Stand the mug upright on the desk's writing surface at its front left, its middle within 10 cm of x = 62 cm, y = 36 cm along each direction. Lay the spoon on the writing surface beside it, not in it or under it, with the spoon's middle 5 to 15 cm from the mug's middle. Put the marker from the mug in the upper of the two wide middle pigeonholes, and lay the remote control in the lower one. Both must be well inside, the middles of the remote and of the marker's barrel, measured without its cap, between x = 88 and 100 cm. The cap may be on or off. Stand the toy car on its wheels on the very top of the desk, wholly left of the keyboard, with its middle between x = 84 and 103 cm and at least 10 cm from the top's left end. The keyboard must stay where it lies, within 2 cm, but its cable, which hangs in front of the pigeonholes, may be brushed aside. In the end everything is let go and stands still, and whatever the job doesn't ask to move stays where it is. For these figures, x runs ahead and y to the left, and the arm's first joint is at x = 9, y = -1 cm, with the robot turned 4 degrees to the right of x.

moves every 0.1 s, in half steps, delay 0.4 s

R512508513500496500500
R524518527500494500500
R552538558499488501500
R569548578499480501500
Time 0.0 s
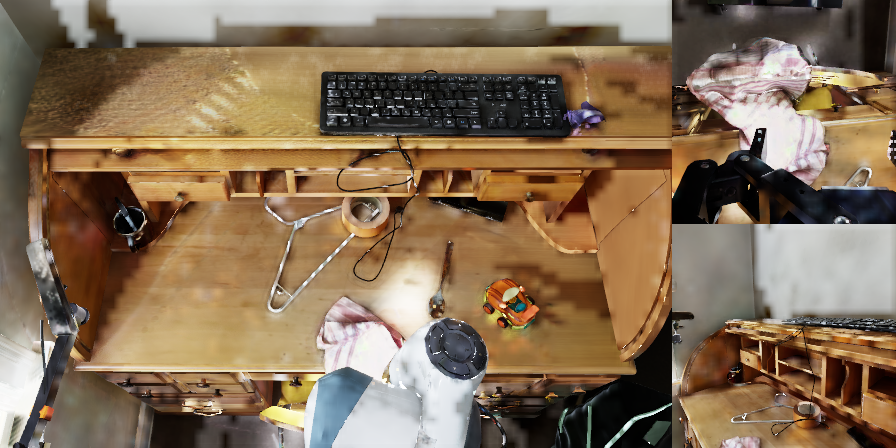C563 R518736285487599497401487507089e495656173

R578554588497478500500
R576550585497480500500
R574548584500480500500
R577552584501480501500
R576556582503480503500
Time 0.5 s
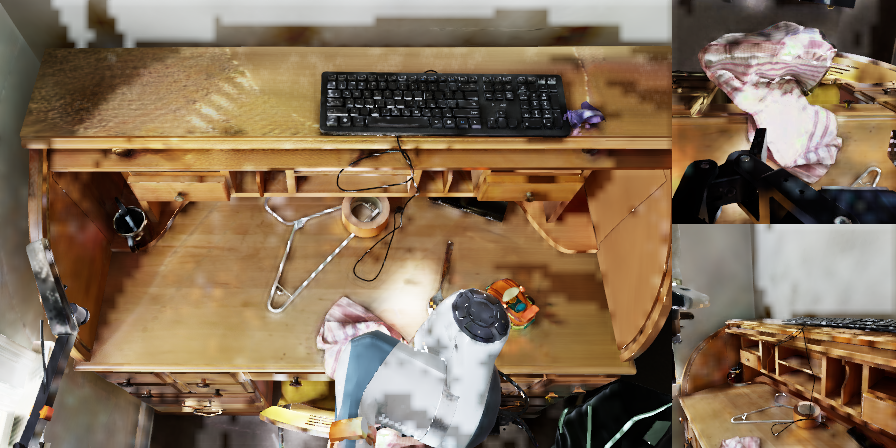C563 R530745297487599495401486496089e500650189

R576556582504480502500
R577556578507480502500
R578558575510482502500
R581562570514482504500
R582564569517480504500
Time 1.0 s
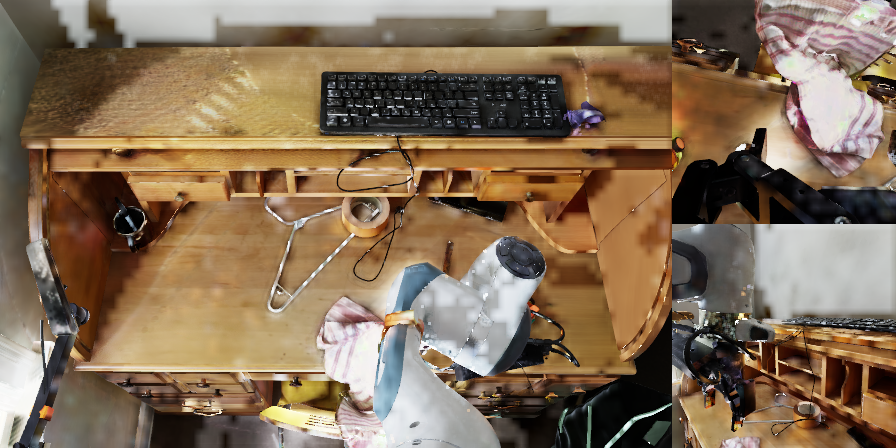C563 R550759318488599493404486477089e507647224

R582566566520482504500
R581566567522482504500
R583568563525482504500
R584570562525482504500
R584570562525482504500
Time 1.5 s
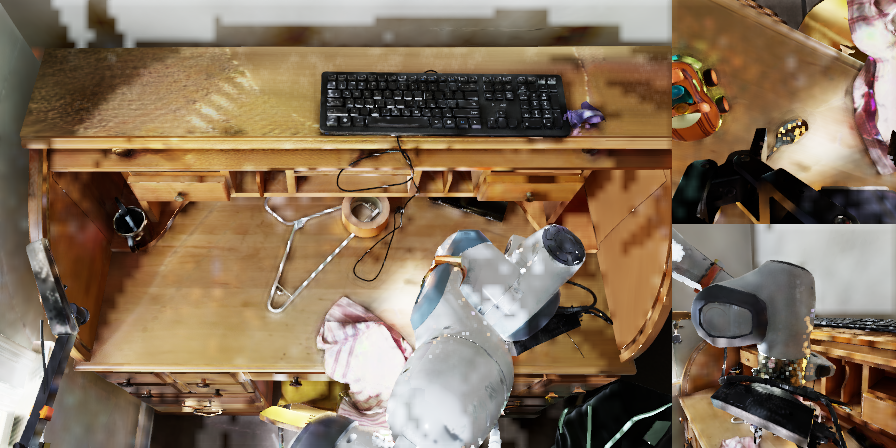C563 R570776336487599502410489458089e513656251

R583570563527482506500
R561550548521488506500
R540532534514492504500
R512506519506494500500
R501498510
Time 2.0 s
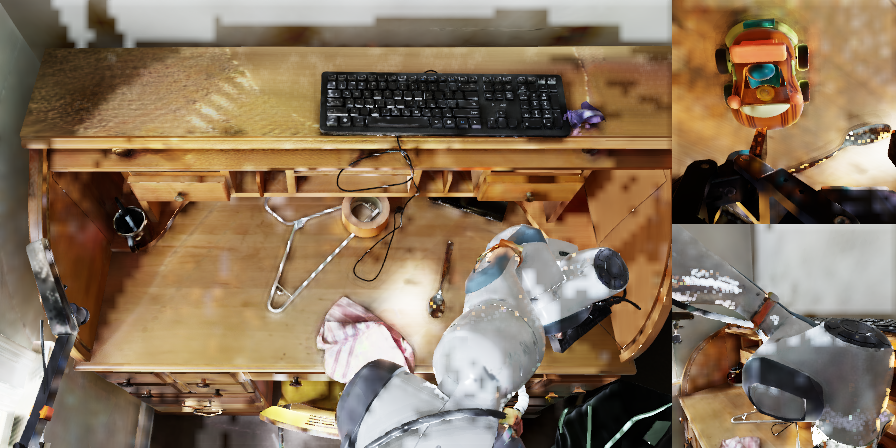C563 R592795351482596520419497442089e526672267

hold
hold
hold
R497524503500502500500
R494550505500504500500
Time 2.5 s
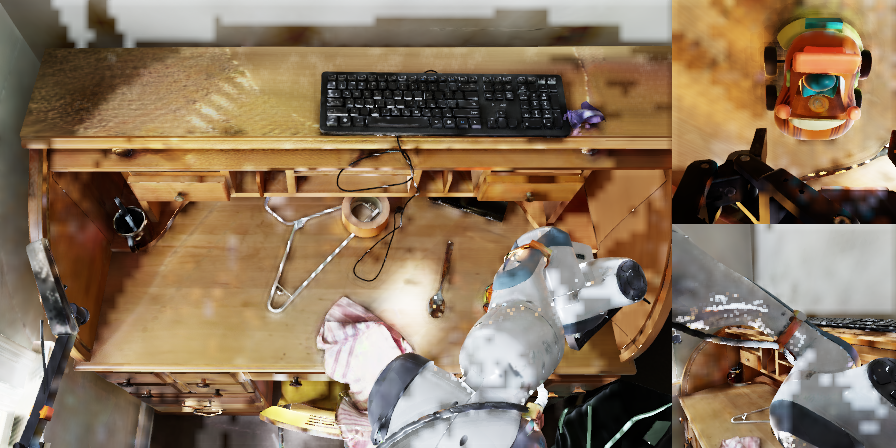C563 R599801357478594527422500437089e534682271

R492574512
R490578519
R495552518
R498536513
R501512507
R501504504
R501502504501502499460
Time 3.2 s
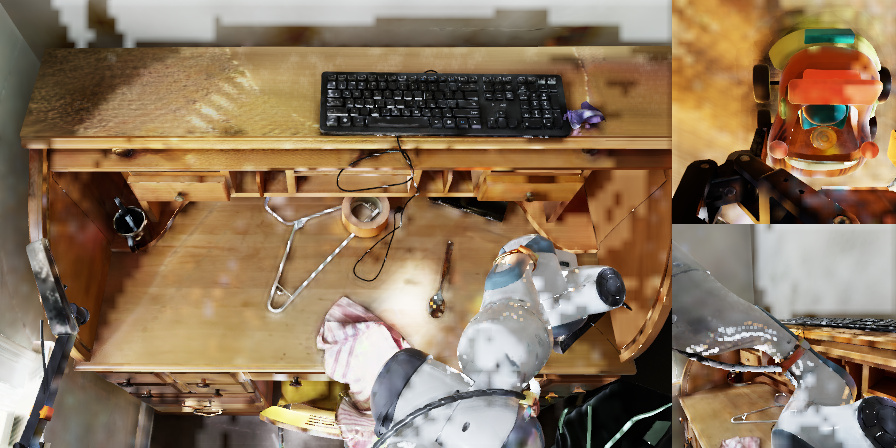C563 R597815358479594527421500439089e536688274

R500502503501502501460
R500502500501500501460
R500502500500500500460
R501502501500500500460
R501502501500500500460
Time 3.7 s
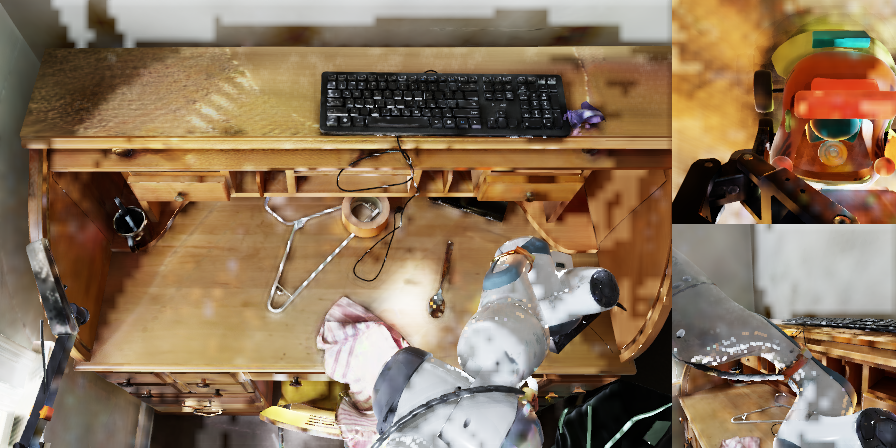C563 R596818360479594527421500439082e537691276

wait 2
R492482497
R485462492
R461418484
R445388477499502499490
R425384481499506499490
R416398489499508499490
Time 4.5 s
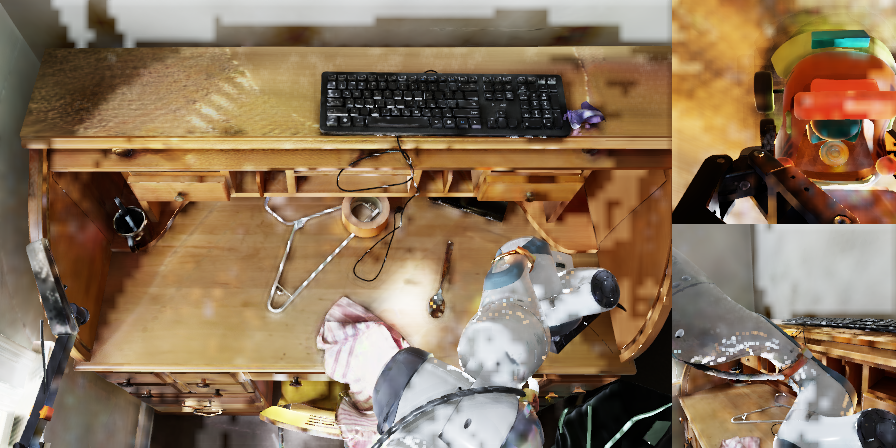C563 R596817360478594527421500439077e536689275

R411410496499508499490
R409410497497510500490
R409404497497512500490
R409406497499510499490
R408410499499510499490
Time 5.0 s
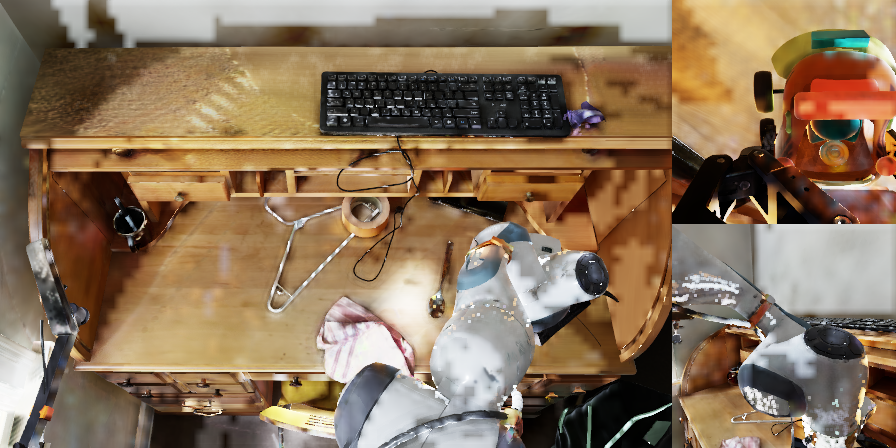C563 R579791358480594529418501442077e523669264

R408410499497510500490
R409412500497510500490
R408412499500512500490
R406414500500512500490
R403416503500510500490
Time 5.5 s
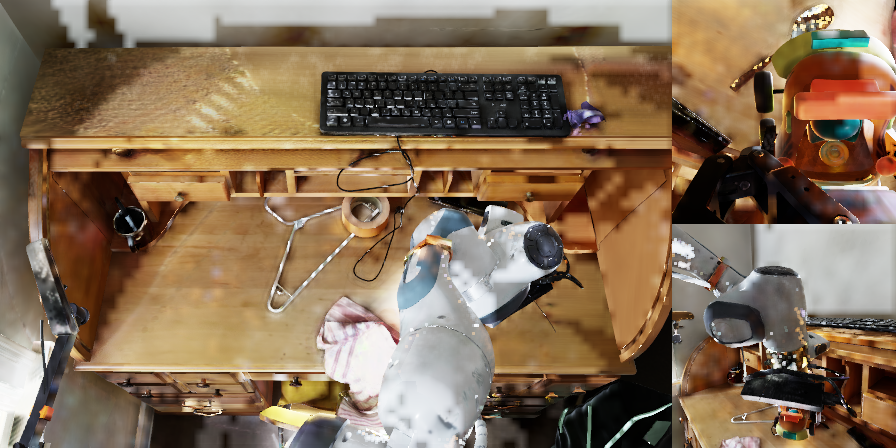C563 R555767360483594530413500450077e510655249

R403420508500510500490
R406422509500512500490
R403424511501512501490
R401422513503512500490
R400428517503512500490
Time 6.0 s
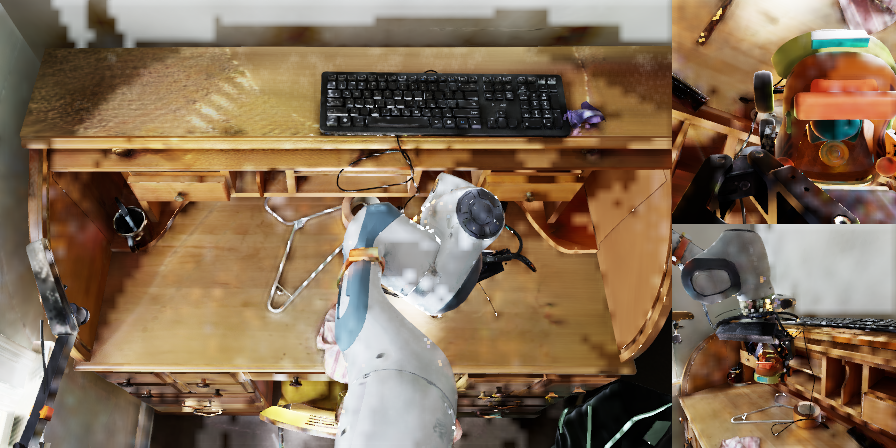C563 R530744363486594532409500459076e503648234

R398430518503514500490
R401434524504514502490
R404436524503512500490
R407444531503512500490
R412448543503512500490
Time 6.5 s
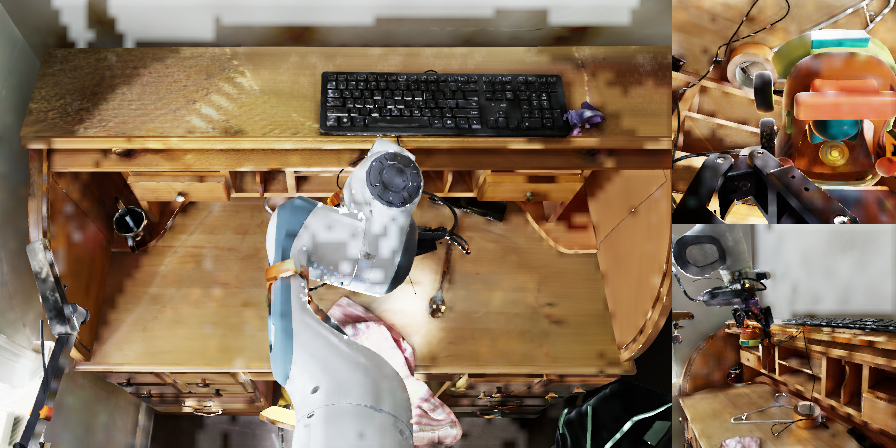C563 R503725368489593536405501469076e499646227

R424458556503510500490
R431462561503508500490
R444472576503506500490
R451480589500506500490
R469494610
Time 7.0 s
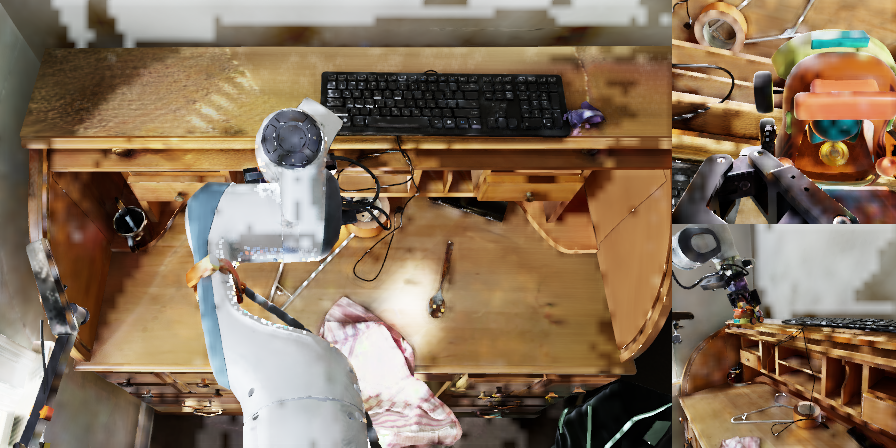C563 R477710378492591541402500479076e495648232

R480502622
R486510611
R487510594
R491514553495500497490
R498520528492500497490
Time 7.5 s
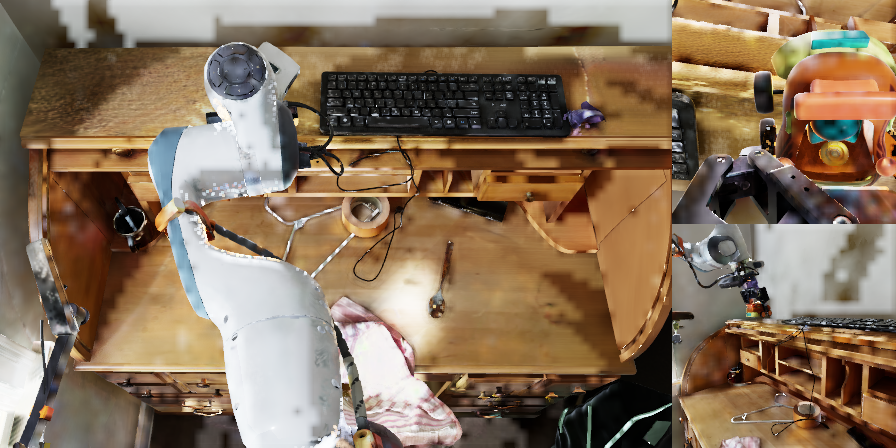C563 R464706401493590543401500484076e491657254

R502516509493500498490
R501508504496500498490
R502504496496500498514
R503504497499500499513
R503504497499500499513
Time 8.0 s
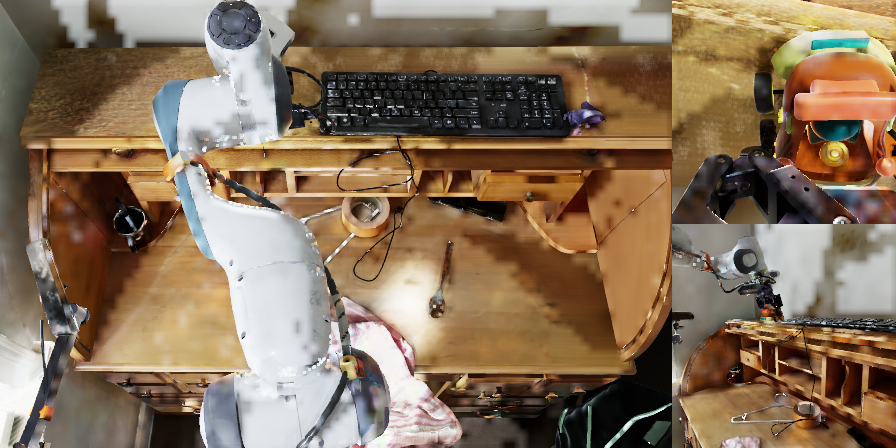C563 R462712419493592540401500484076e488675276

R501500499499500499507
R500496497
R500498497
hold
hold
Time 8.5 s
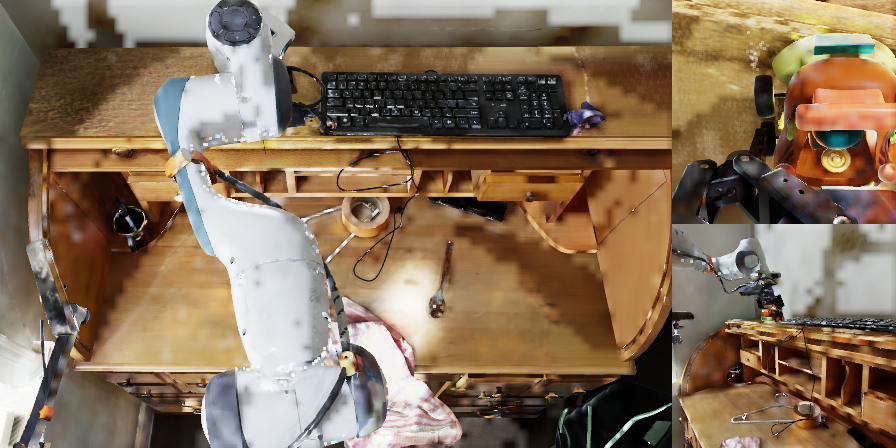C563 R462713419494592538401500484089e488677278

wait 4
R502484493506500500500
R502468487510500502500
R502446466515502502500
R501436453520502504500
R494460415514506504500
R489490382504510502500
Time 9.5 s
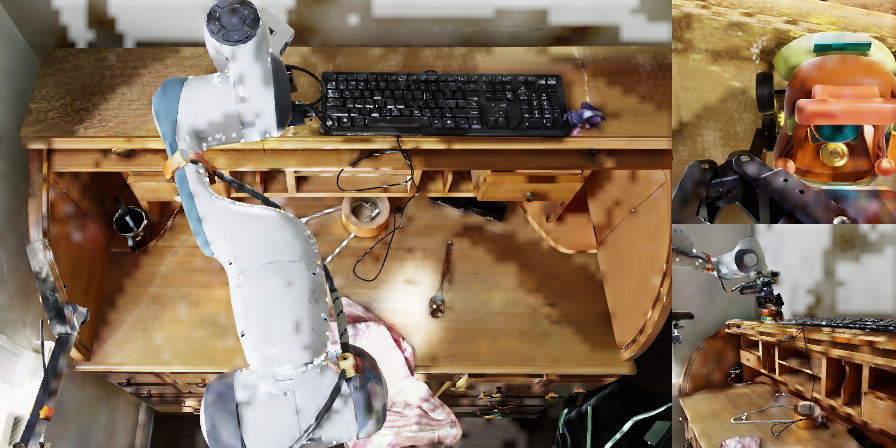C563 R462711419494591540401501484089e488674275

R476522385501508499500
R469532405501506499500
R458566441497500500500
R448584463497494500500
R437604483494490500500
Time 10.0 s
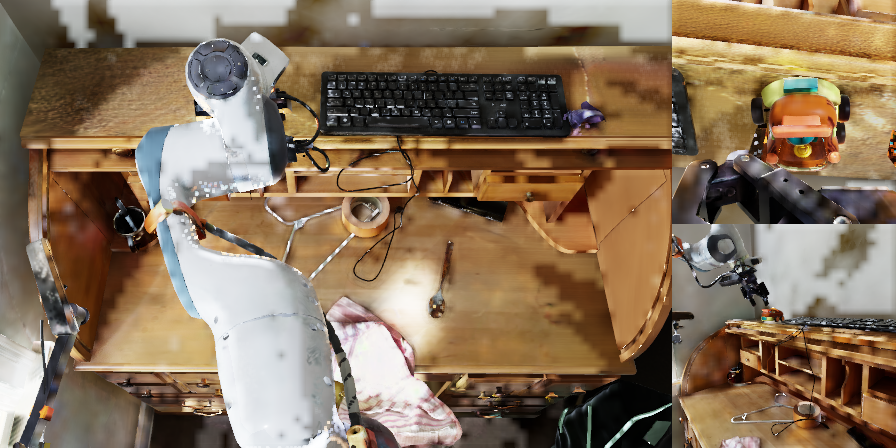C563 R460701399495587549401500489089e490655252

R434610492494490500500
R431608497494490500500
R432608496494490500500
R431606494496490498500
R426604498499488501500
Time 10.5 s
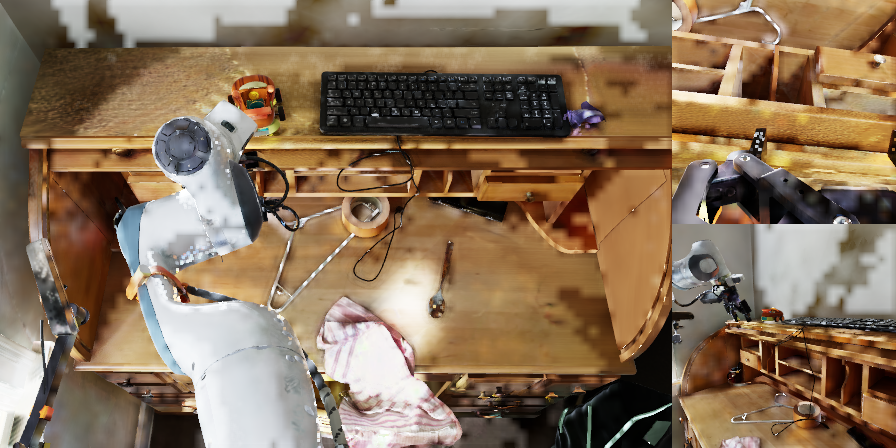C563 R447721385494589545401501485089e489651243

R422602502503488503500
R423602504505490503500
R419598508511490503500
R416596511512490505500
R413592516518490508500
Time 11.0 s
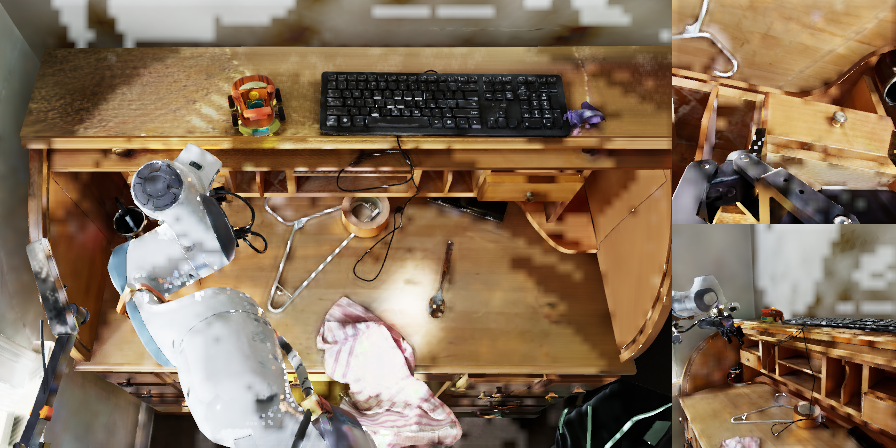C563 R429750382490591540403500474089e483657254

R409588522522490507500
R405588520526490509500
R405588523525492510500
R431564521519494507500
R452542518514496504500
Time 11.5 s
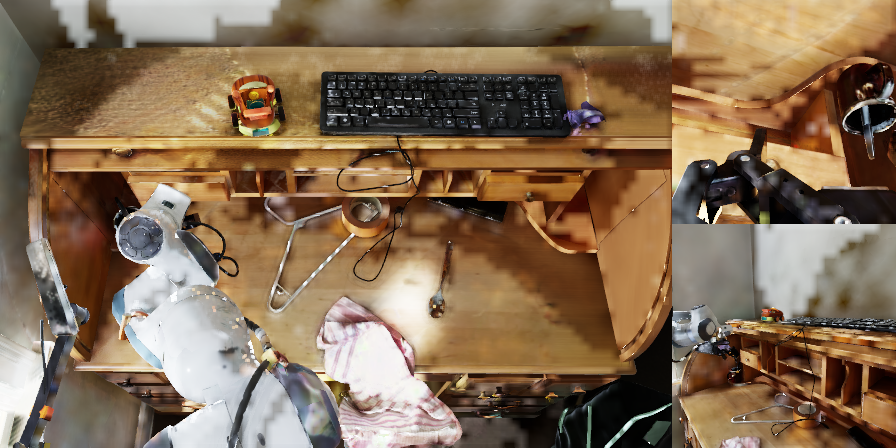C563 R407776384481585549407499464089e472670266

R482510513507498502500
R494502505
hold
hold
R497500500
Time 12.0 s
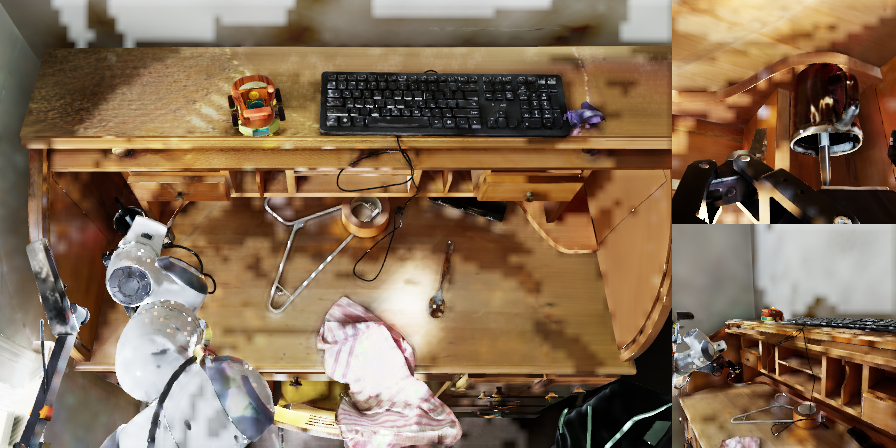C563 R389793387473575560409501458089e455686270

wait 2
R488506513
R479512524497500500500
R465526547496500498500
R457532563496500498500
R461536559
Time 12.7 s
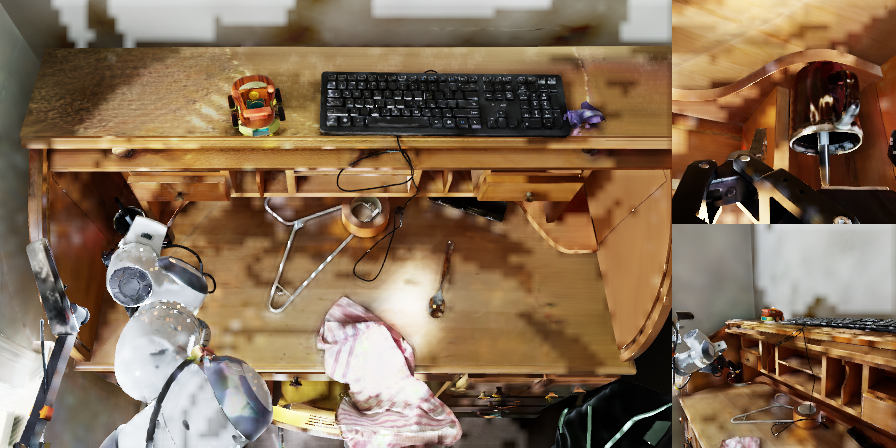C563 R388793387473575560409501458089e454688271

R472538544
R484526525
R489516518
R495506510
R498504504
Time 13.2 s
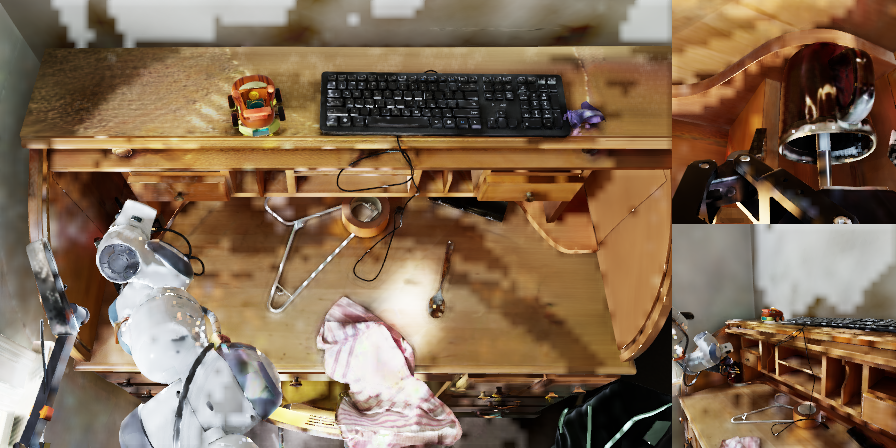C563 R380800399473577559409500458089e455701279

R500504500499500499460
R497504500499500499460
R497502500499500499460
R500502503500500500460
R501502501500500500460
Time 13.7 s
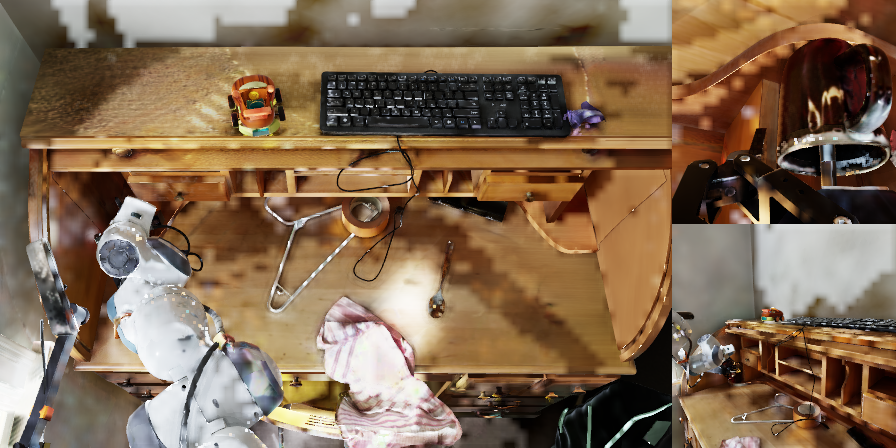C563 R379803402473577559409500458088e455708281

R501502501500500500460
R506496492500500500460
R509488484
R531482459500494500490
R545474442500488500490
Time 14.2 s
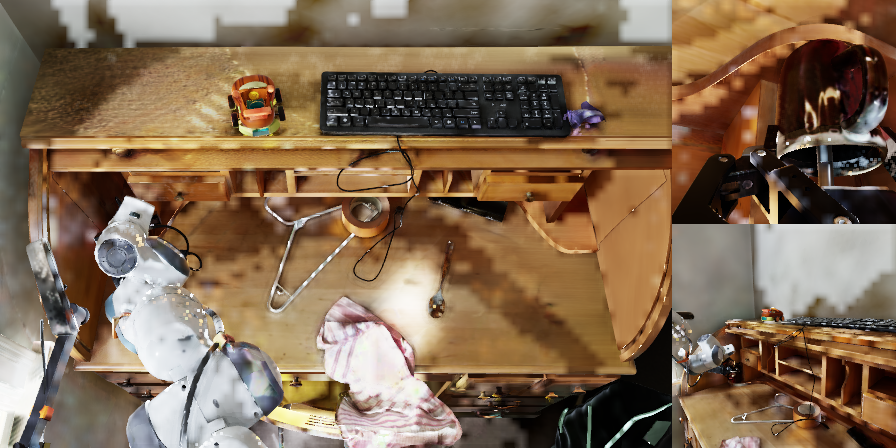C563 R378803402474577558409500458074e455707281

R571482429500478500490
R584492428499472501490
R586500429500468503490
R585496430500468503490
R578496428499470501490
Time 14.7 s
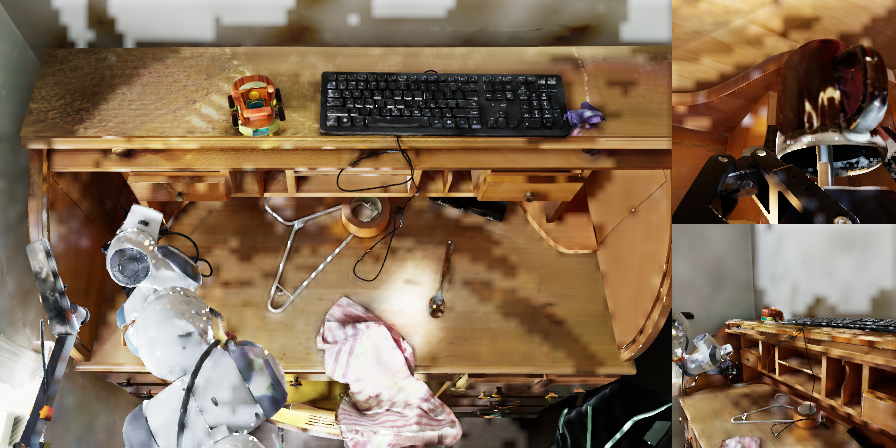C563 R385801394470577556412501452074e459698279

R575496428499470501490
R562504443499478501490
R545510452500484503490
R519516467501492501490
R509520474
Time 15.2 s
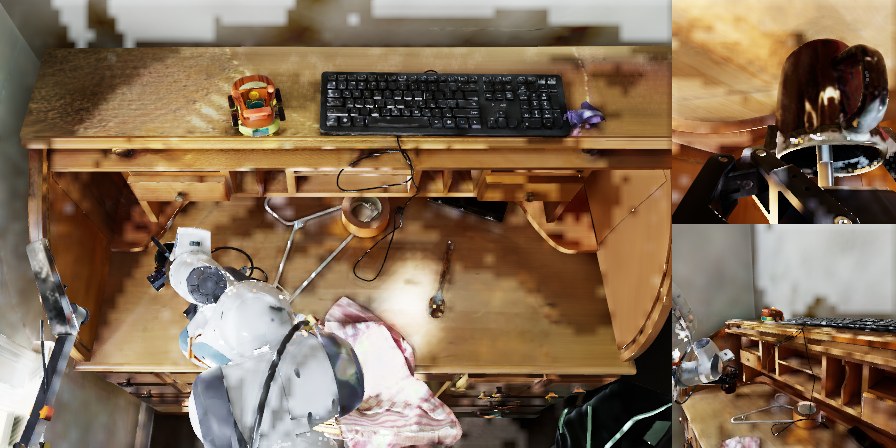C563 R408802377456577546428501430074e483685282

R505516485
R502508490
R502500496500498500515
R499500496500498500515
R499500496500500500515
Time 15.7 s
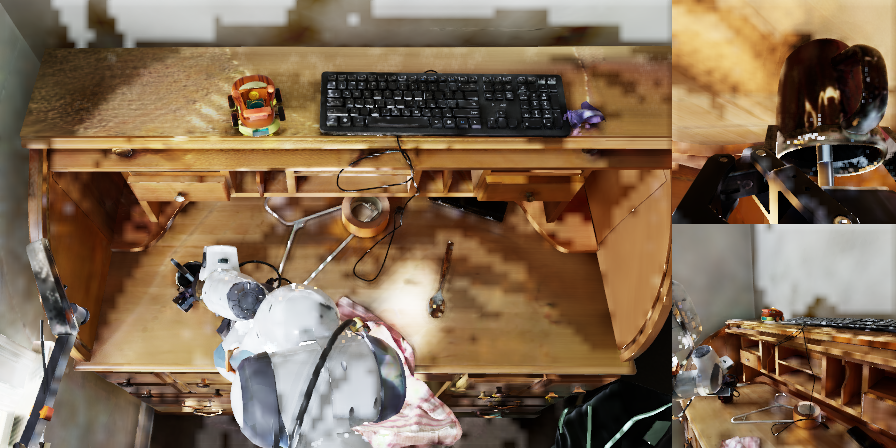C563 R417807367451577541435500424074e494684284

R497500497500500500509
R496500496
R500498497
hold
hold
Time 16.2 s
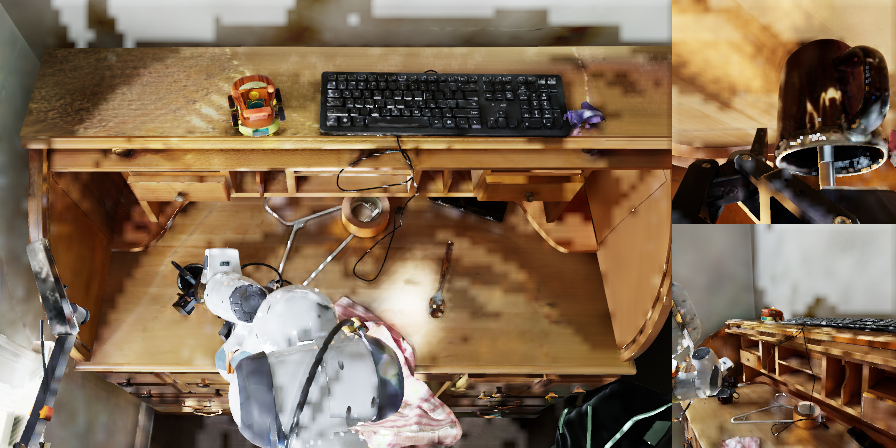C563 R418808367451577542436500423089e494685284

hold
hold
hold
hold
hold
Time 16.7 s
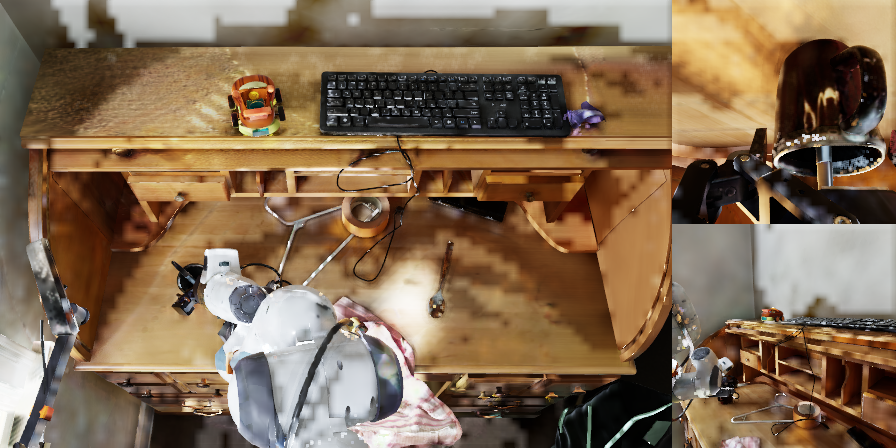C563 R418807367451577541436500423089e494684283

R509486492499504501500
R516474485494510502500
R521460484487528506500
R518460490478544509500
R504468499472554511500
R497476508468562512500
R495482515467564514500
R492480515467564514500
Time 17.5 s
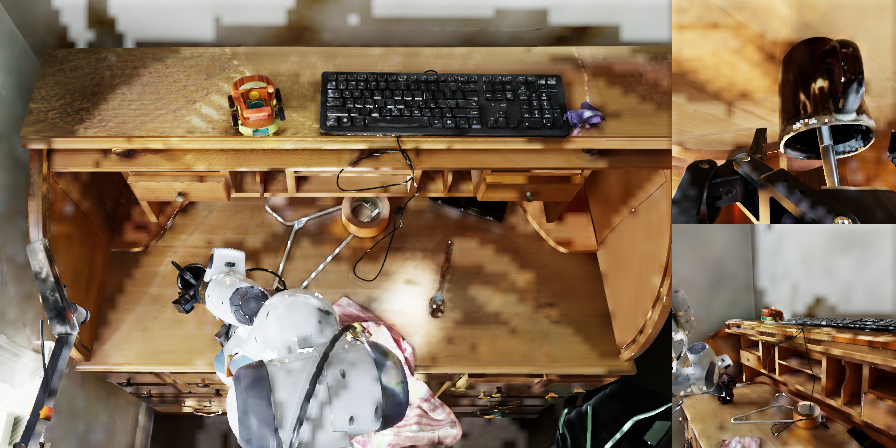C563 R421802365454578543425492434089e494678279

R495480515467564514500
R496482514468564512500
R494486511469564514500
R492486509469566514500
R493488507469566517460
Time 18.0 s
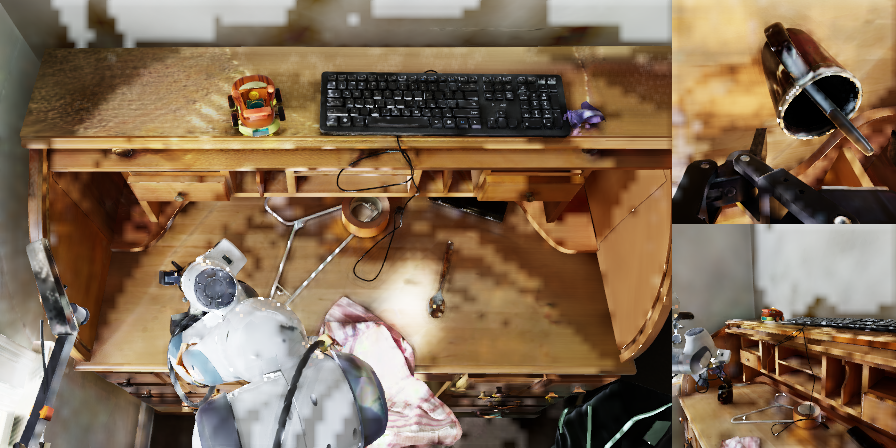C563 R421795367469586540405469493089e487670271

R493488507471568515460
R493490504471568515460
R491492502472568517466
R490492501472568517475
R493494501472568517484
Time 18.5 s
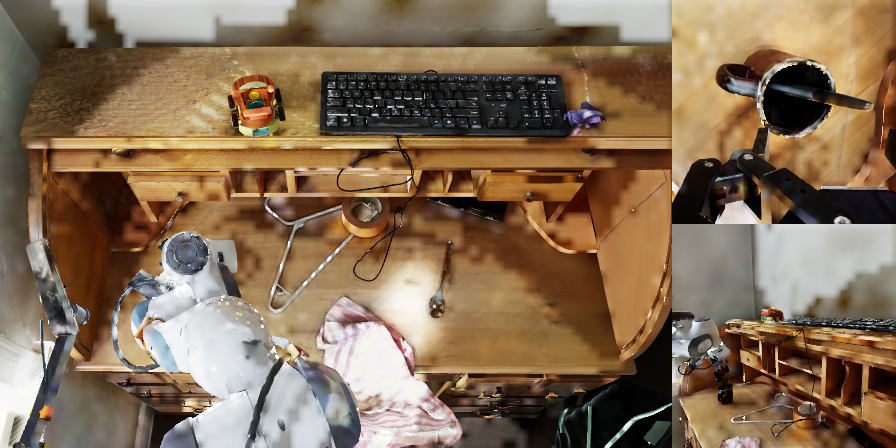C563 R420792368478593530428464559081e479667266

R487494501472570517493
R487496501475570517500
R490498501474568515500
R489496499473568518500
R491496502479550513500
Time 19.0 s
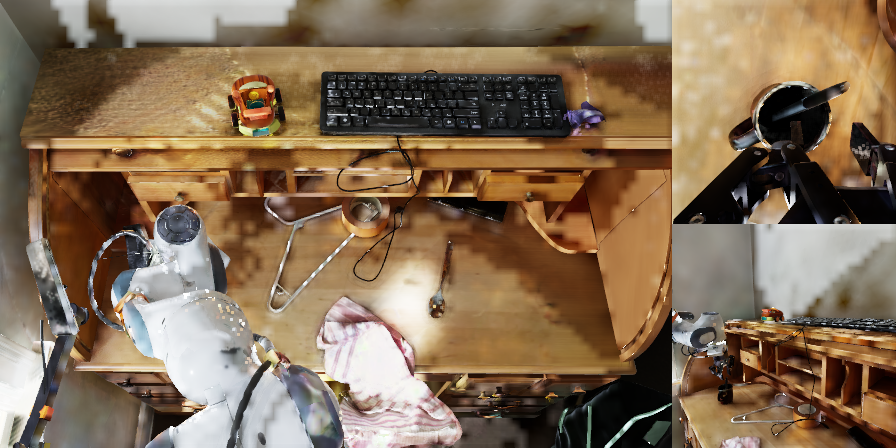C563 R418789368479596518487479597042e475667265

R493500501488532508500
R493502501494516502500
R496502504
R498502504
R498504504
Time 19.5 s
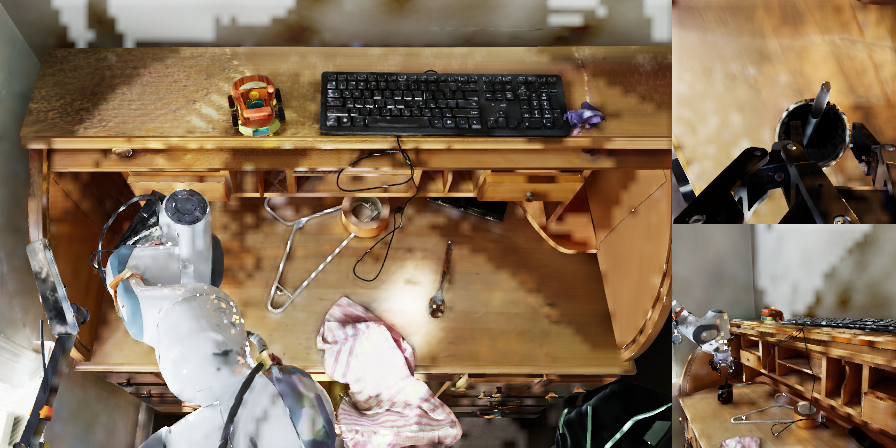C563 R417787367474596510544503590042e473668265

R497504503
R497502503
hold
hold
hold
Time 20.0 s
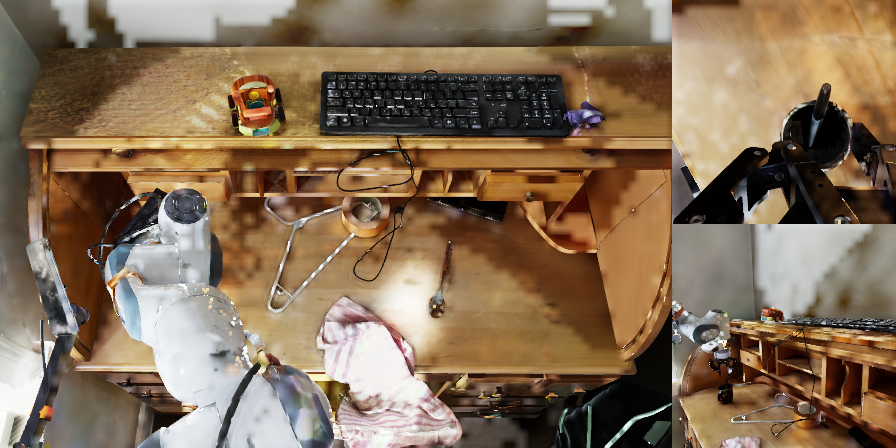C563 R416788367474596510548504588042e472668265

R491512508499500501500
R484524515497498503500
R475546520
R472554520497498503500
R479544513
R490528506
R499508501499500501460
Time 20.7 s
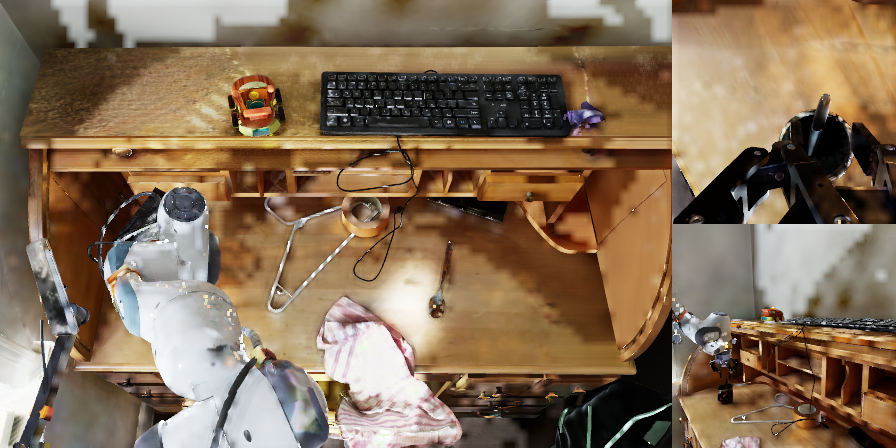C563 R414791369473596509547505588042e471671267

R497500500499500501460
R497500500499500501461
R499500499500500500471
R500500500500500500480
R500500500501500501488
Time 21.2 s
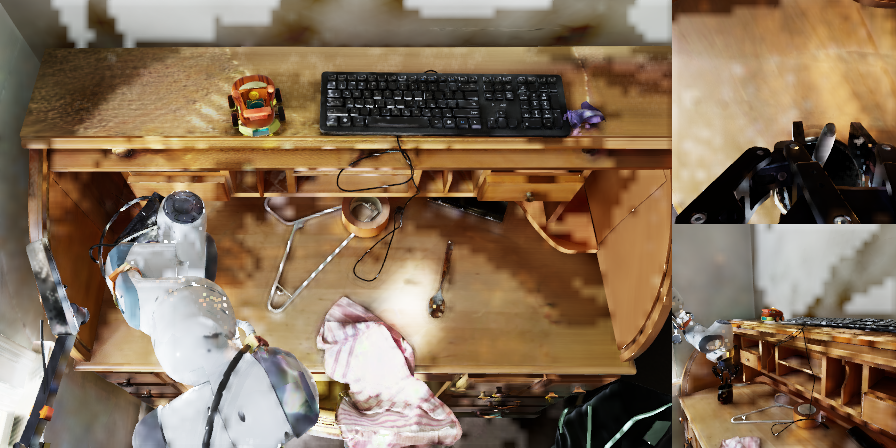C563 R411800371472596507547507588034e468678272

R500500500500500500488
R501500499500500500488
hold
hold
R503480497504498507490
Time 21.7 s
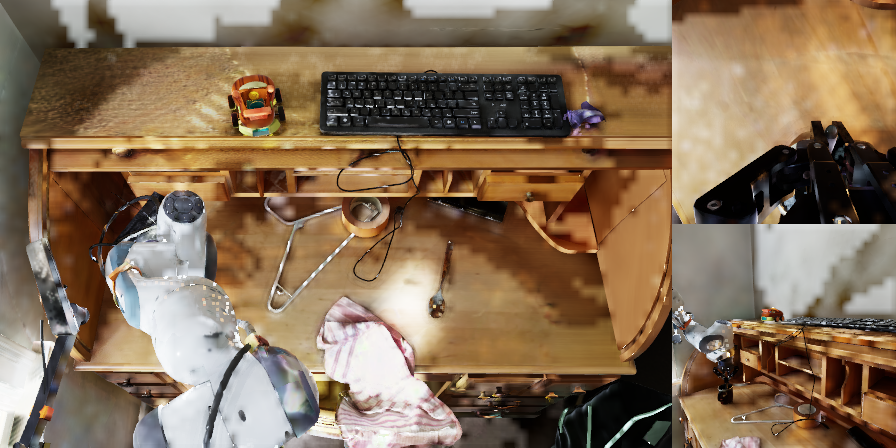C563 R410800372472596507547507588012e468678272

R504462496509498513490
R507420493517500525490
R508398491521500532490
R518398490520494528490
R527414492516488518490
R537438497510476499490
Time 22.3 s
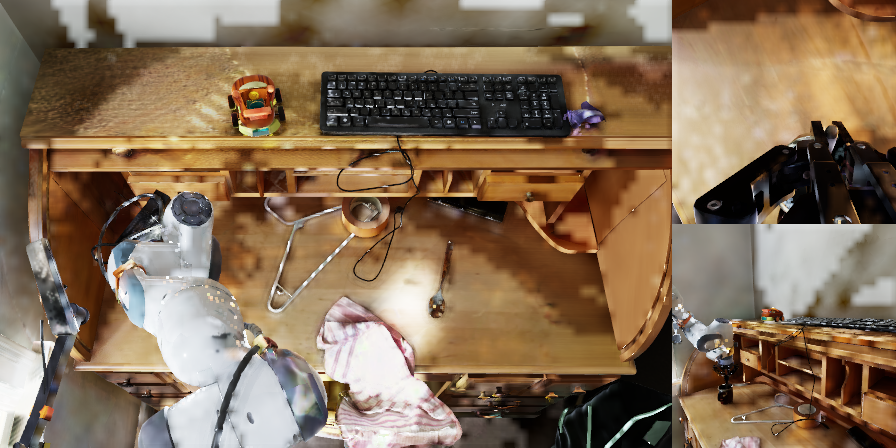C563 R411794372465593512546506589012e472674270

R546452494504468483490
R560466498500464470490
R561470502501460465490
R561474502501458462490
R562472504501460462490
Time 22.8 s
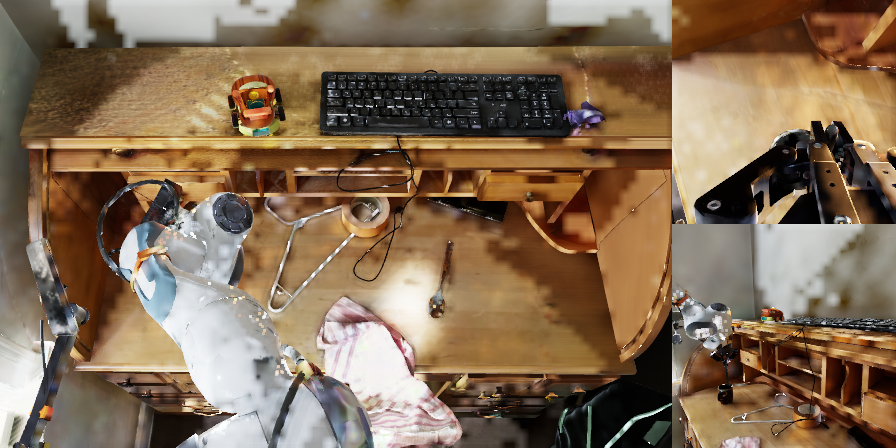C563 R417772370452586518532498595012e483662261

R563472505502460463490
R562474507506460465490
R563478511509458468490
R563482511512458468490
R564484515514458471490
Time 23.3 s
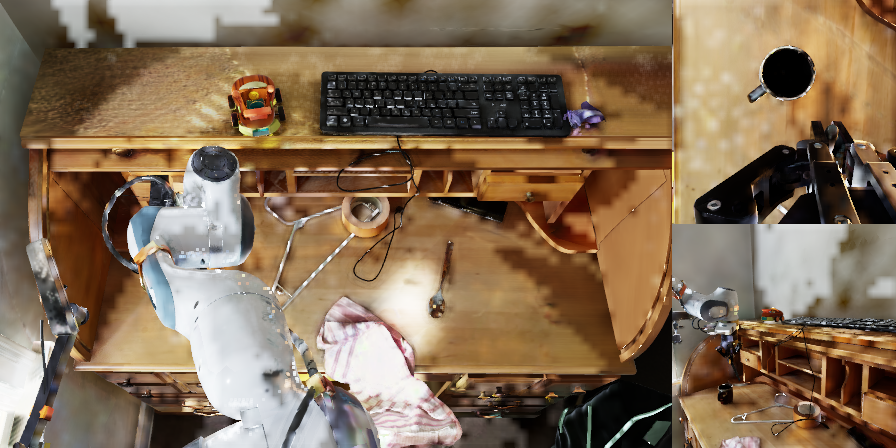C563 R434765370478597506493493599012e484660259

R561486515517458474490
R566488517521456476490
R567490518523456477490
R564494521524456479490
R564494524525454480490
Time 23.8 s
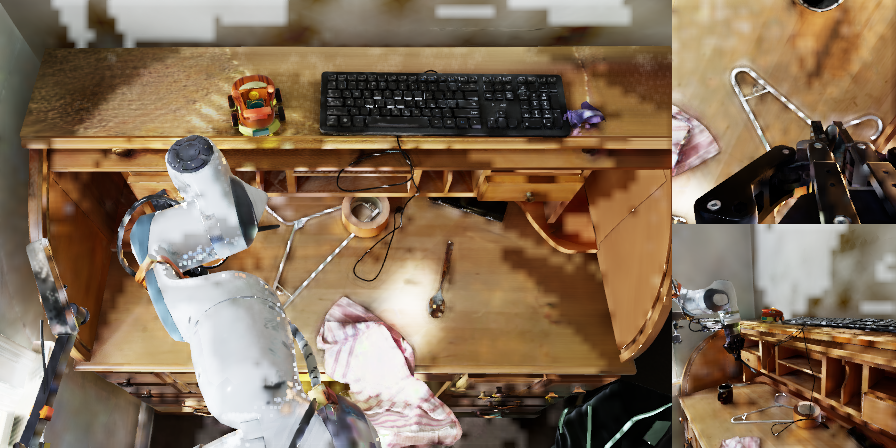C563 R451760373504599512451491587012e485658256

R565496525528454483490
R567496524528452486490
R565498525529452485490
R564498526529452485490
R559500528528454486490
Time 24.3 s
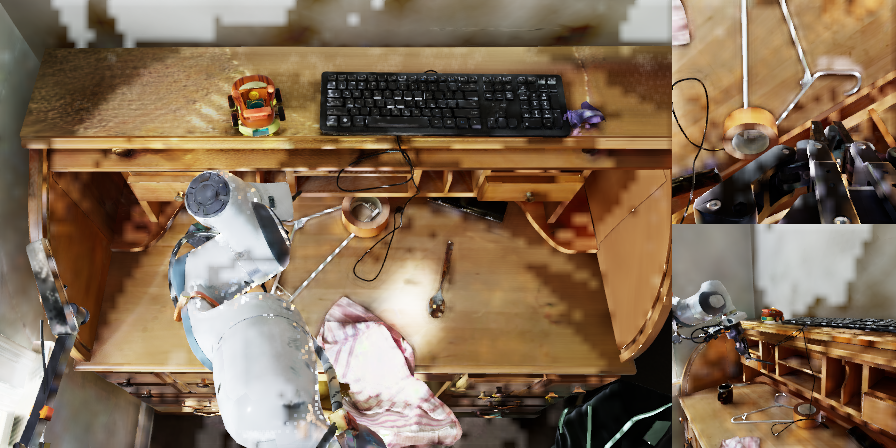C563 R468757379513592537418489556012e489654250

R558500532526456487490
R546504540525462489490
R536504543525468492490
R521508554522478494490
R513510560519484497490
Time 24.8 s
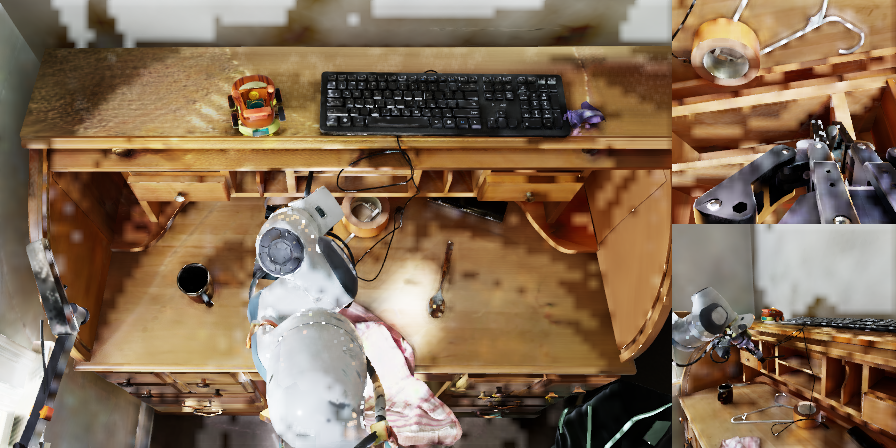C563 R485756386503578563401494512012e496654250

R497514569514492498490
R496514573514498501490
R492510558511500501490
R493508541508500501490
R505500517
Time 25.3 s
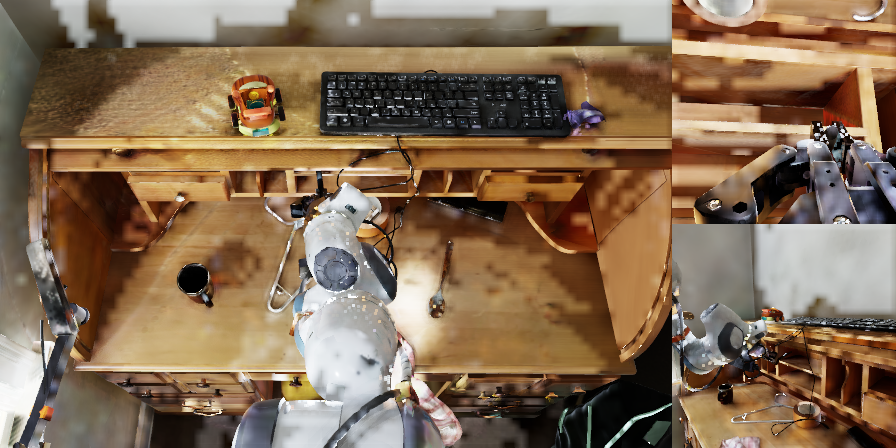C563 R492759399491565576401500489012e500661262

R504498507
R500500503500500500520
R501500501500500500520
R501500501500500500520
R500500503500500500512
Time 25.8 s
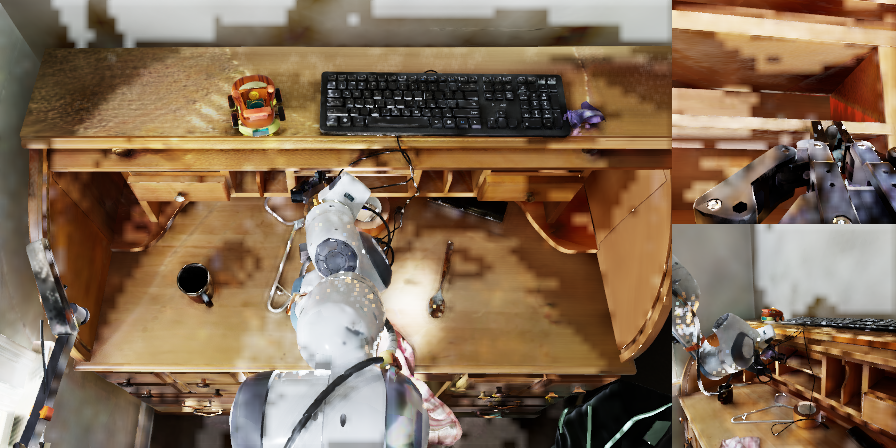C563 R491761409491559580401500488012e497669271

hold
hold
hold
hold
hold
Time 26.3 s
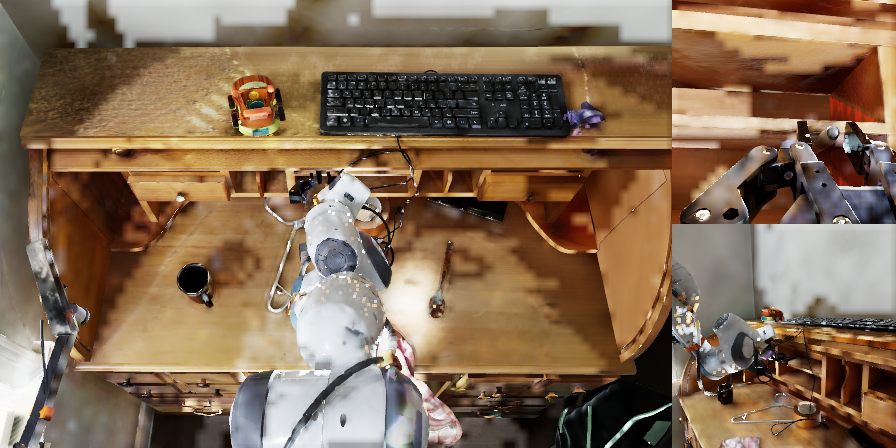C563 R490761409491559580401500488032e498668271

R503496479494500500500
R505490458489500499500
R519482419479504497500
R524484407475506498500
R517490429480504499500
R545514455483516502468
R573540462479530503468
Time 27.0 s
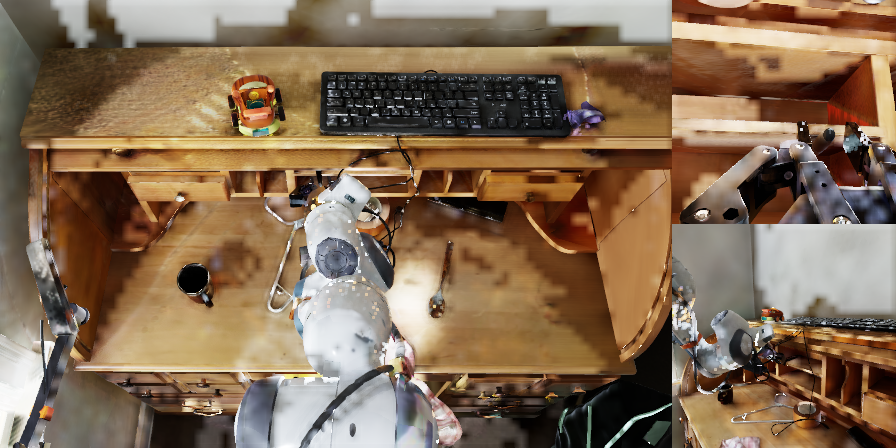C563 R492760404491564577401500489032e500665267

R593550466477540504471
R602550474479546503480
R607556488483538502489
R603556499487530501500
R610554509494520502500
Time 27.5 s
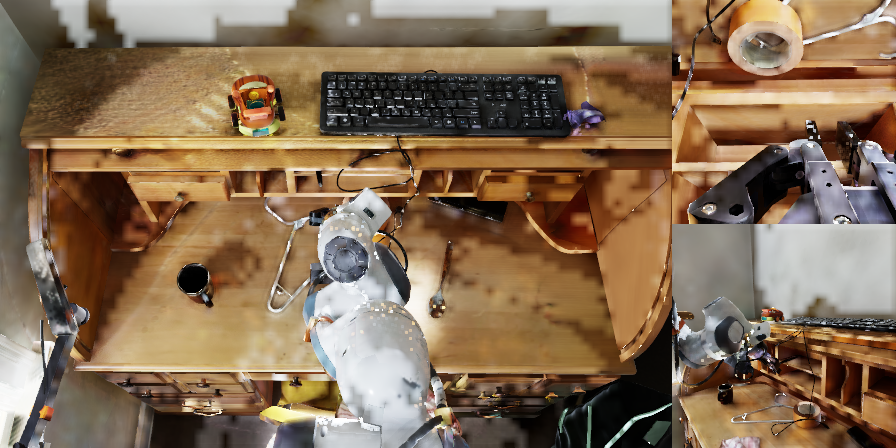C563 R505764389503578563400498506015e509658256

R608552514497512500500
R608550522501504499500
R607548528504500499500
R609546532509496498500
R610546533509492498500
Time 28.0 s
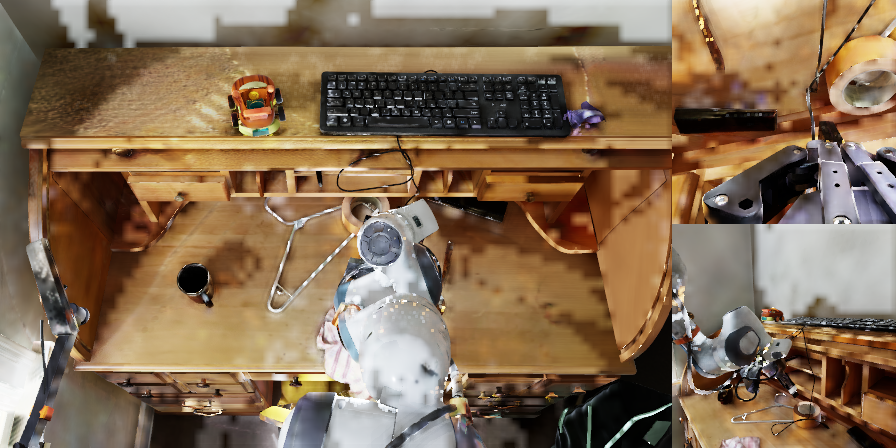C563 R535778386518585550406499535000e513663261

R605544537511488498500
R607542542511484498500
R609544542513484497500
R608546543514484498500
R605544543514484498500
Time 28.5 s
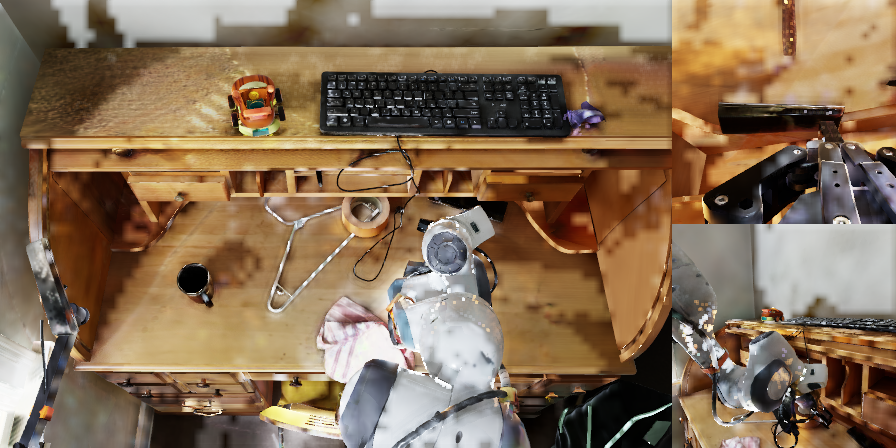C563 R564791393519582555405500533000e530678269

R604542542513484497500
R576532534509488498500
R544522528506492500500
R509506519
R501500507
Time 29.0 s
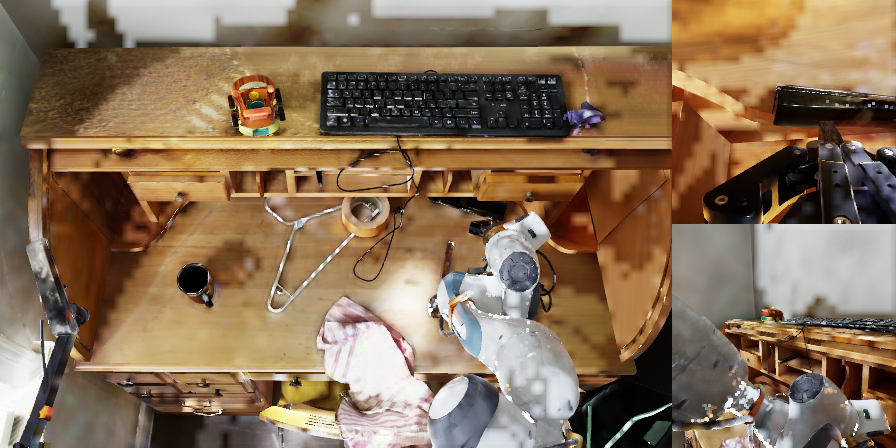C563 R594802402513574566402500519000e554704267

R493502501
R493502501
hold
hold
hold
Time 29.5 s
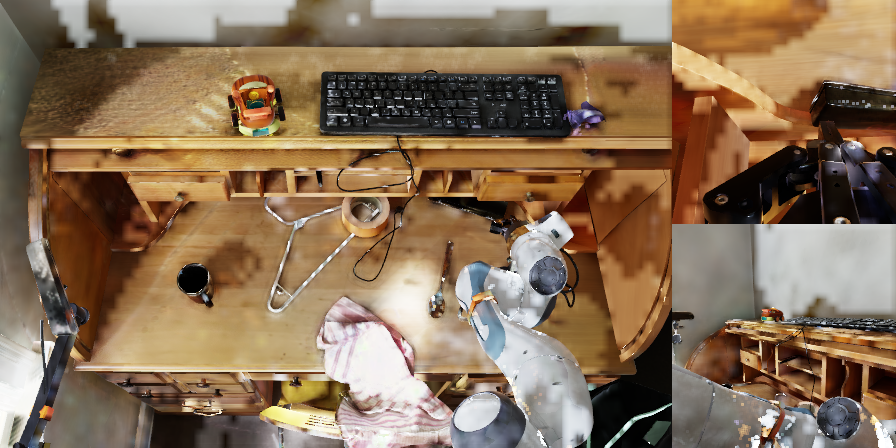C563 R603806406510571569401500515000e561720265

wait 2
R504504504503500497500
R508510509506502498500
R520522520514506498500
R527530527519506497500
R527532530516504497500
R521526530513504499500
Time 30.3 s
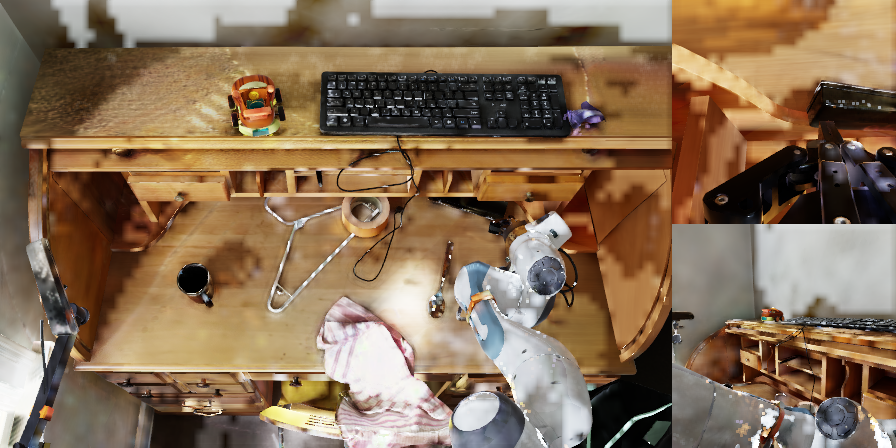C563 R603806407510571570401500514000e560721265

R514516531507504499500
R508520527504502499500
R505518527
R507518523
R506514516
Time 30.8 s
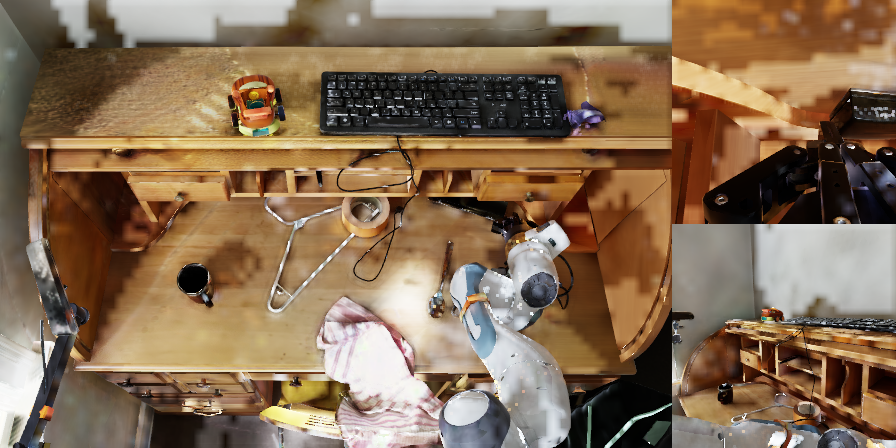C563 R608813413515561578402500518000e557736268

R503510513
R500506503
R492504497
R476502494e516462497
R465502491e517450498
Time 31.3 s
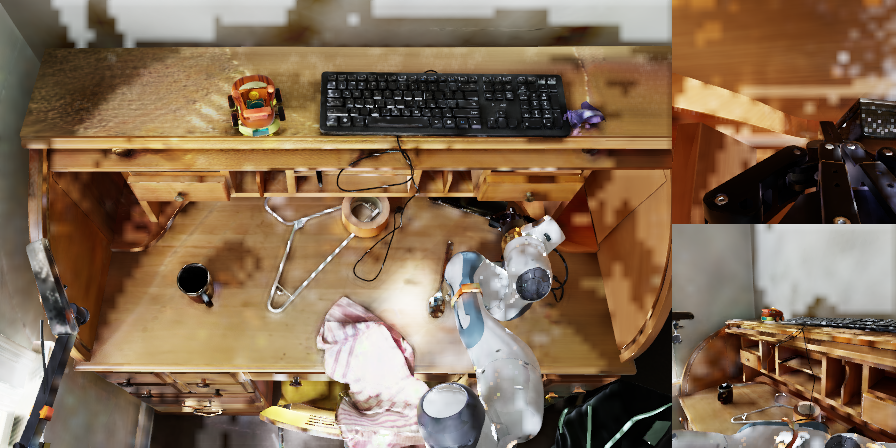C563 R608817419515560579402500519000e550746273

R459500490
R459502490
R462504488
R459502490
R456500493
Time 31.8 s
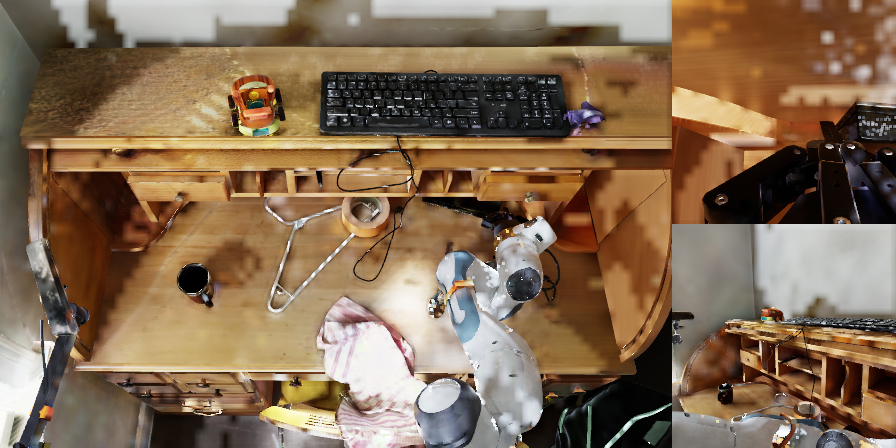C563 R603817418515560579402500519000e550741274

R458500492
R456468483499504501500
R452436476496508501500
R451436484496510501500
R453462499496510501500
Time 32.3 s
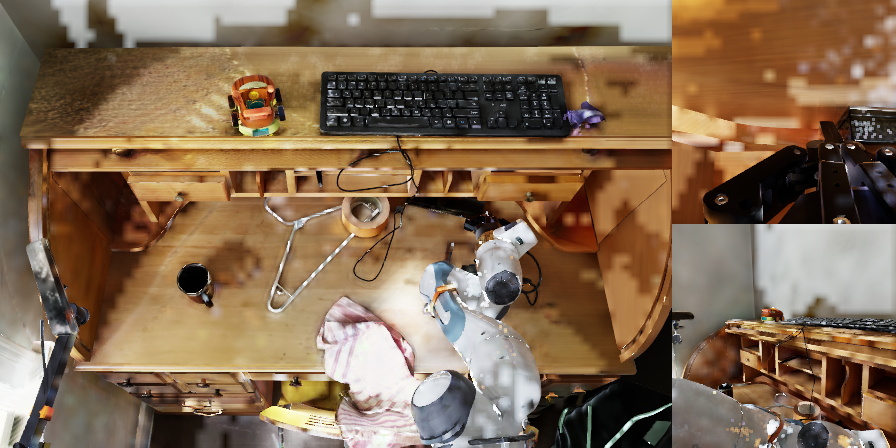C563 R593817416515560579402500519000e550731276

R474498504499506501500
R496504501
R507500496
hold
R490502504
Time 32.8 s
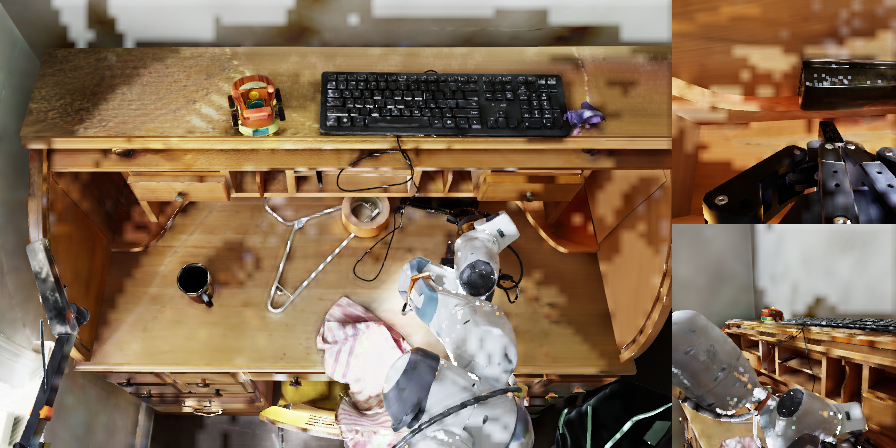C563 R581806414520562576403500525000e541711281

R496504501
hold
hold
hold
hold
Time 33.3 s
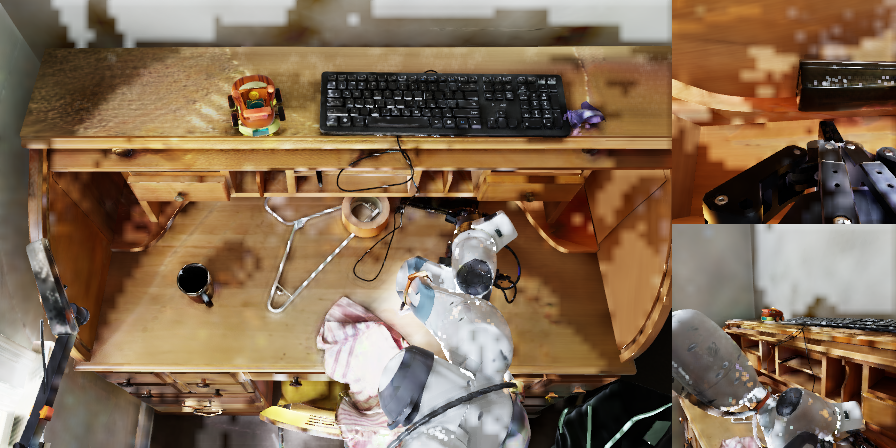C563 R582806414520562576403500526000e540711281

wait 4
R501502507501500499500
R500504516504498499500
R504510531510494496500
R507516542513492497500
R513518545513494497500
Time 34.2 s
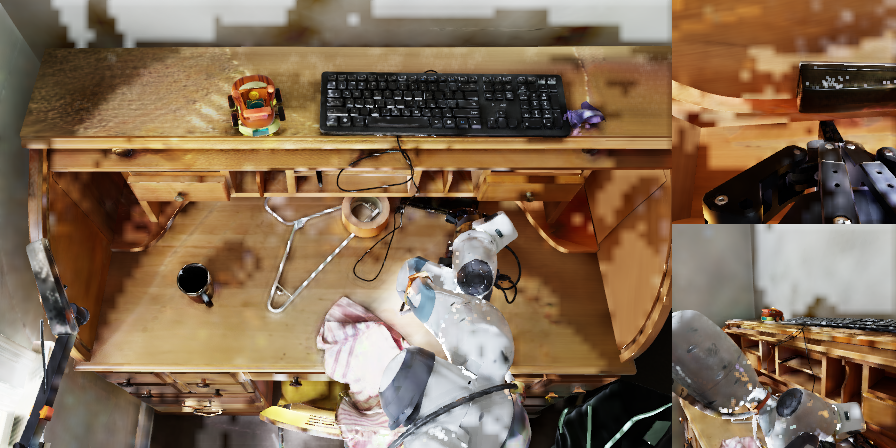C563 R582806414520562576403500526000e541712281

R509516546513494497500
R502514541509494498500
R507518532
R507518523
R499516523
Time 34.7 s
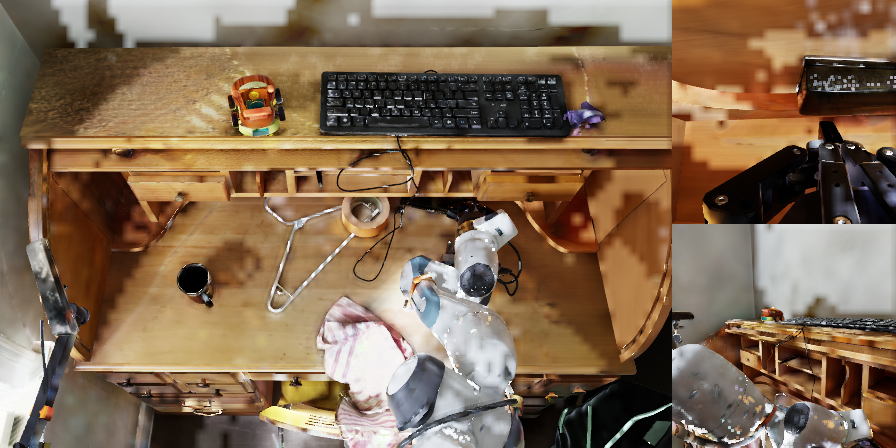C563 R583809422518554582402500521000e543726281

R496518520497498500500
R500518518
R502512514
R499510511499500501500
R493506498496492501500
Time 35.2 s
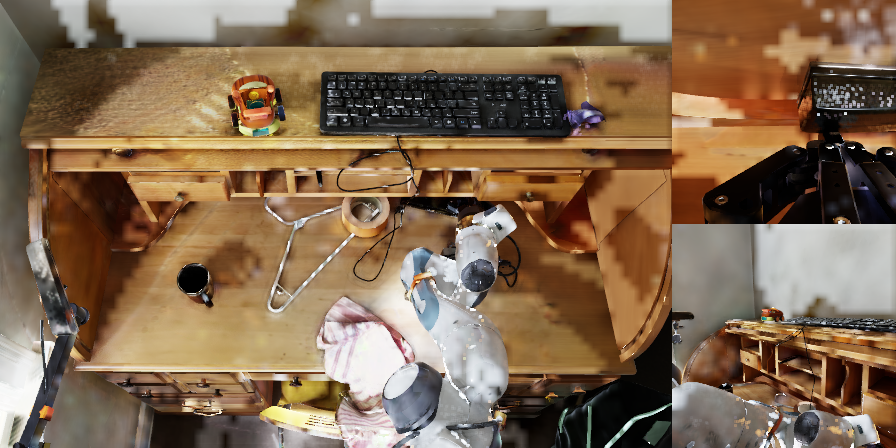C563 R584814429516552584402500519000e541742281

R492504488493482501500
R491506465487466501500
R486510451484456500500
R475508442483450502500
R468504440484450500500
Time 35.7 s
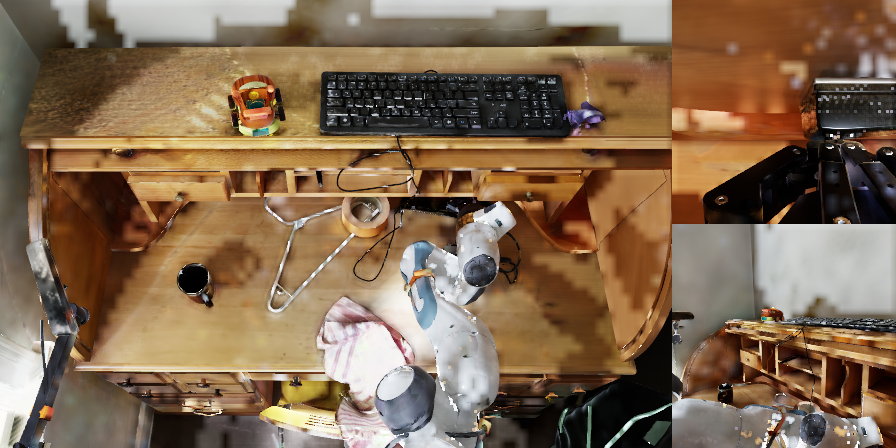C563 R585817431514555583401500516000e539749280

R458500444489448499500e549462456
R455498441490448498500e536460465
R464482447492458499500
R476472452493468498500
R480468456497476500540
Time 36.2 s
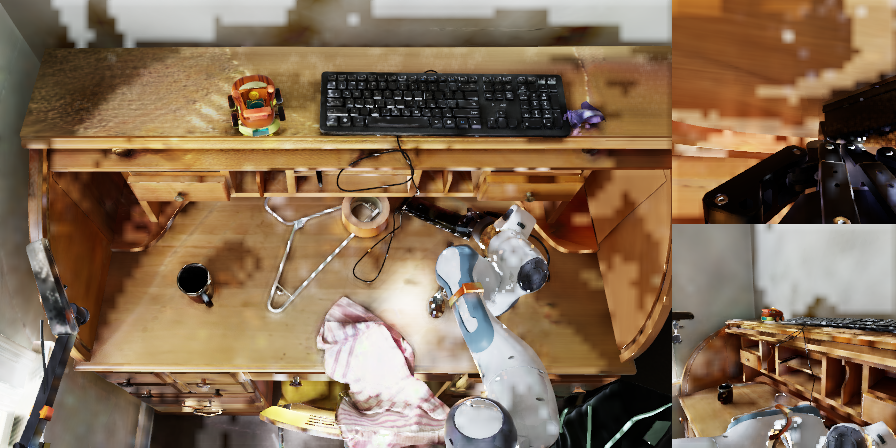C563 R581819417483566573403501476000e558741267

R477470459499480501540
R467480457499476499540e517460474
R459490454499472499540e514462480
R464494465497478500540
R475498474497486500540
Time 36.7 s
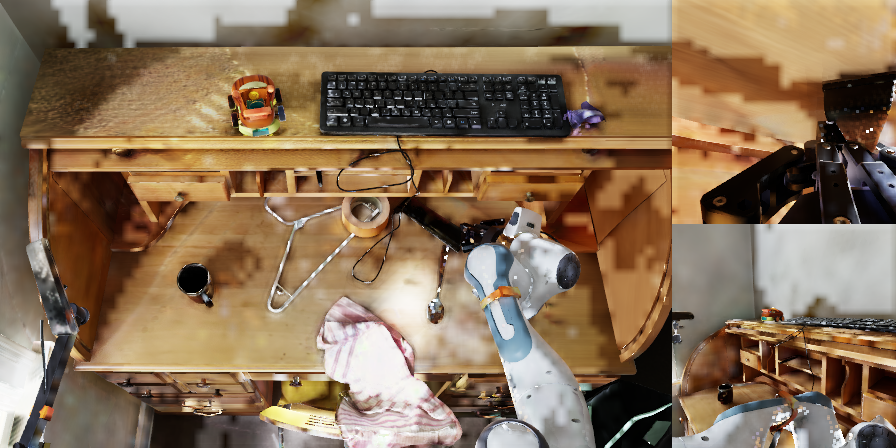C563 R576814404462570561415500447007e565733258

R484500488500492500538
R490498495500496500530
R494500500500500500521
R493500498499500501513
R492500499
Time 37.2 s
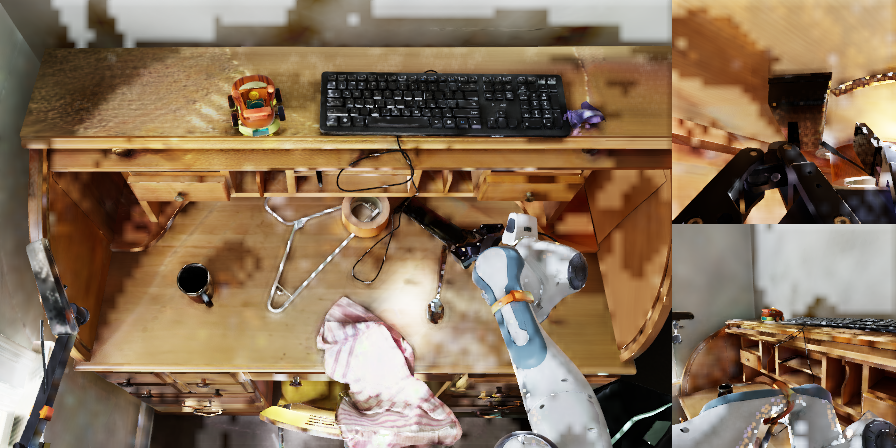C563 R570811396453571553425500434050e569727254

R493500498
R494500500
hold
hold
hold
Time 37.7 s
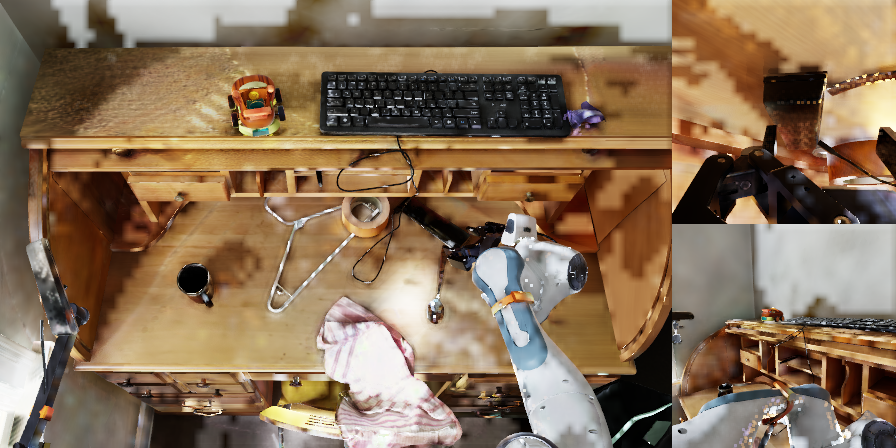C563 R569811395453571553425500433076e569727253

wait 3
R505510512504494502500
R507520523505490503500
R503536540507488507500
R497544548507488507500
R491532538504492504500e451536559
R492520521e468508539
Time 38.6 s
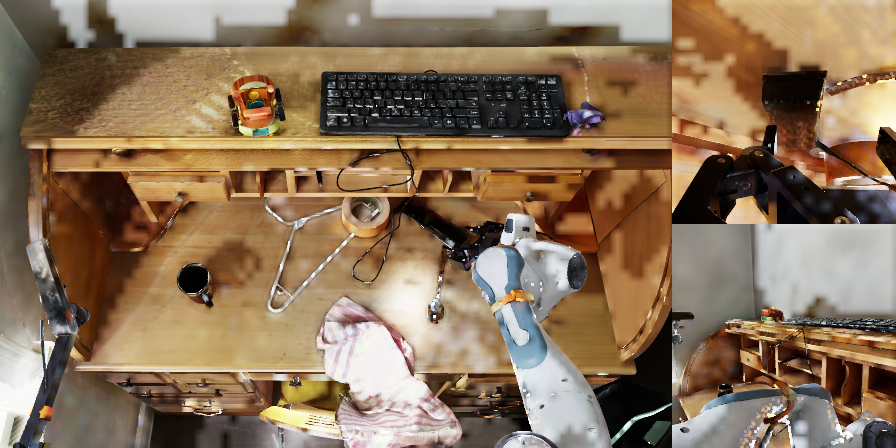C563 R569812396451570552427500431076e568728255

R495504507500500500460
R503504497500500500460
R503508497500500500460
R500504500501500501460
R499502501500500500460
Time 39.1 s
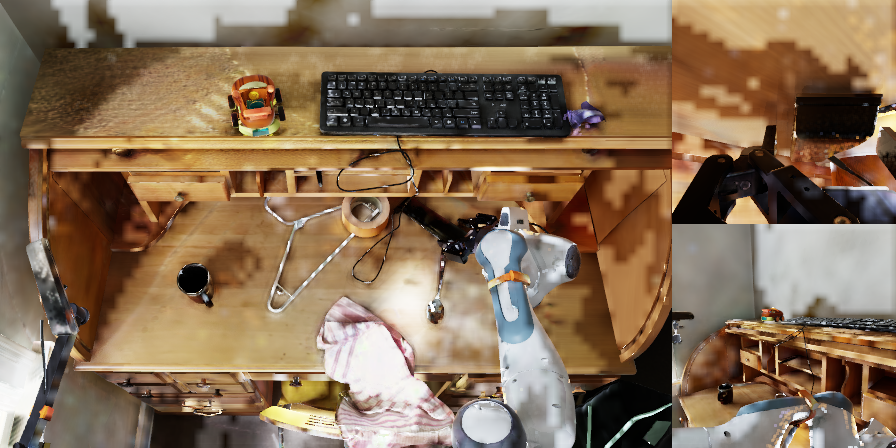C563 R567819404445567551432500427075e559737267

R500502500500500500460e497494505
R500502500500500500460e497492505
R500502500500500500460
hold
hold
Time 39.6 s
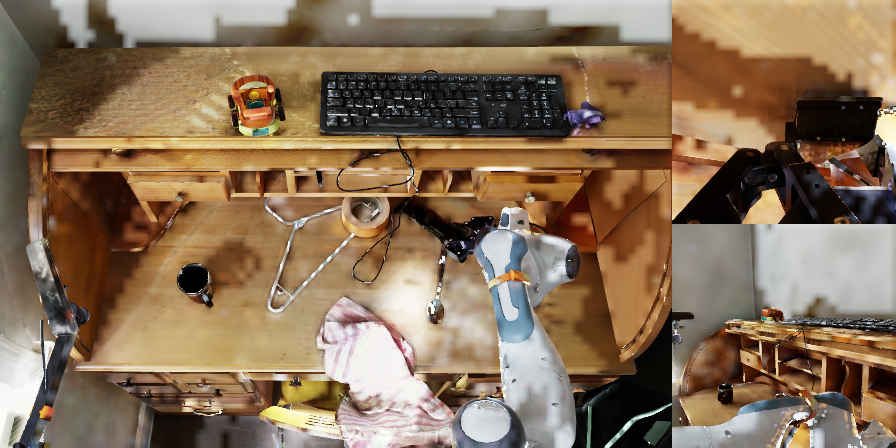C563 R567820404445567551432500427049e559737267

hold
R513486488
R525472477497500497490
R525442438491496490490
R513422409484492482490
R495418386480490478490
R483428381480488475490e509340428
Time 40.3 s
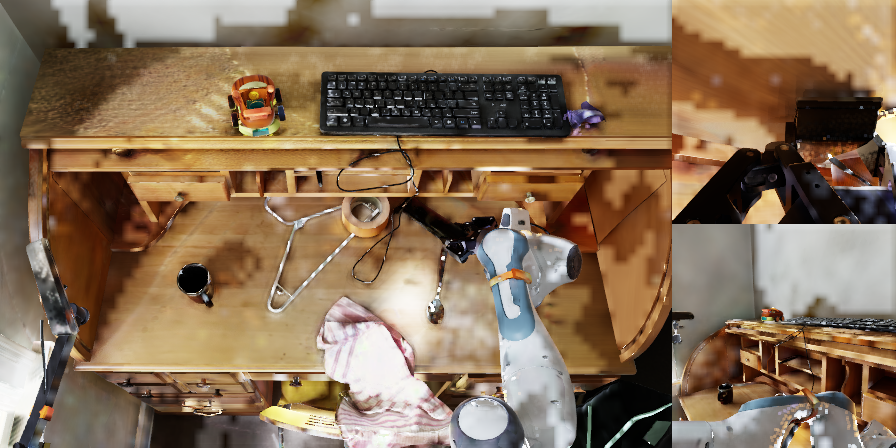C563 R569819403446567551432500427049e559733265

R473436388480490475490e484346440
R472434394482494476490
R464436409487498482490
R457444421492502488490
R439448447498510494490
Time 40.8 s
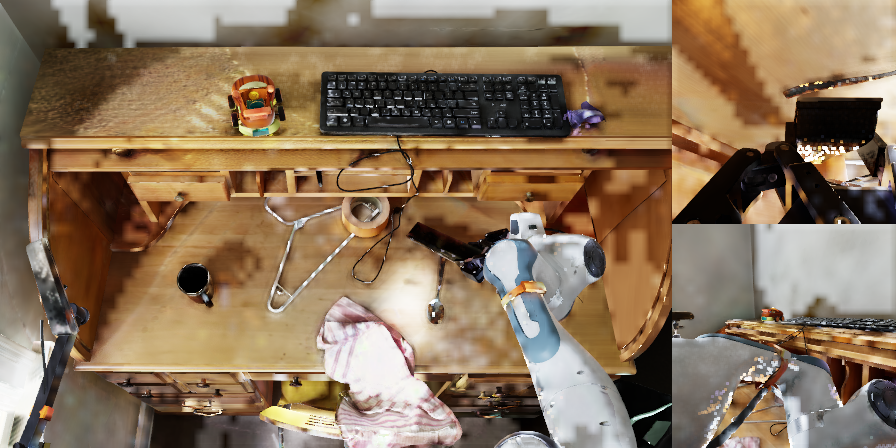C563 R570801379456582536439502421049e567704250

R429448462501518499490
R414450485507524505490
R407456497512528511490
R397462519519534515490
R391466527522538515490e466470498
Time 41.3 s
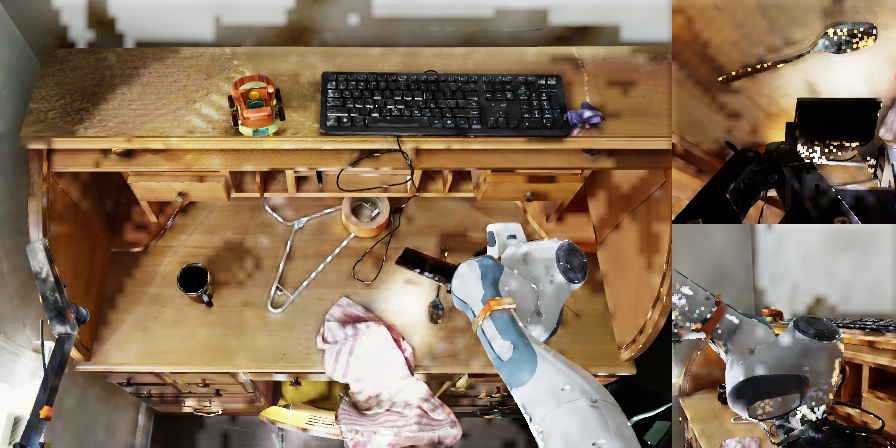C563 R559785361467590529438502422049e558677237

R389472540522536515490e466478522
R395476548519536515490
R408486563516532515490
R418496570515526511490
R432512589509518508490
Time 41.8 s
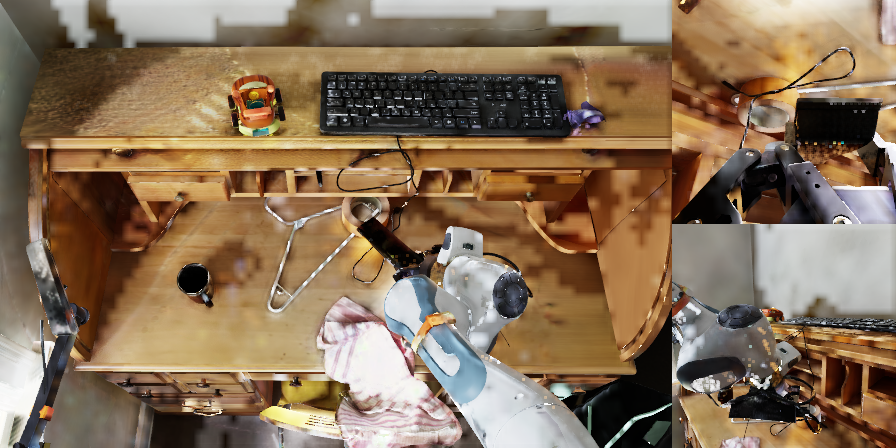C563 R532773366468579552418504443049e549667234

R444520603507514505490
R459528614504510502490
R462532614503506500490
R476534591
R487530567
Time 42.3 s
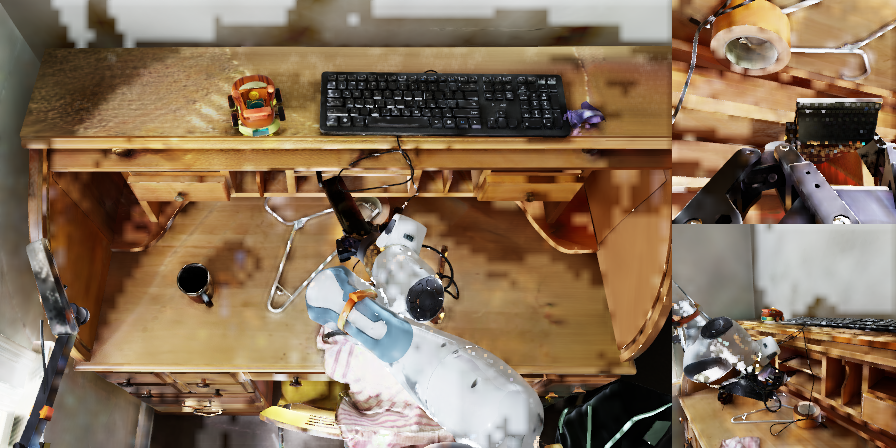C563 R508771385473568568407500464049e541670251

R499522535
R500514521
R502504509500502500521
R505502503500502500521
R506500500500502500521
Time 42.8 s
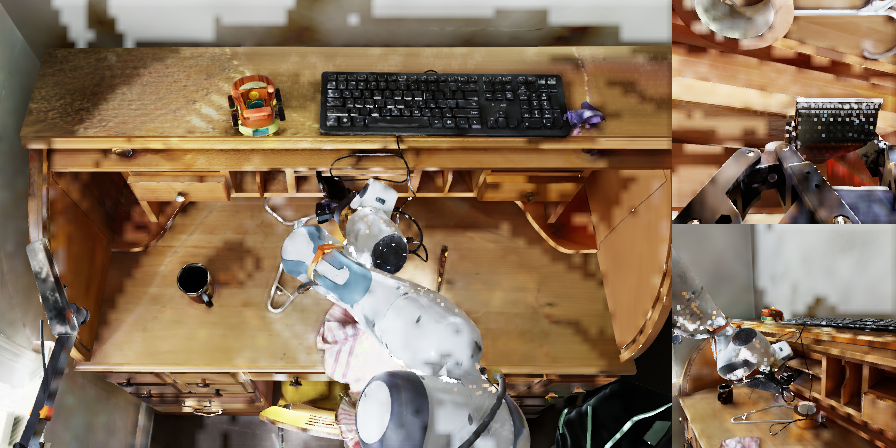C563 R499779408475567570406500466049e531680272

R504502499500502500514
R504502499500502500506
R504502499
hold
hold
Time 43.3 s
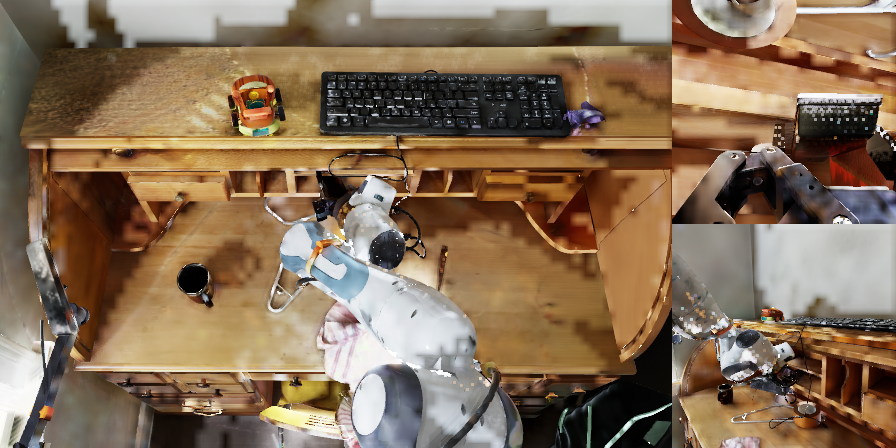C563 R499780410475566571406500467067e530682274

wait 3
R507492481495500497500
R514486461489500497500
R527476425476502494500
R540476403469502492500
R557506401463510495500
R562538416462516499500
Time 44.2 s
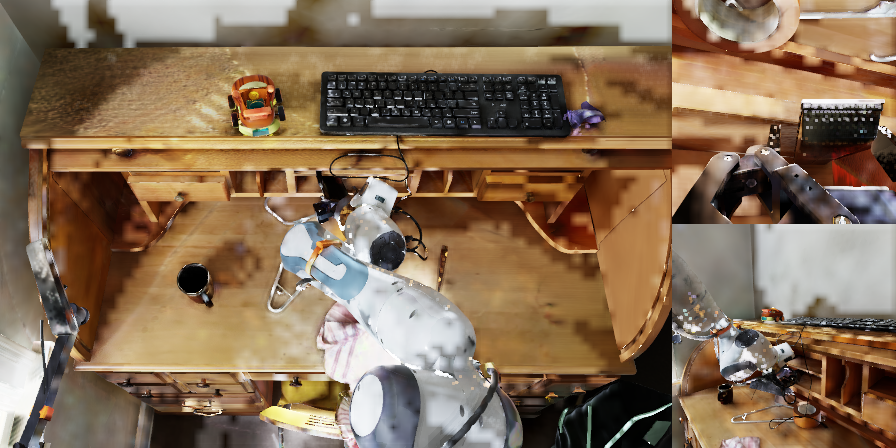C563 R500780407477568569405501468070e529680272

R576570435462520499500
R583570443462522499500
R591562452463524498472
R596558460463524498472
R603558475466526495475
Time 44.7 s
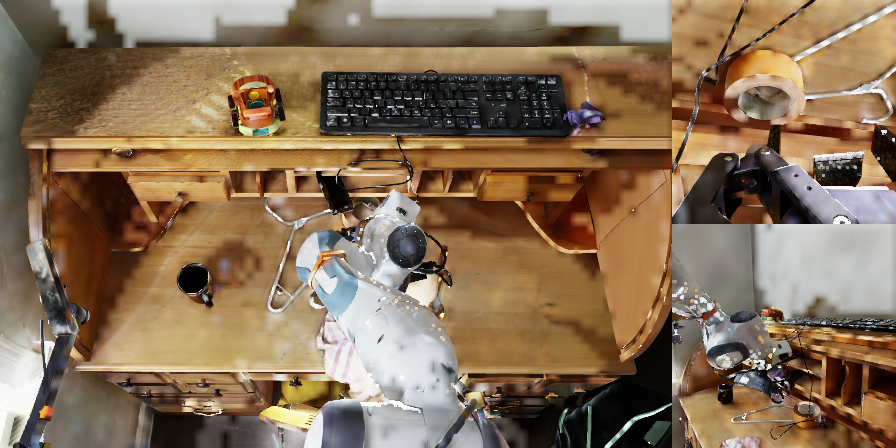C563 R514782385484586548403495477070e518664261

R610556482468530494484
R610550485468530494493
R610548485466528492500
R584536492475520493500
R554526498483514496500
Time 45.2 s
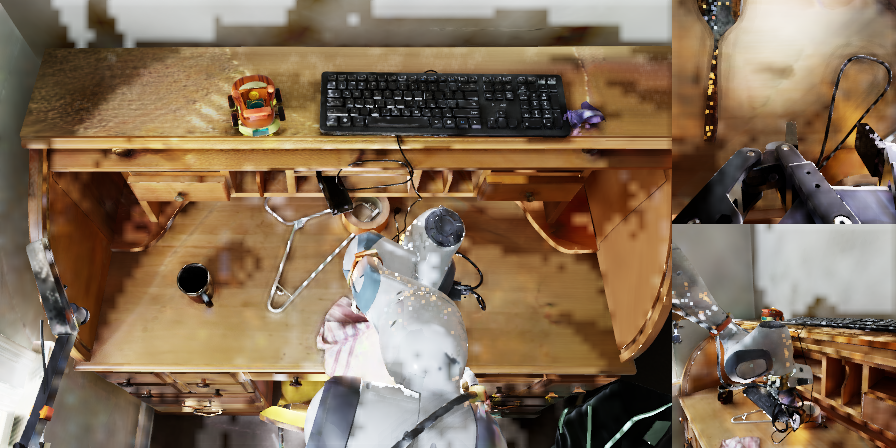C563 R539798373493598520400493503045e518668266

R518510500493508498500
R510502499
hold
R500504497
R503502497
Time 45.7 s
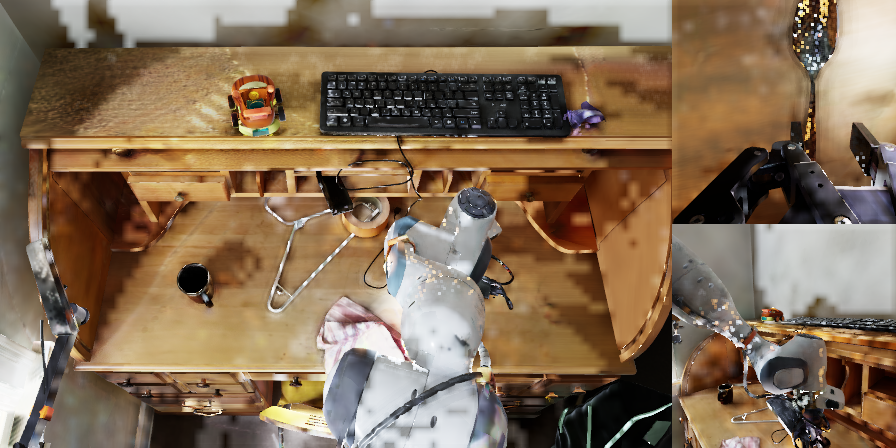C563 R560807370500600500403500524042e522679275

hold
hold
hold
R498518494500498500500
R496534490500496500500
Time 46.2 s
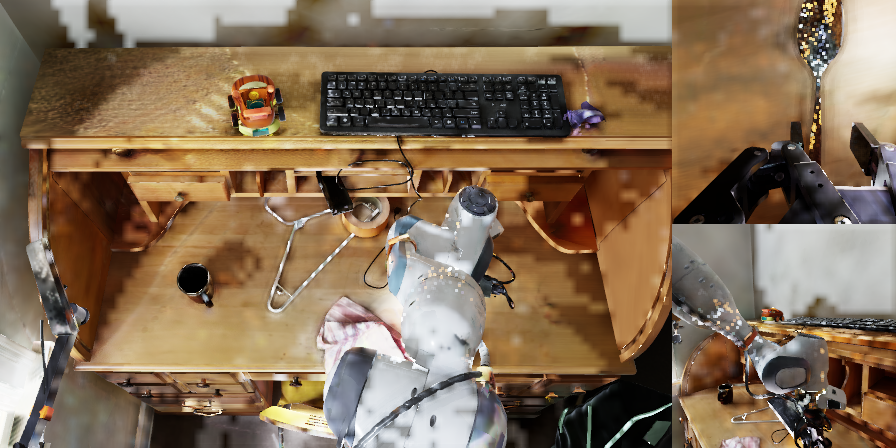C563 R561807370500600500403500524042e522680276

R495556491
R496562493500496500500
R497548497
R500530500
R501508504501500501460
R500502503501500501460
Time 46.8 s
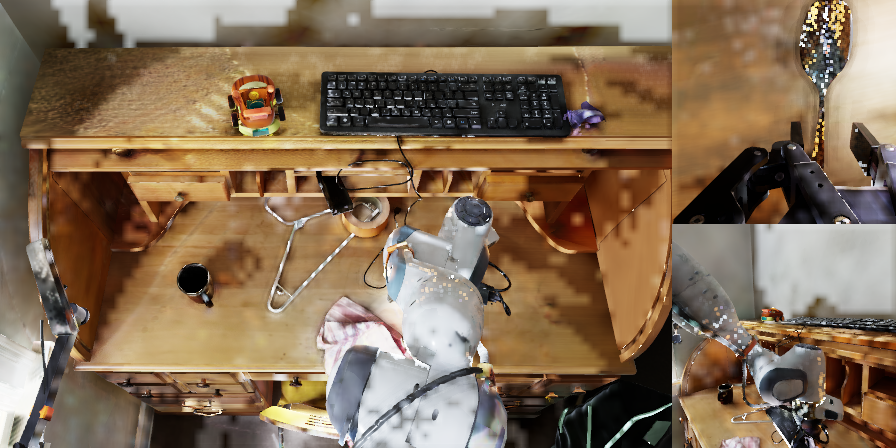C563 R560815368500600499403501522042e523682277

R500500503500500500461
R499500501500500500471
R499500501500500500480
R500500500500500500489
R500500500500500500493
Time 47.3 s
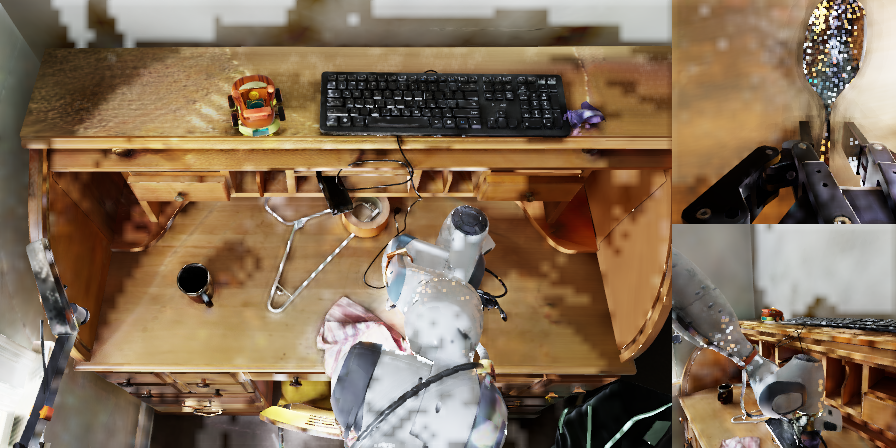C563 R560821368500600500402500522025e524686279

R500500500500500500493
R501480489500500500493
R501460477
R481426461499488501493
R459412454499476501493
R414426469500454500493
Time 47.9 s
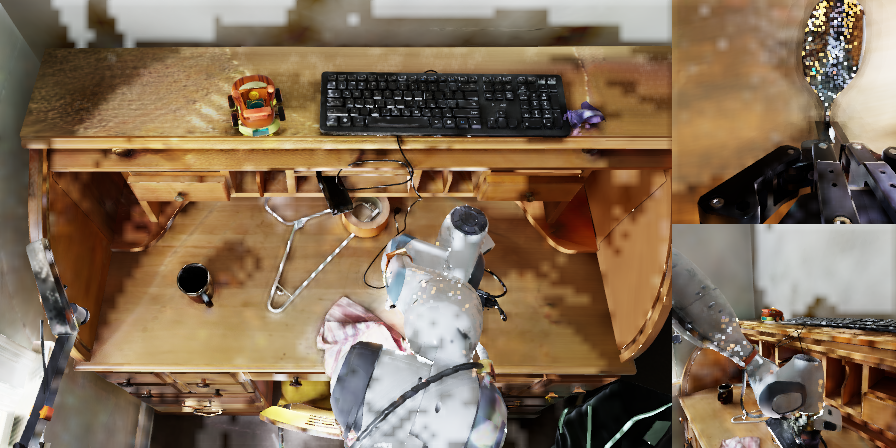C563 R560821368500600500402501522007e524684278

R386452486500436500493
R370472495500432500493
R376472493500432500493
R378478483500438500493
R375488480500444500493
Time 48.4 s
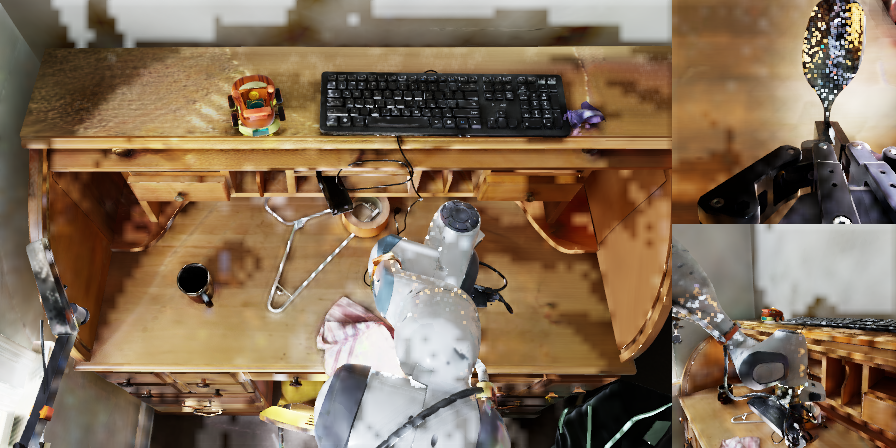C563 R548803361500600499400500495007e519670268

R375500477500450500493e457482488
R377502473500454500493e457484490
R374506470500458500493
R377510470501460501493
R379516469501460501493
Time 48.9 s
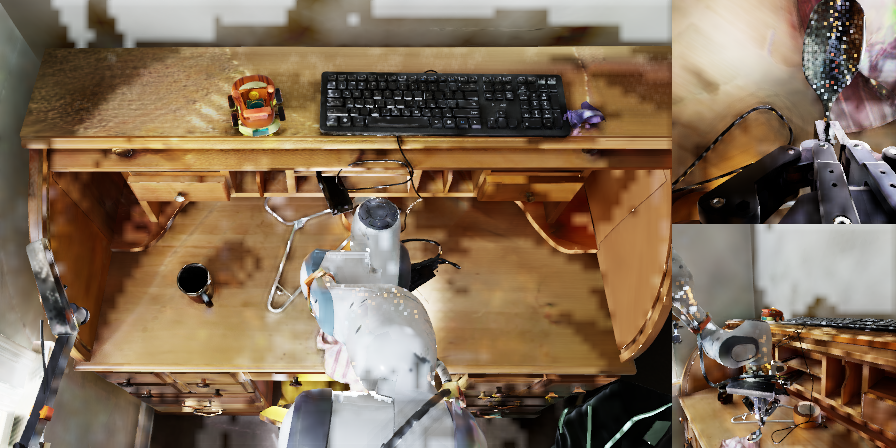C563 R513799358501600499420500440007e511663263

R377516467500462500493
R376518466501464499494
R376520468501464499494
R377522467500464500494
R376520468500464500494
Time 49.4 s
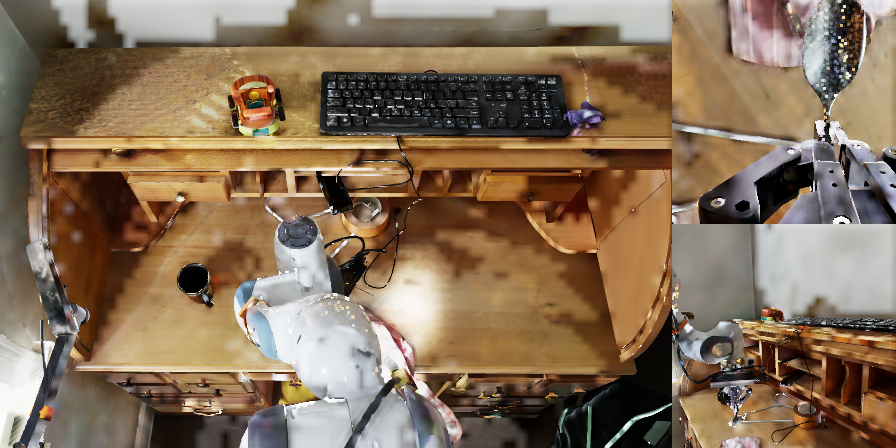C563 R479802350500600499450500413007e501661263

R388528476500468500494
R398538478500474500494
R428560491500486500494
R452572500
R483554505
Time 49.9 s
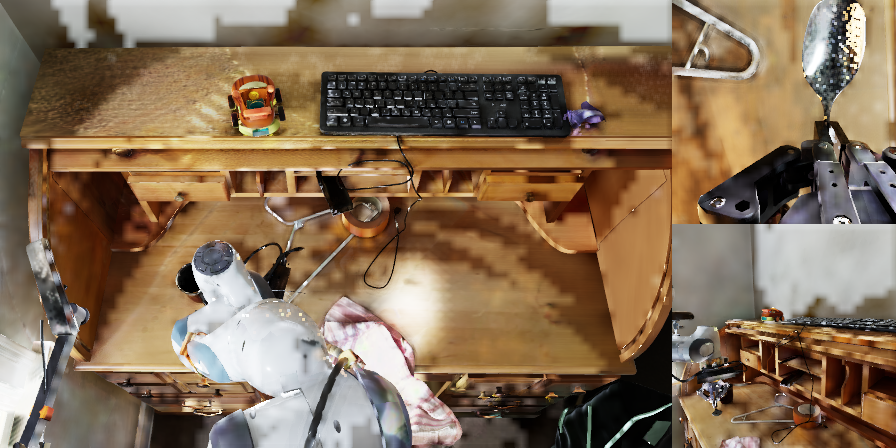C563 R446807341500600500483500401007e492665266

R494526505
R503500503501498499524
R503500500501498499524
R501500499500500500522
R501500499500500500514
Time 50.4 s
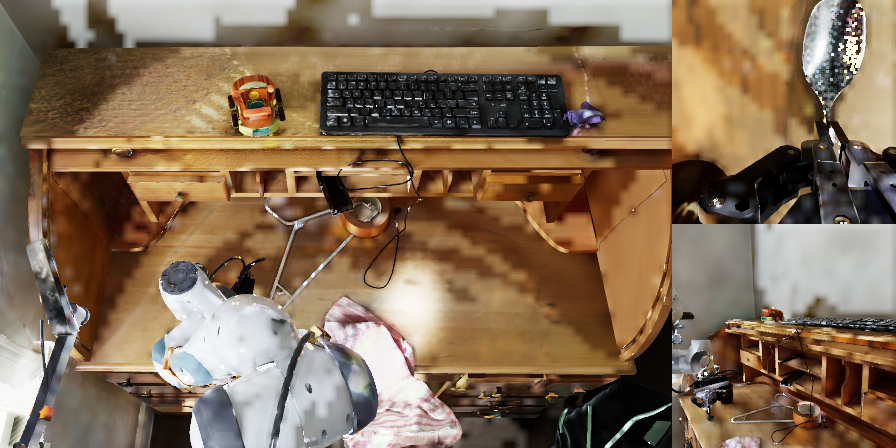C563 R431821339500600500492500400007e485674275

R501500499500500500505
hold
hold
hold
R500482500
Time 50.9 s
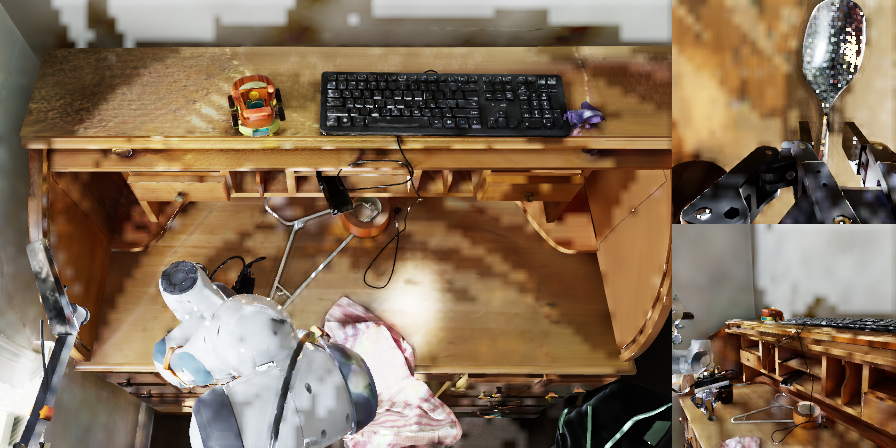C563 R432821339500600500492500400030e485674275

R500466500
R510430491499500499540
R521410481497500500540
R536400471499500501540
R543408464499500501540
R533438471500500500538
R518458481500500500530
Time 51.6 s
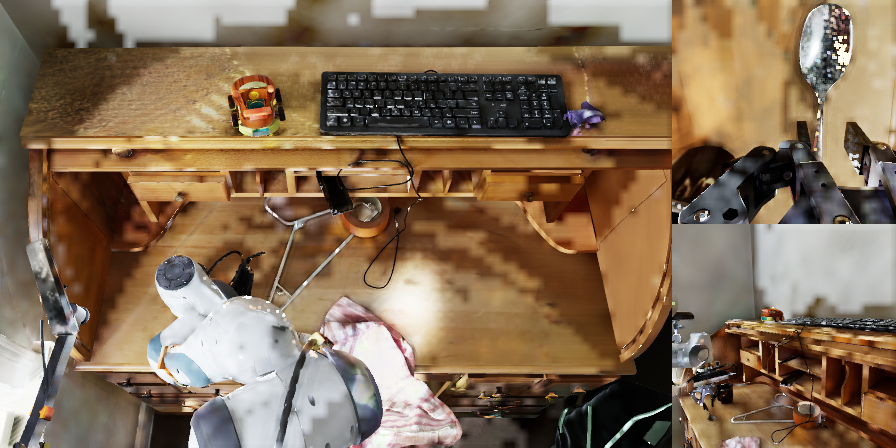C563 R433811339501600500492501400038e487669270

R503486492499500501521
R503496497497500500513
hold
hold
hold
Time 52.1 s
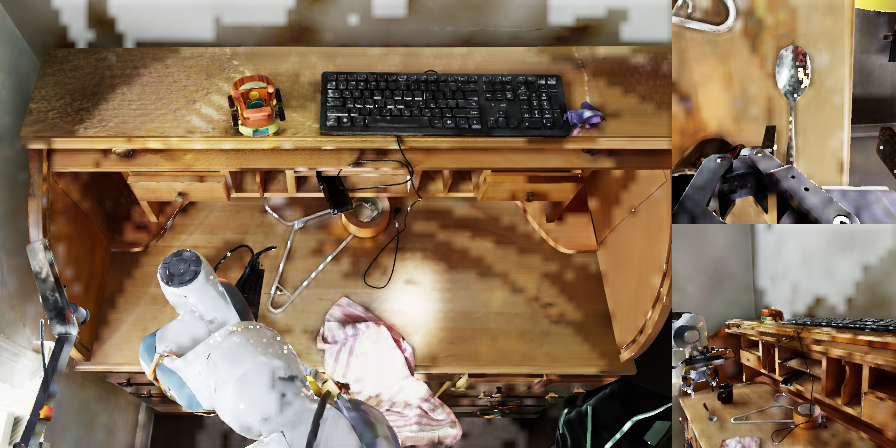C563 R440793333501600501492501400081e491656254

hold
hold
hold
hold
hold
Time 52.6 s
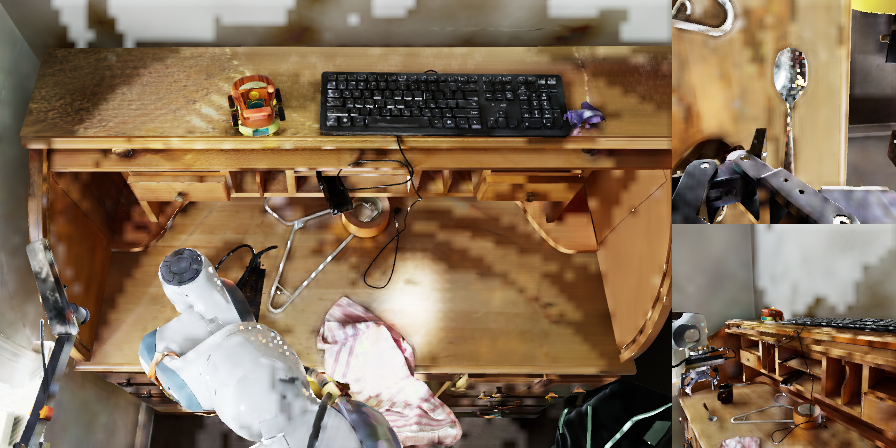C563 R440793333501600500492500400089e491656254

hold
hold
hold
hold
hold
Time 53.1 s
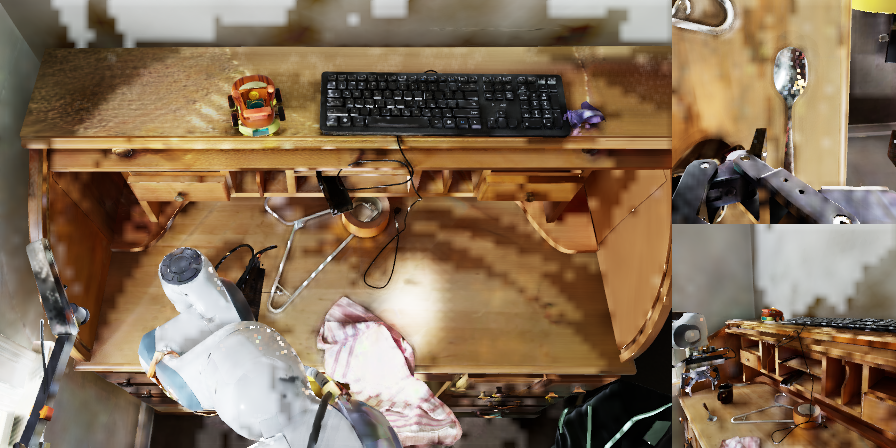C563 R440793333501600500492500400089e491656254

hold
hold
hold
hold
hold
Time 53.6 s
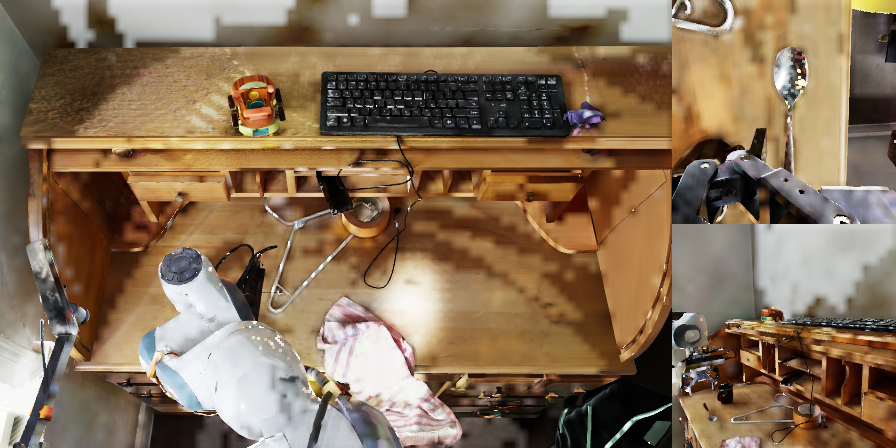C563 R440793333501600500492500400089e491656254

done
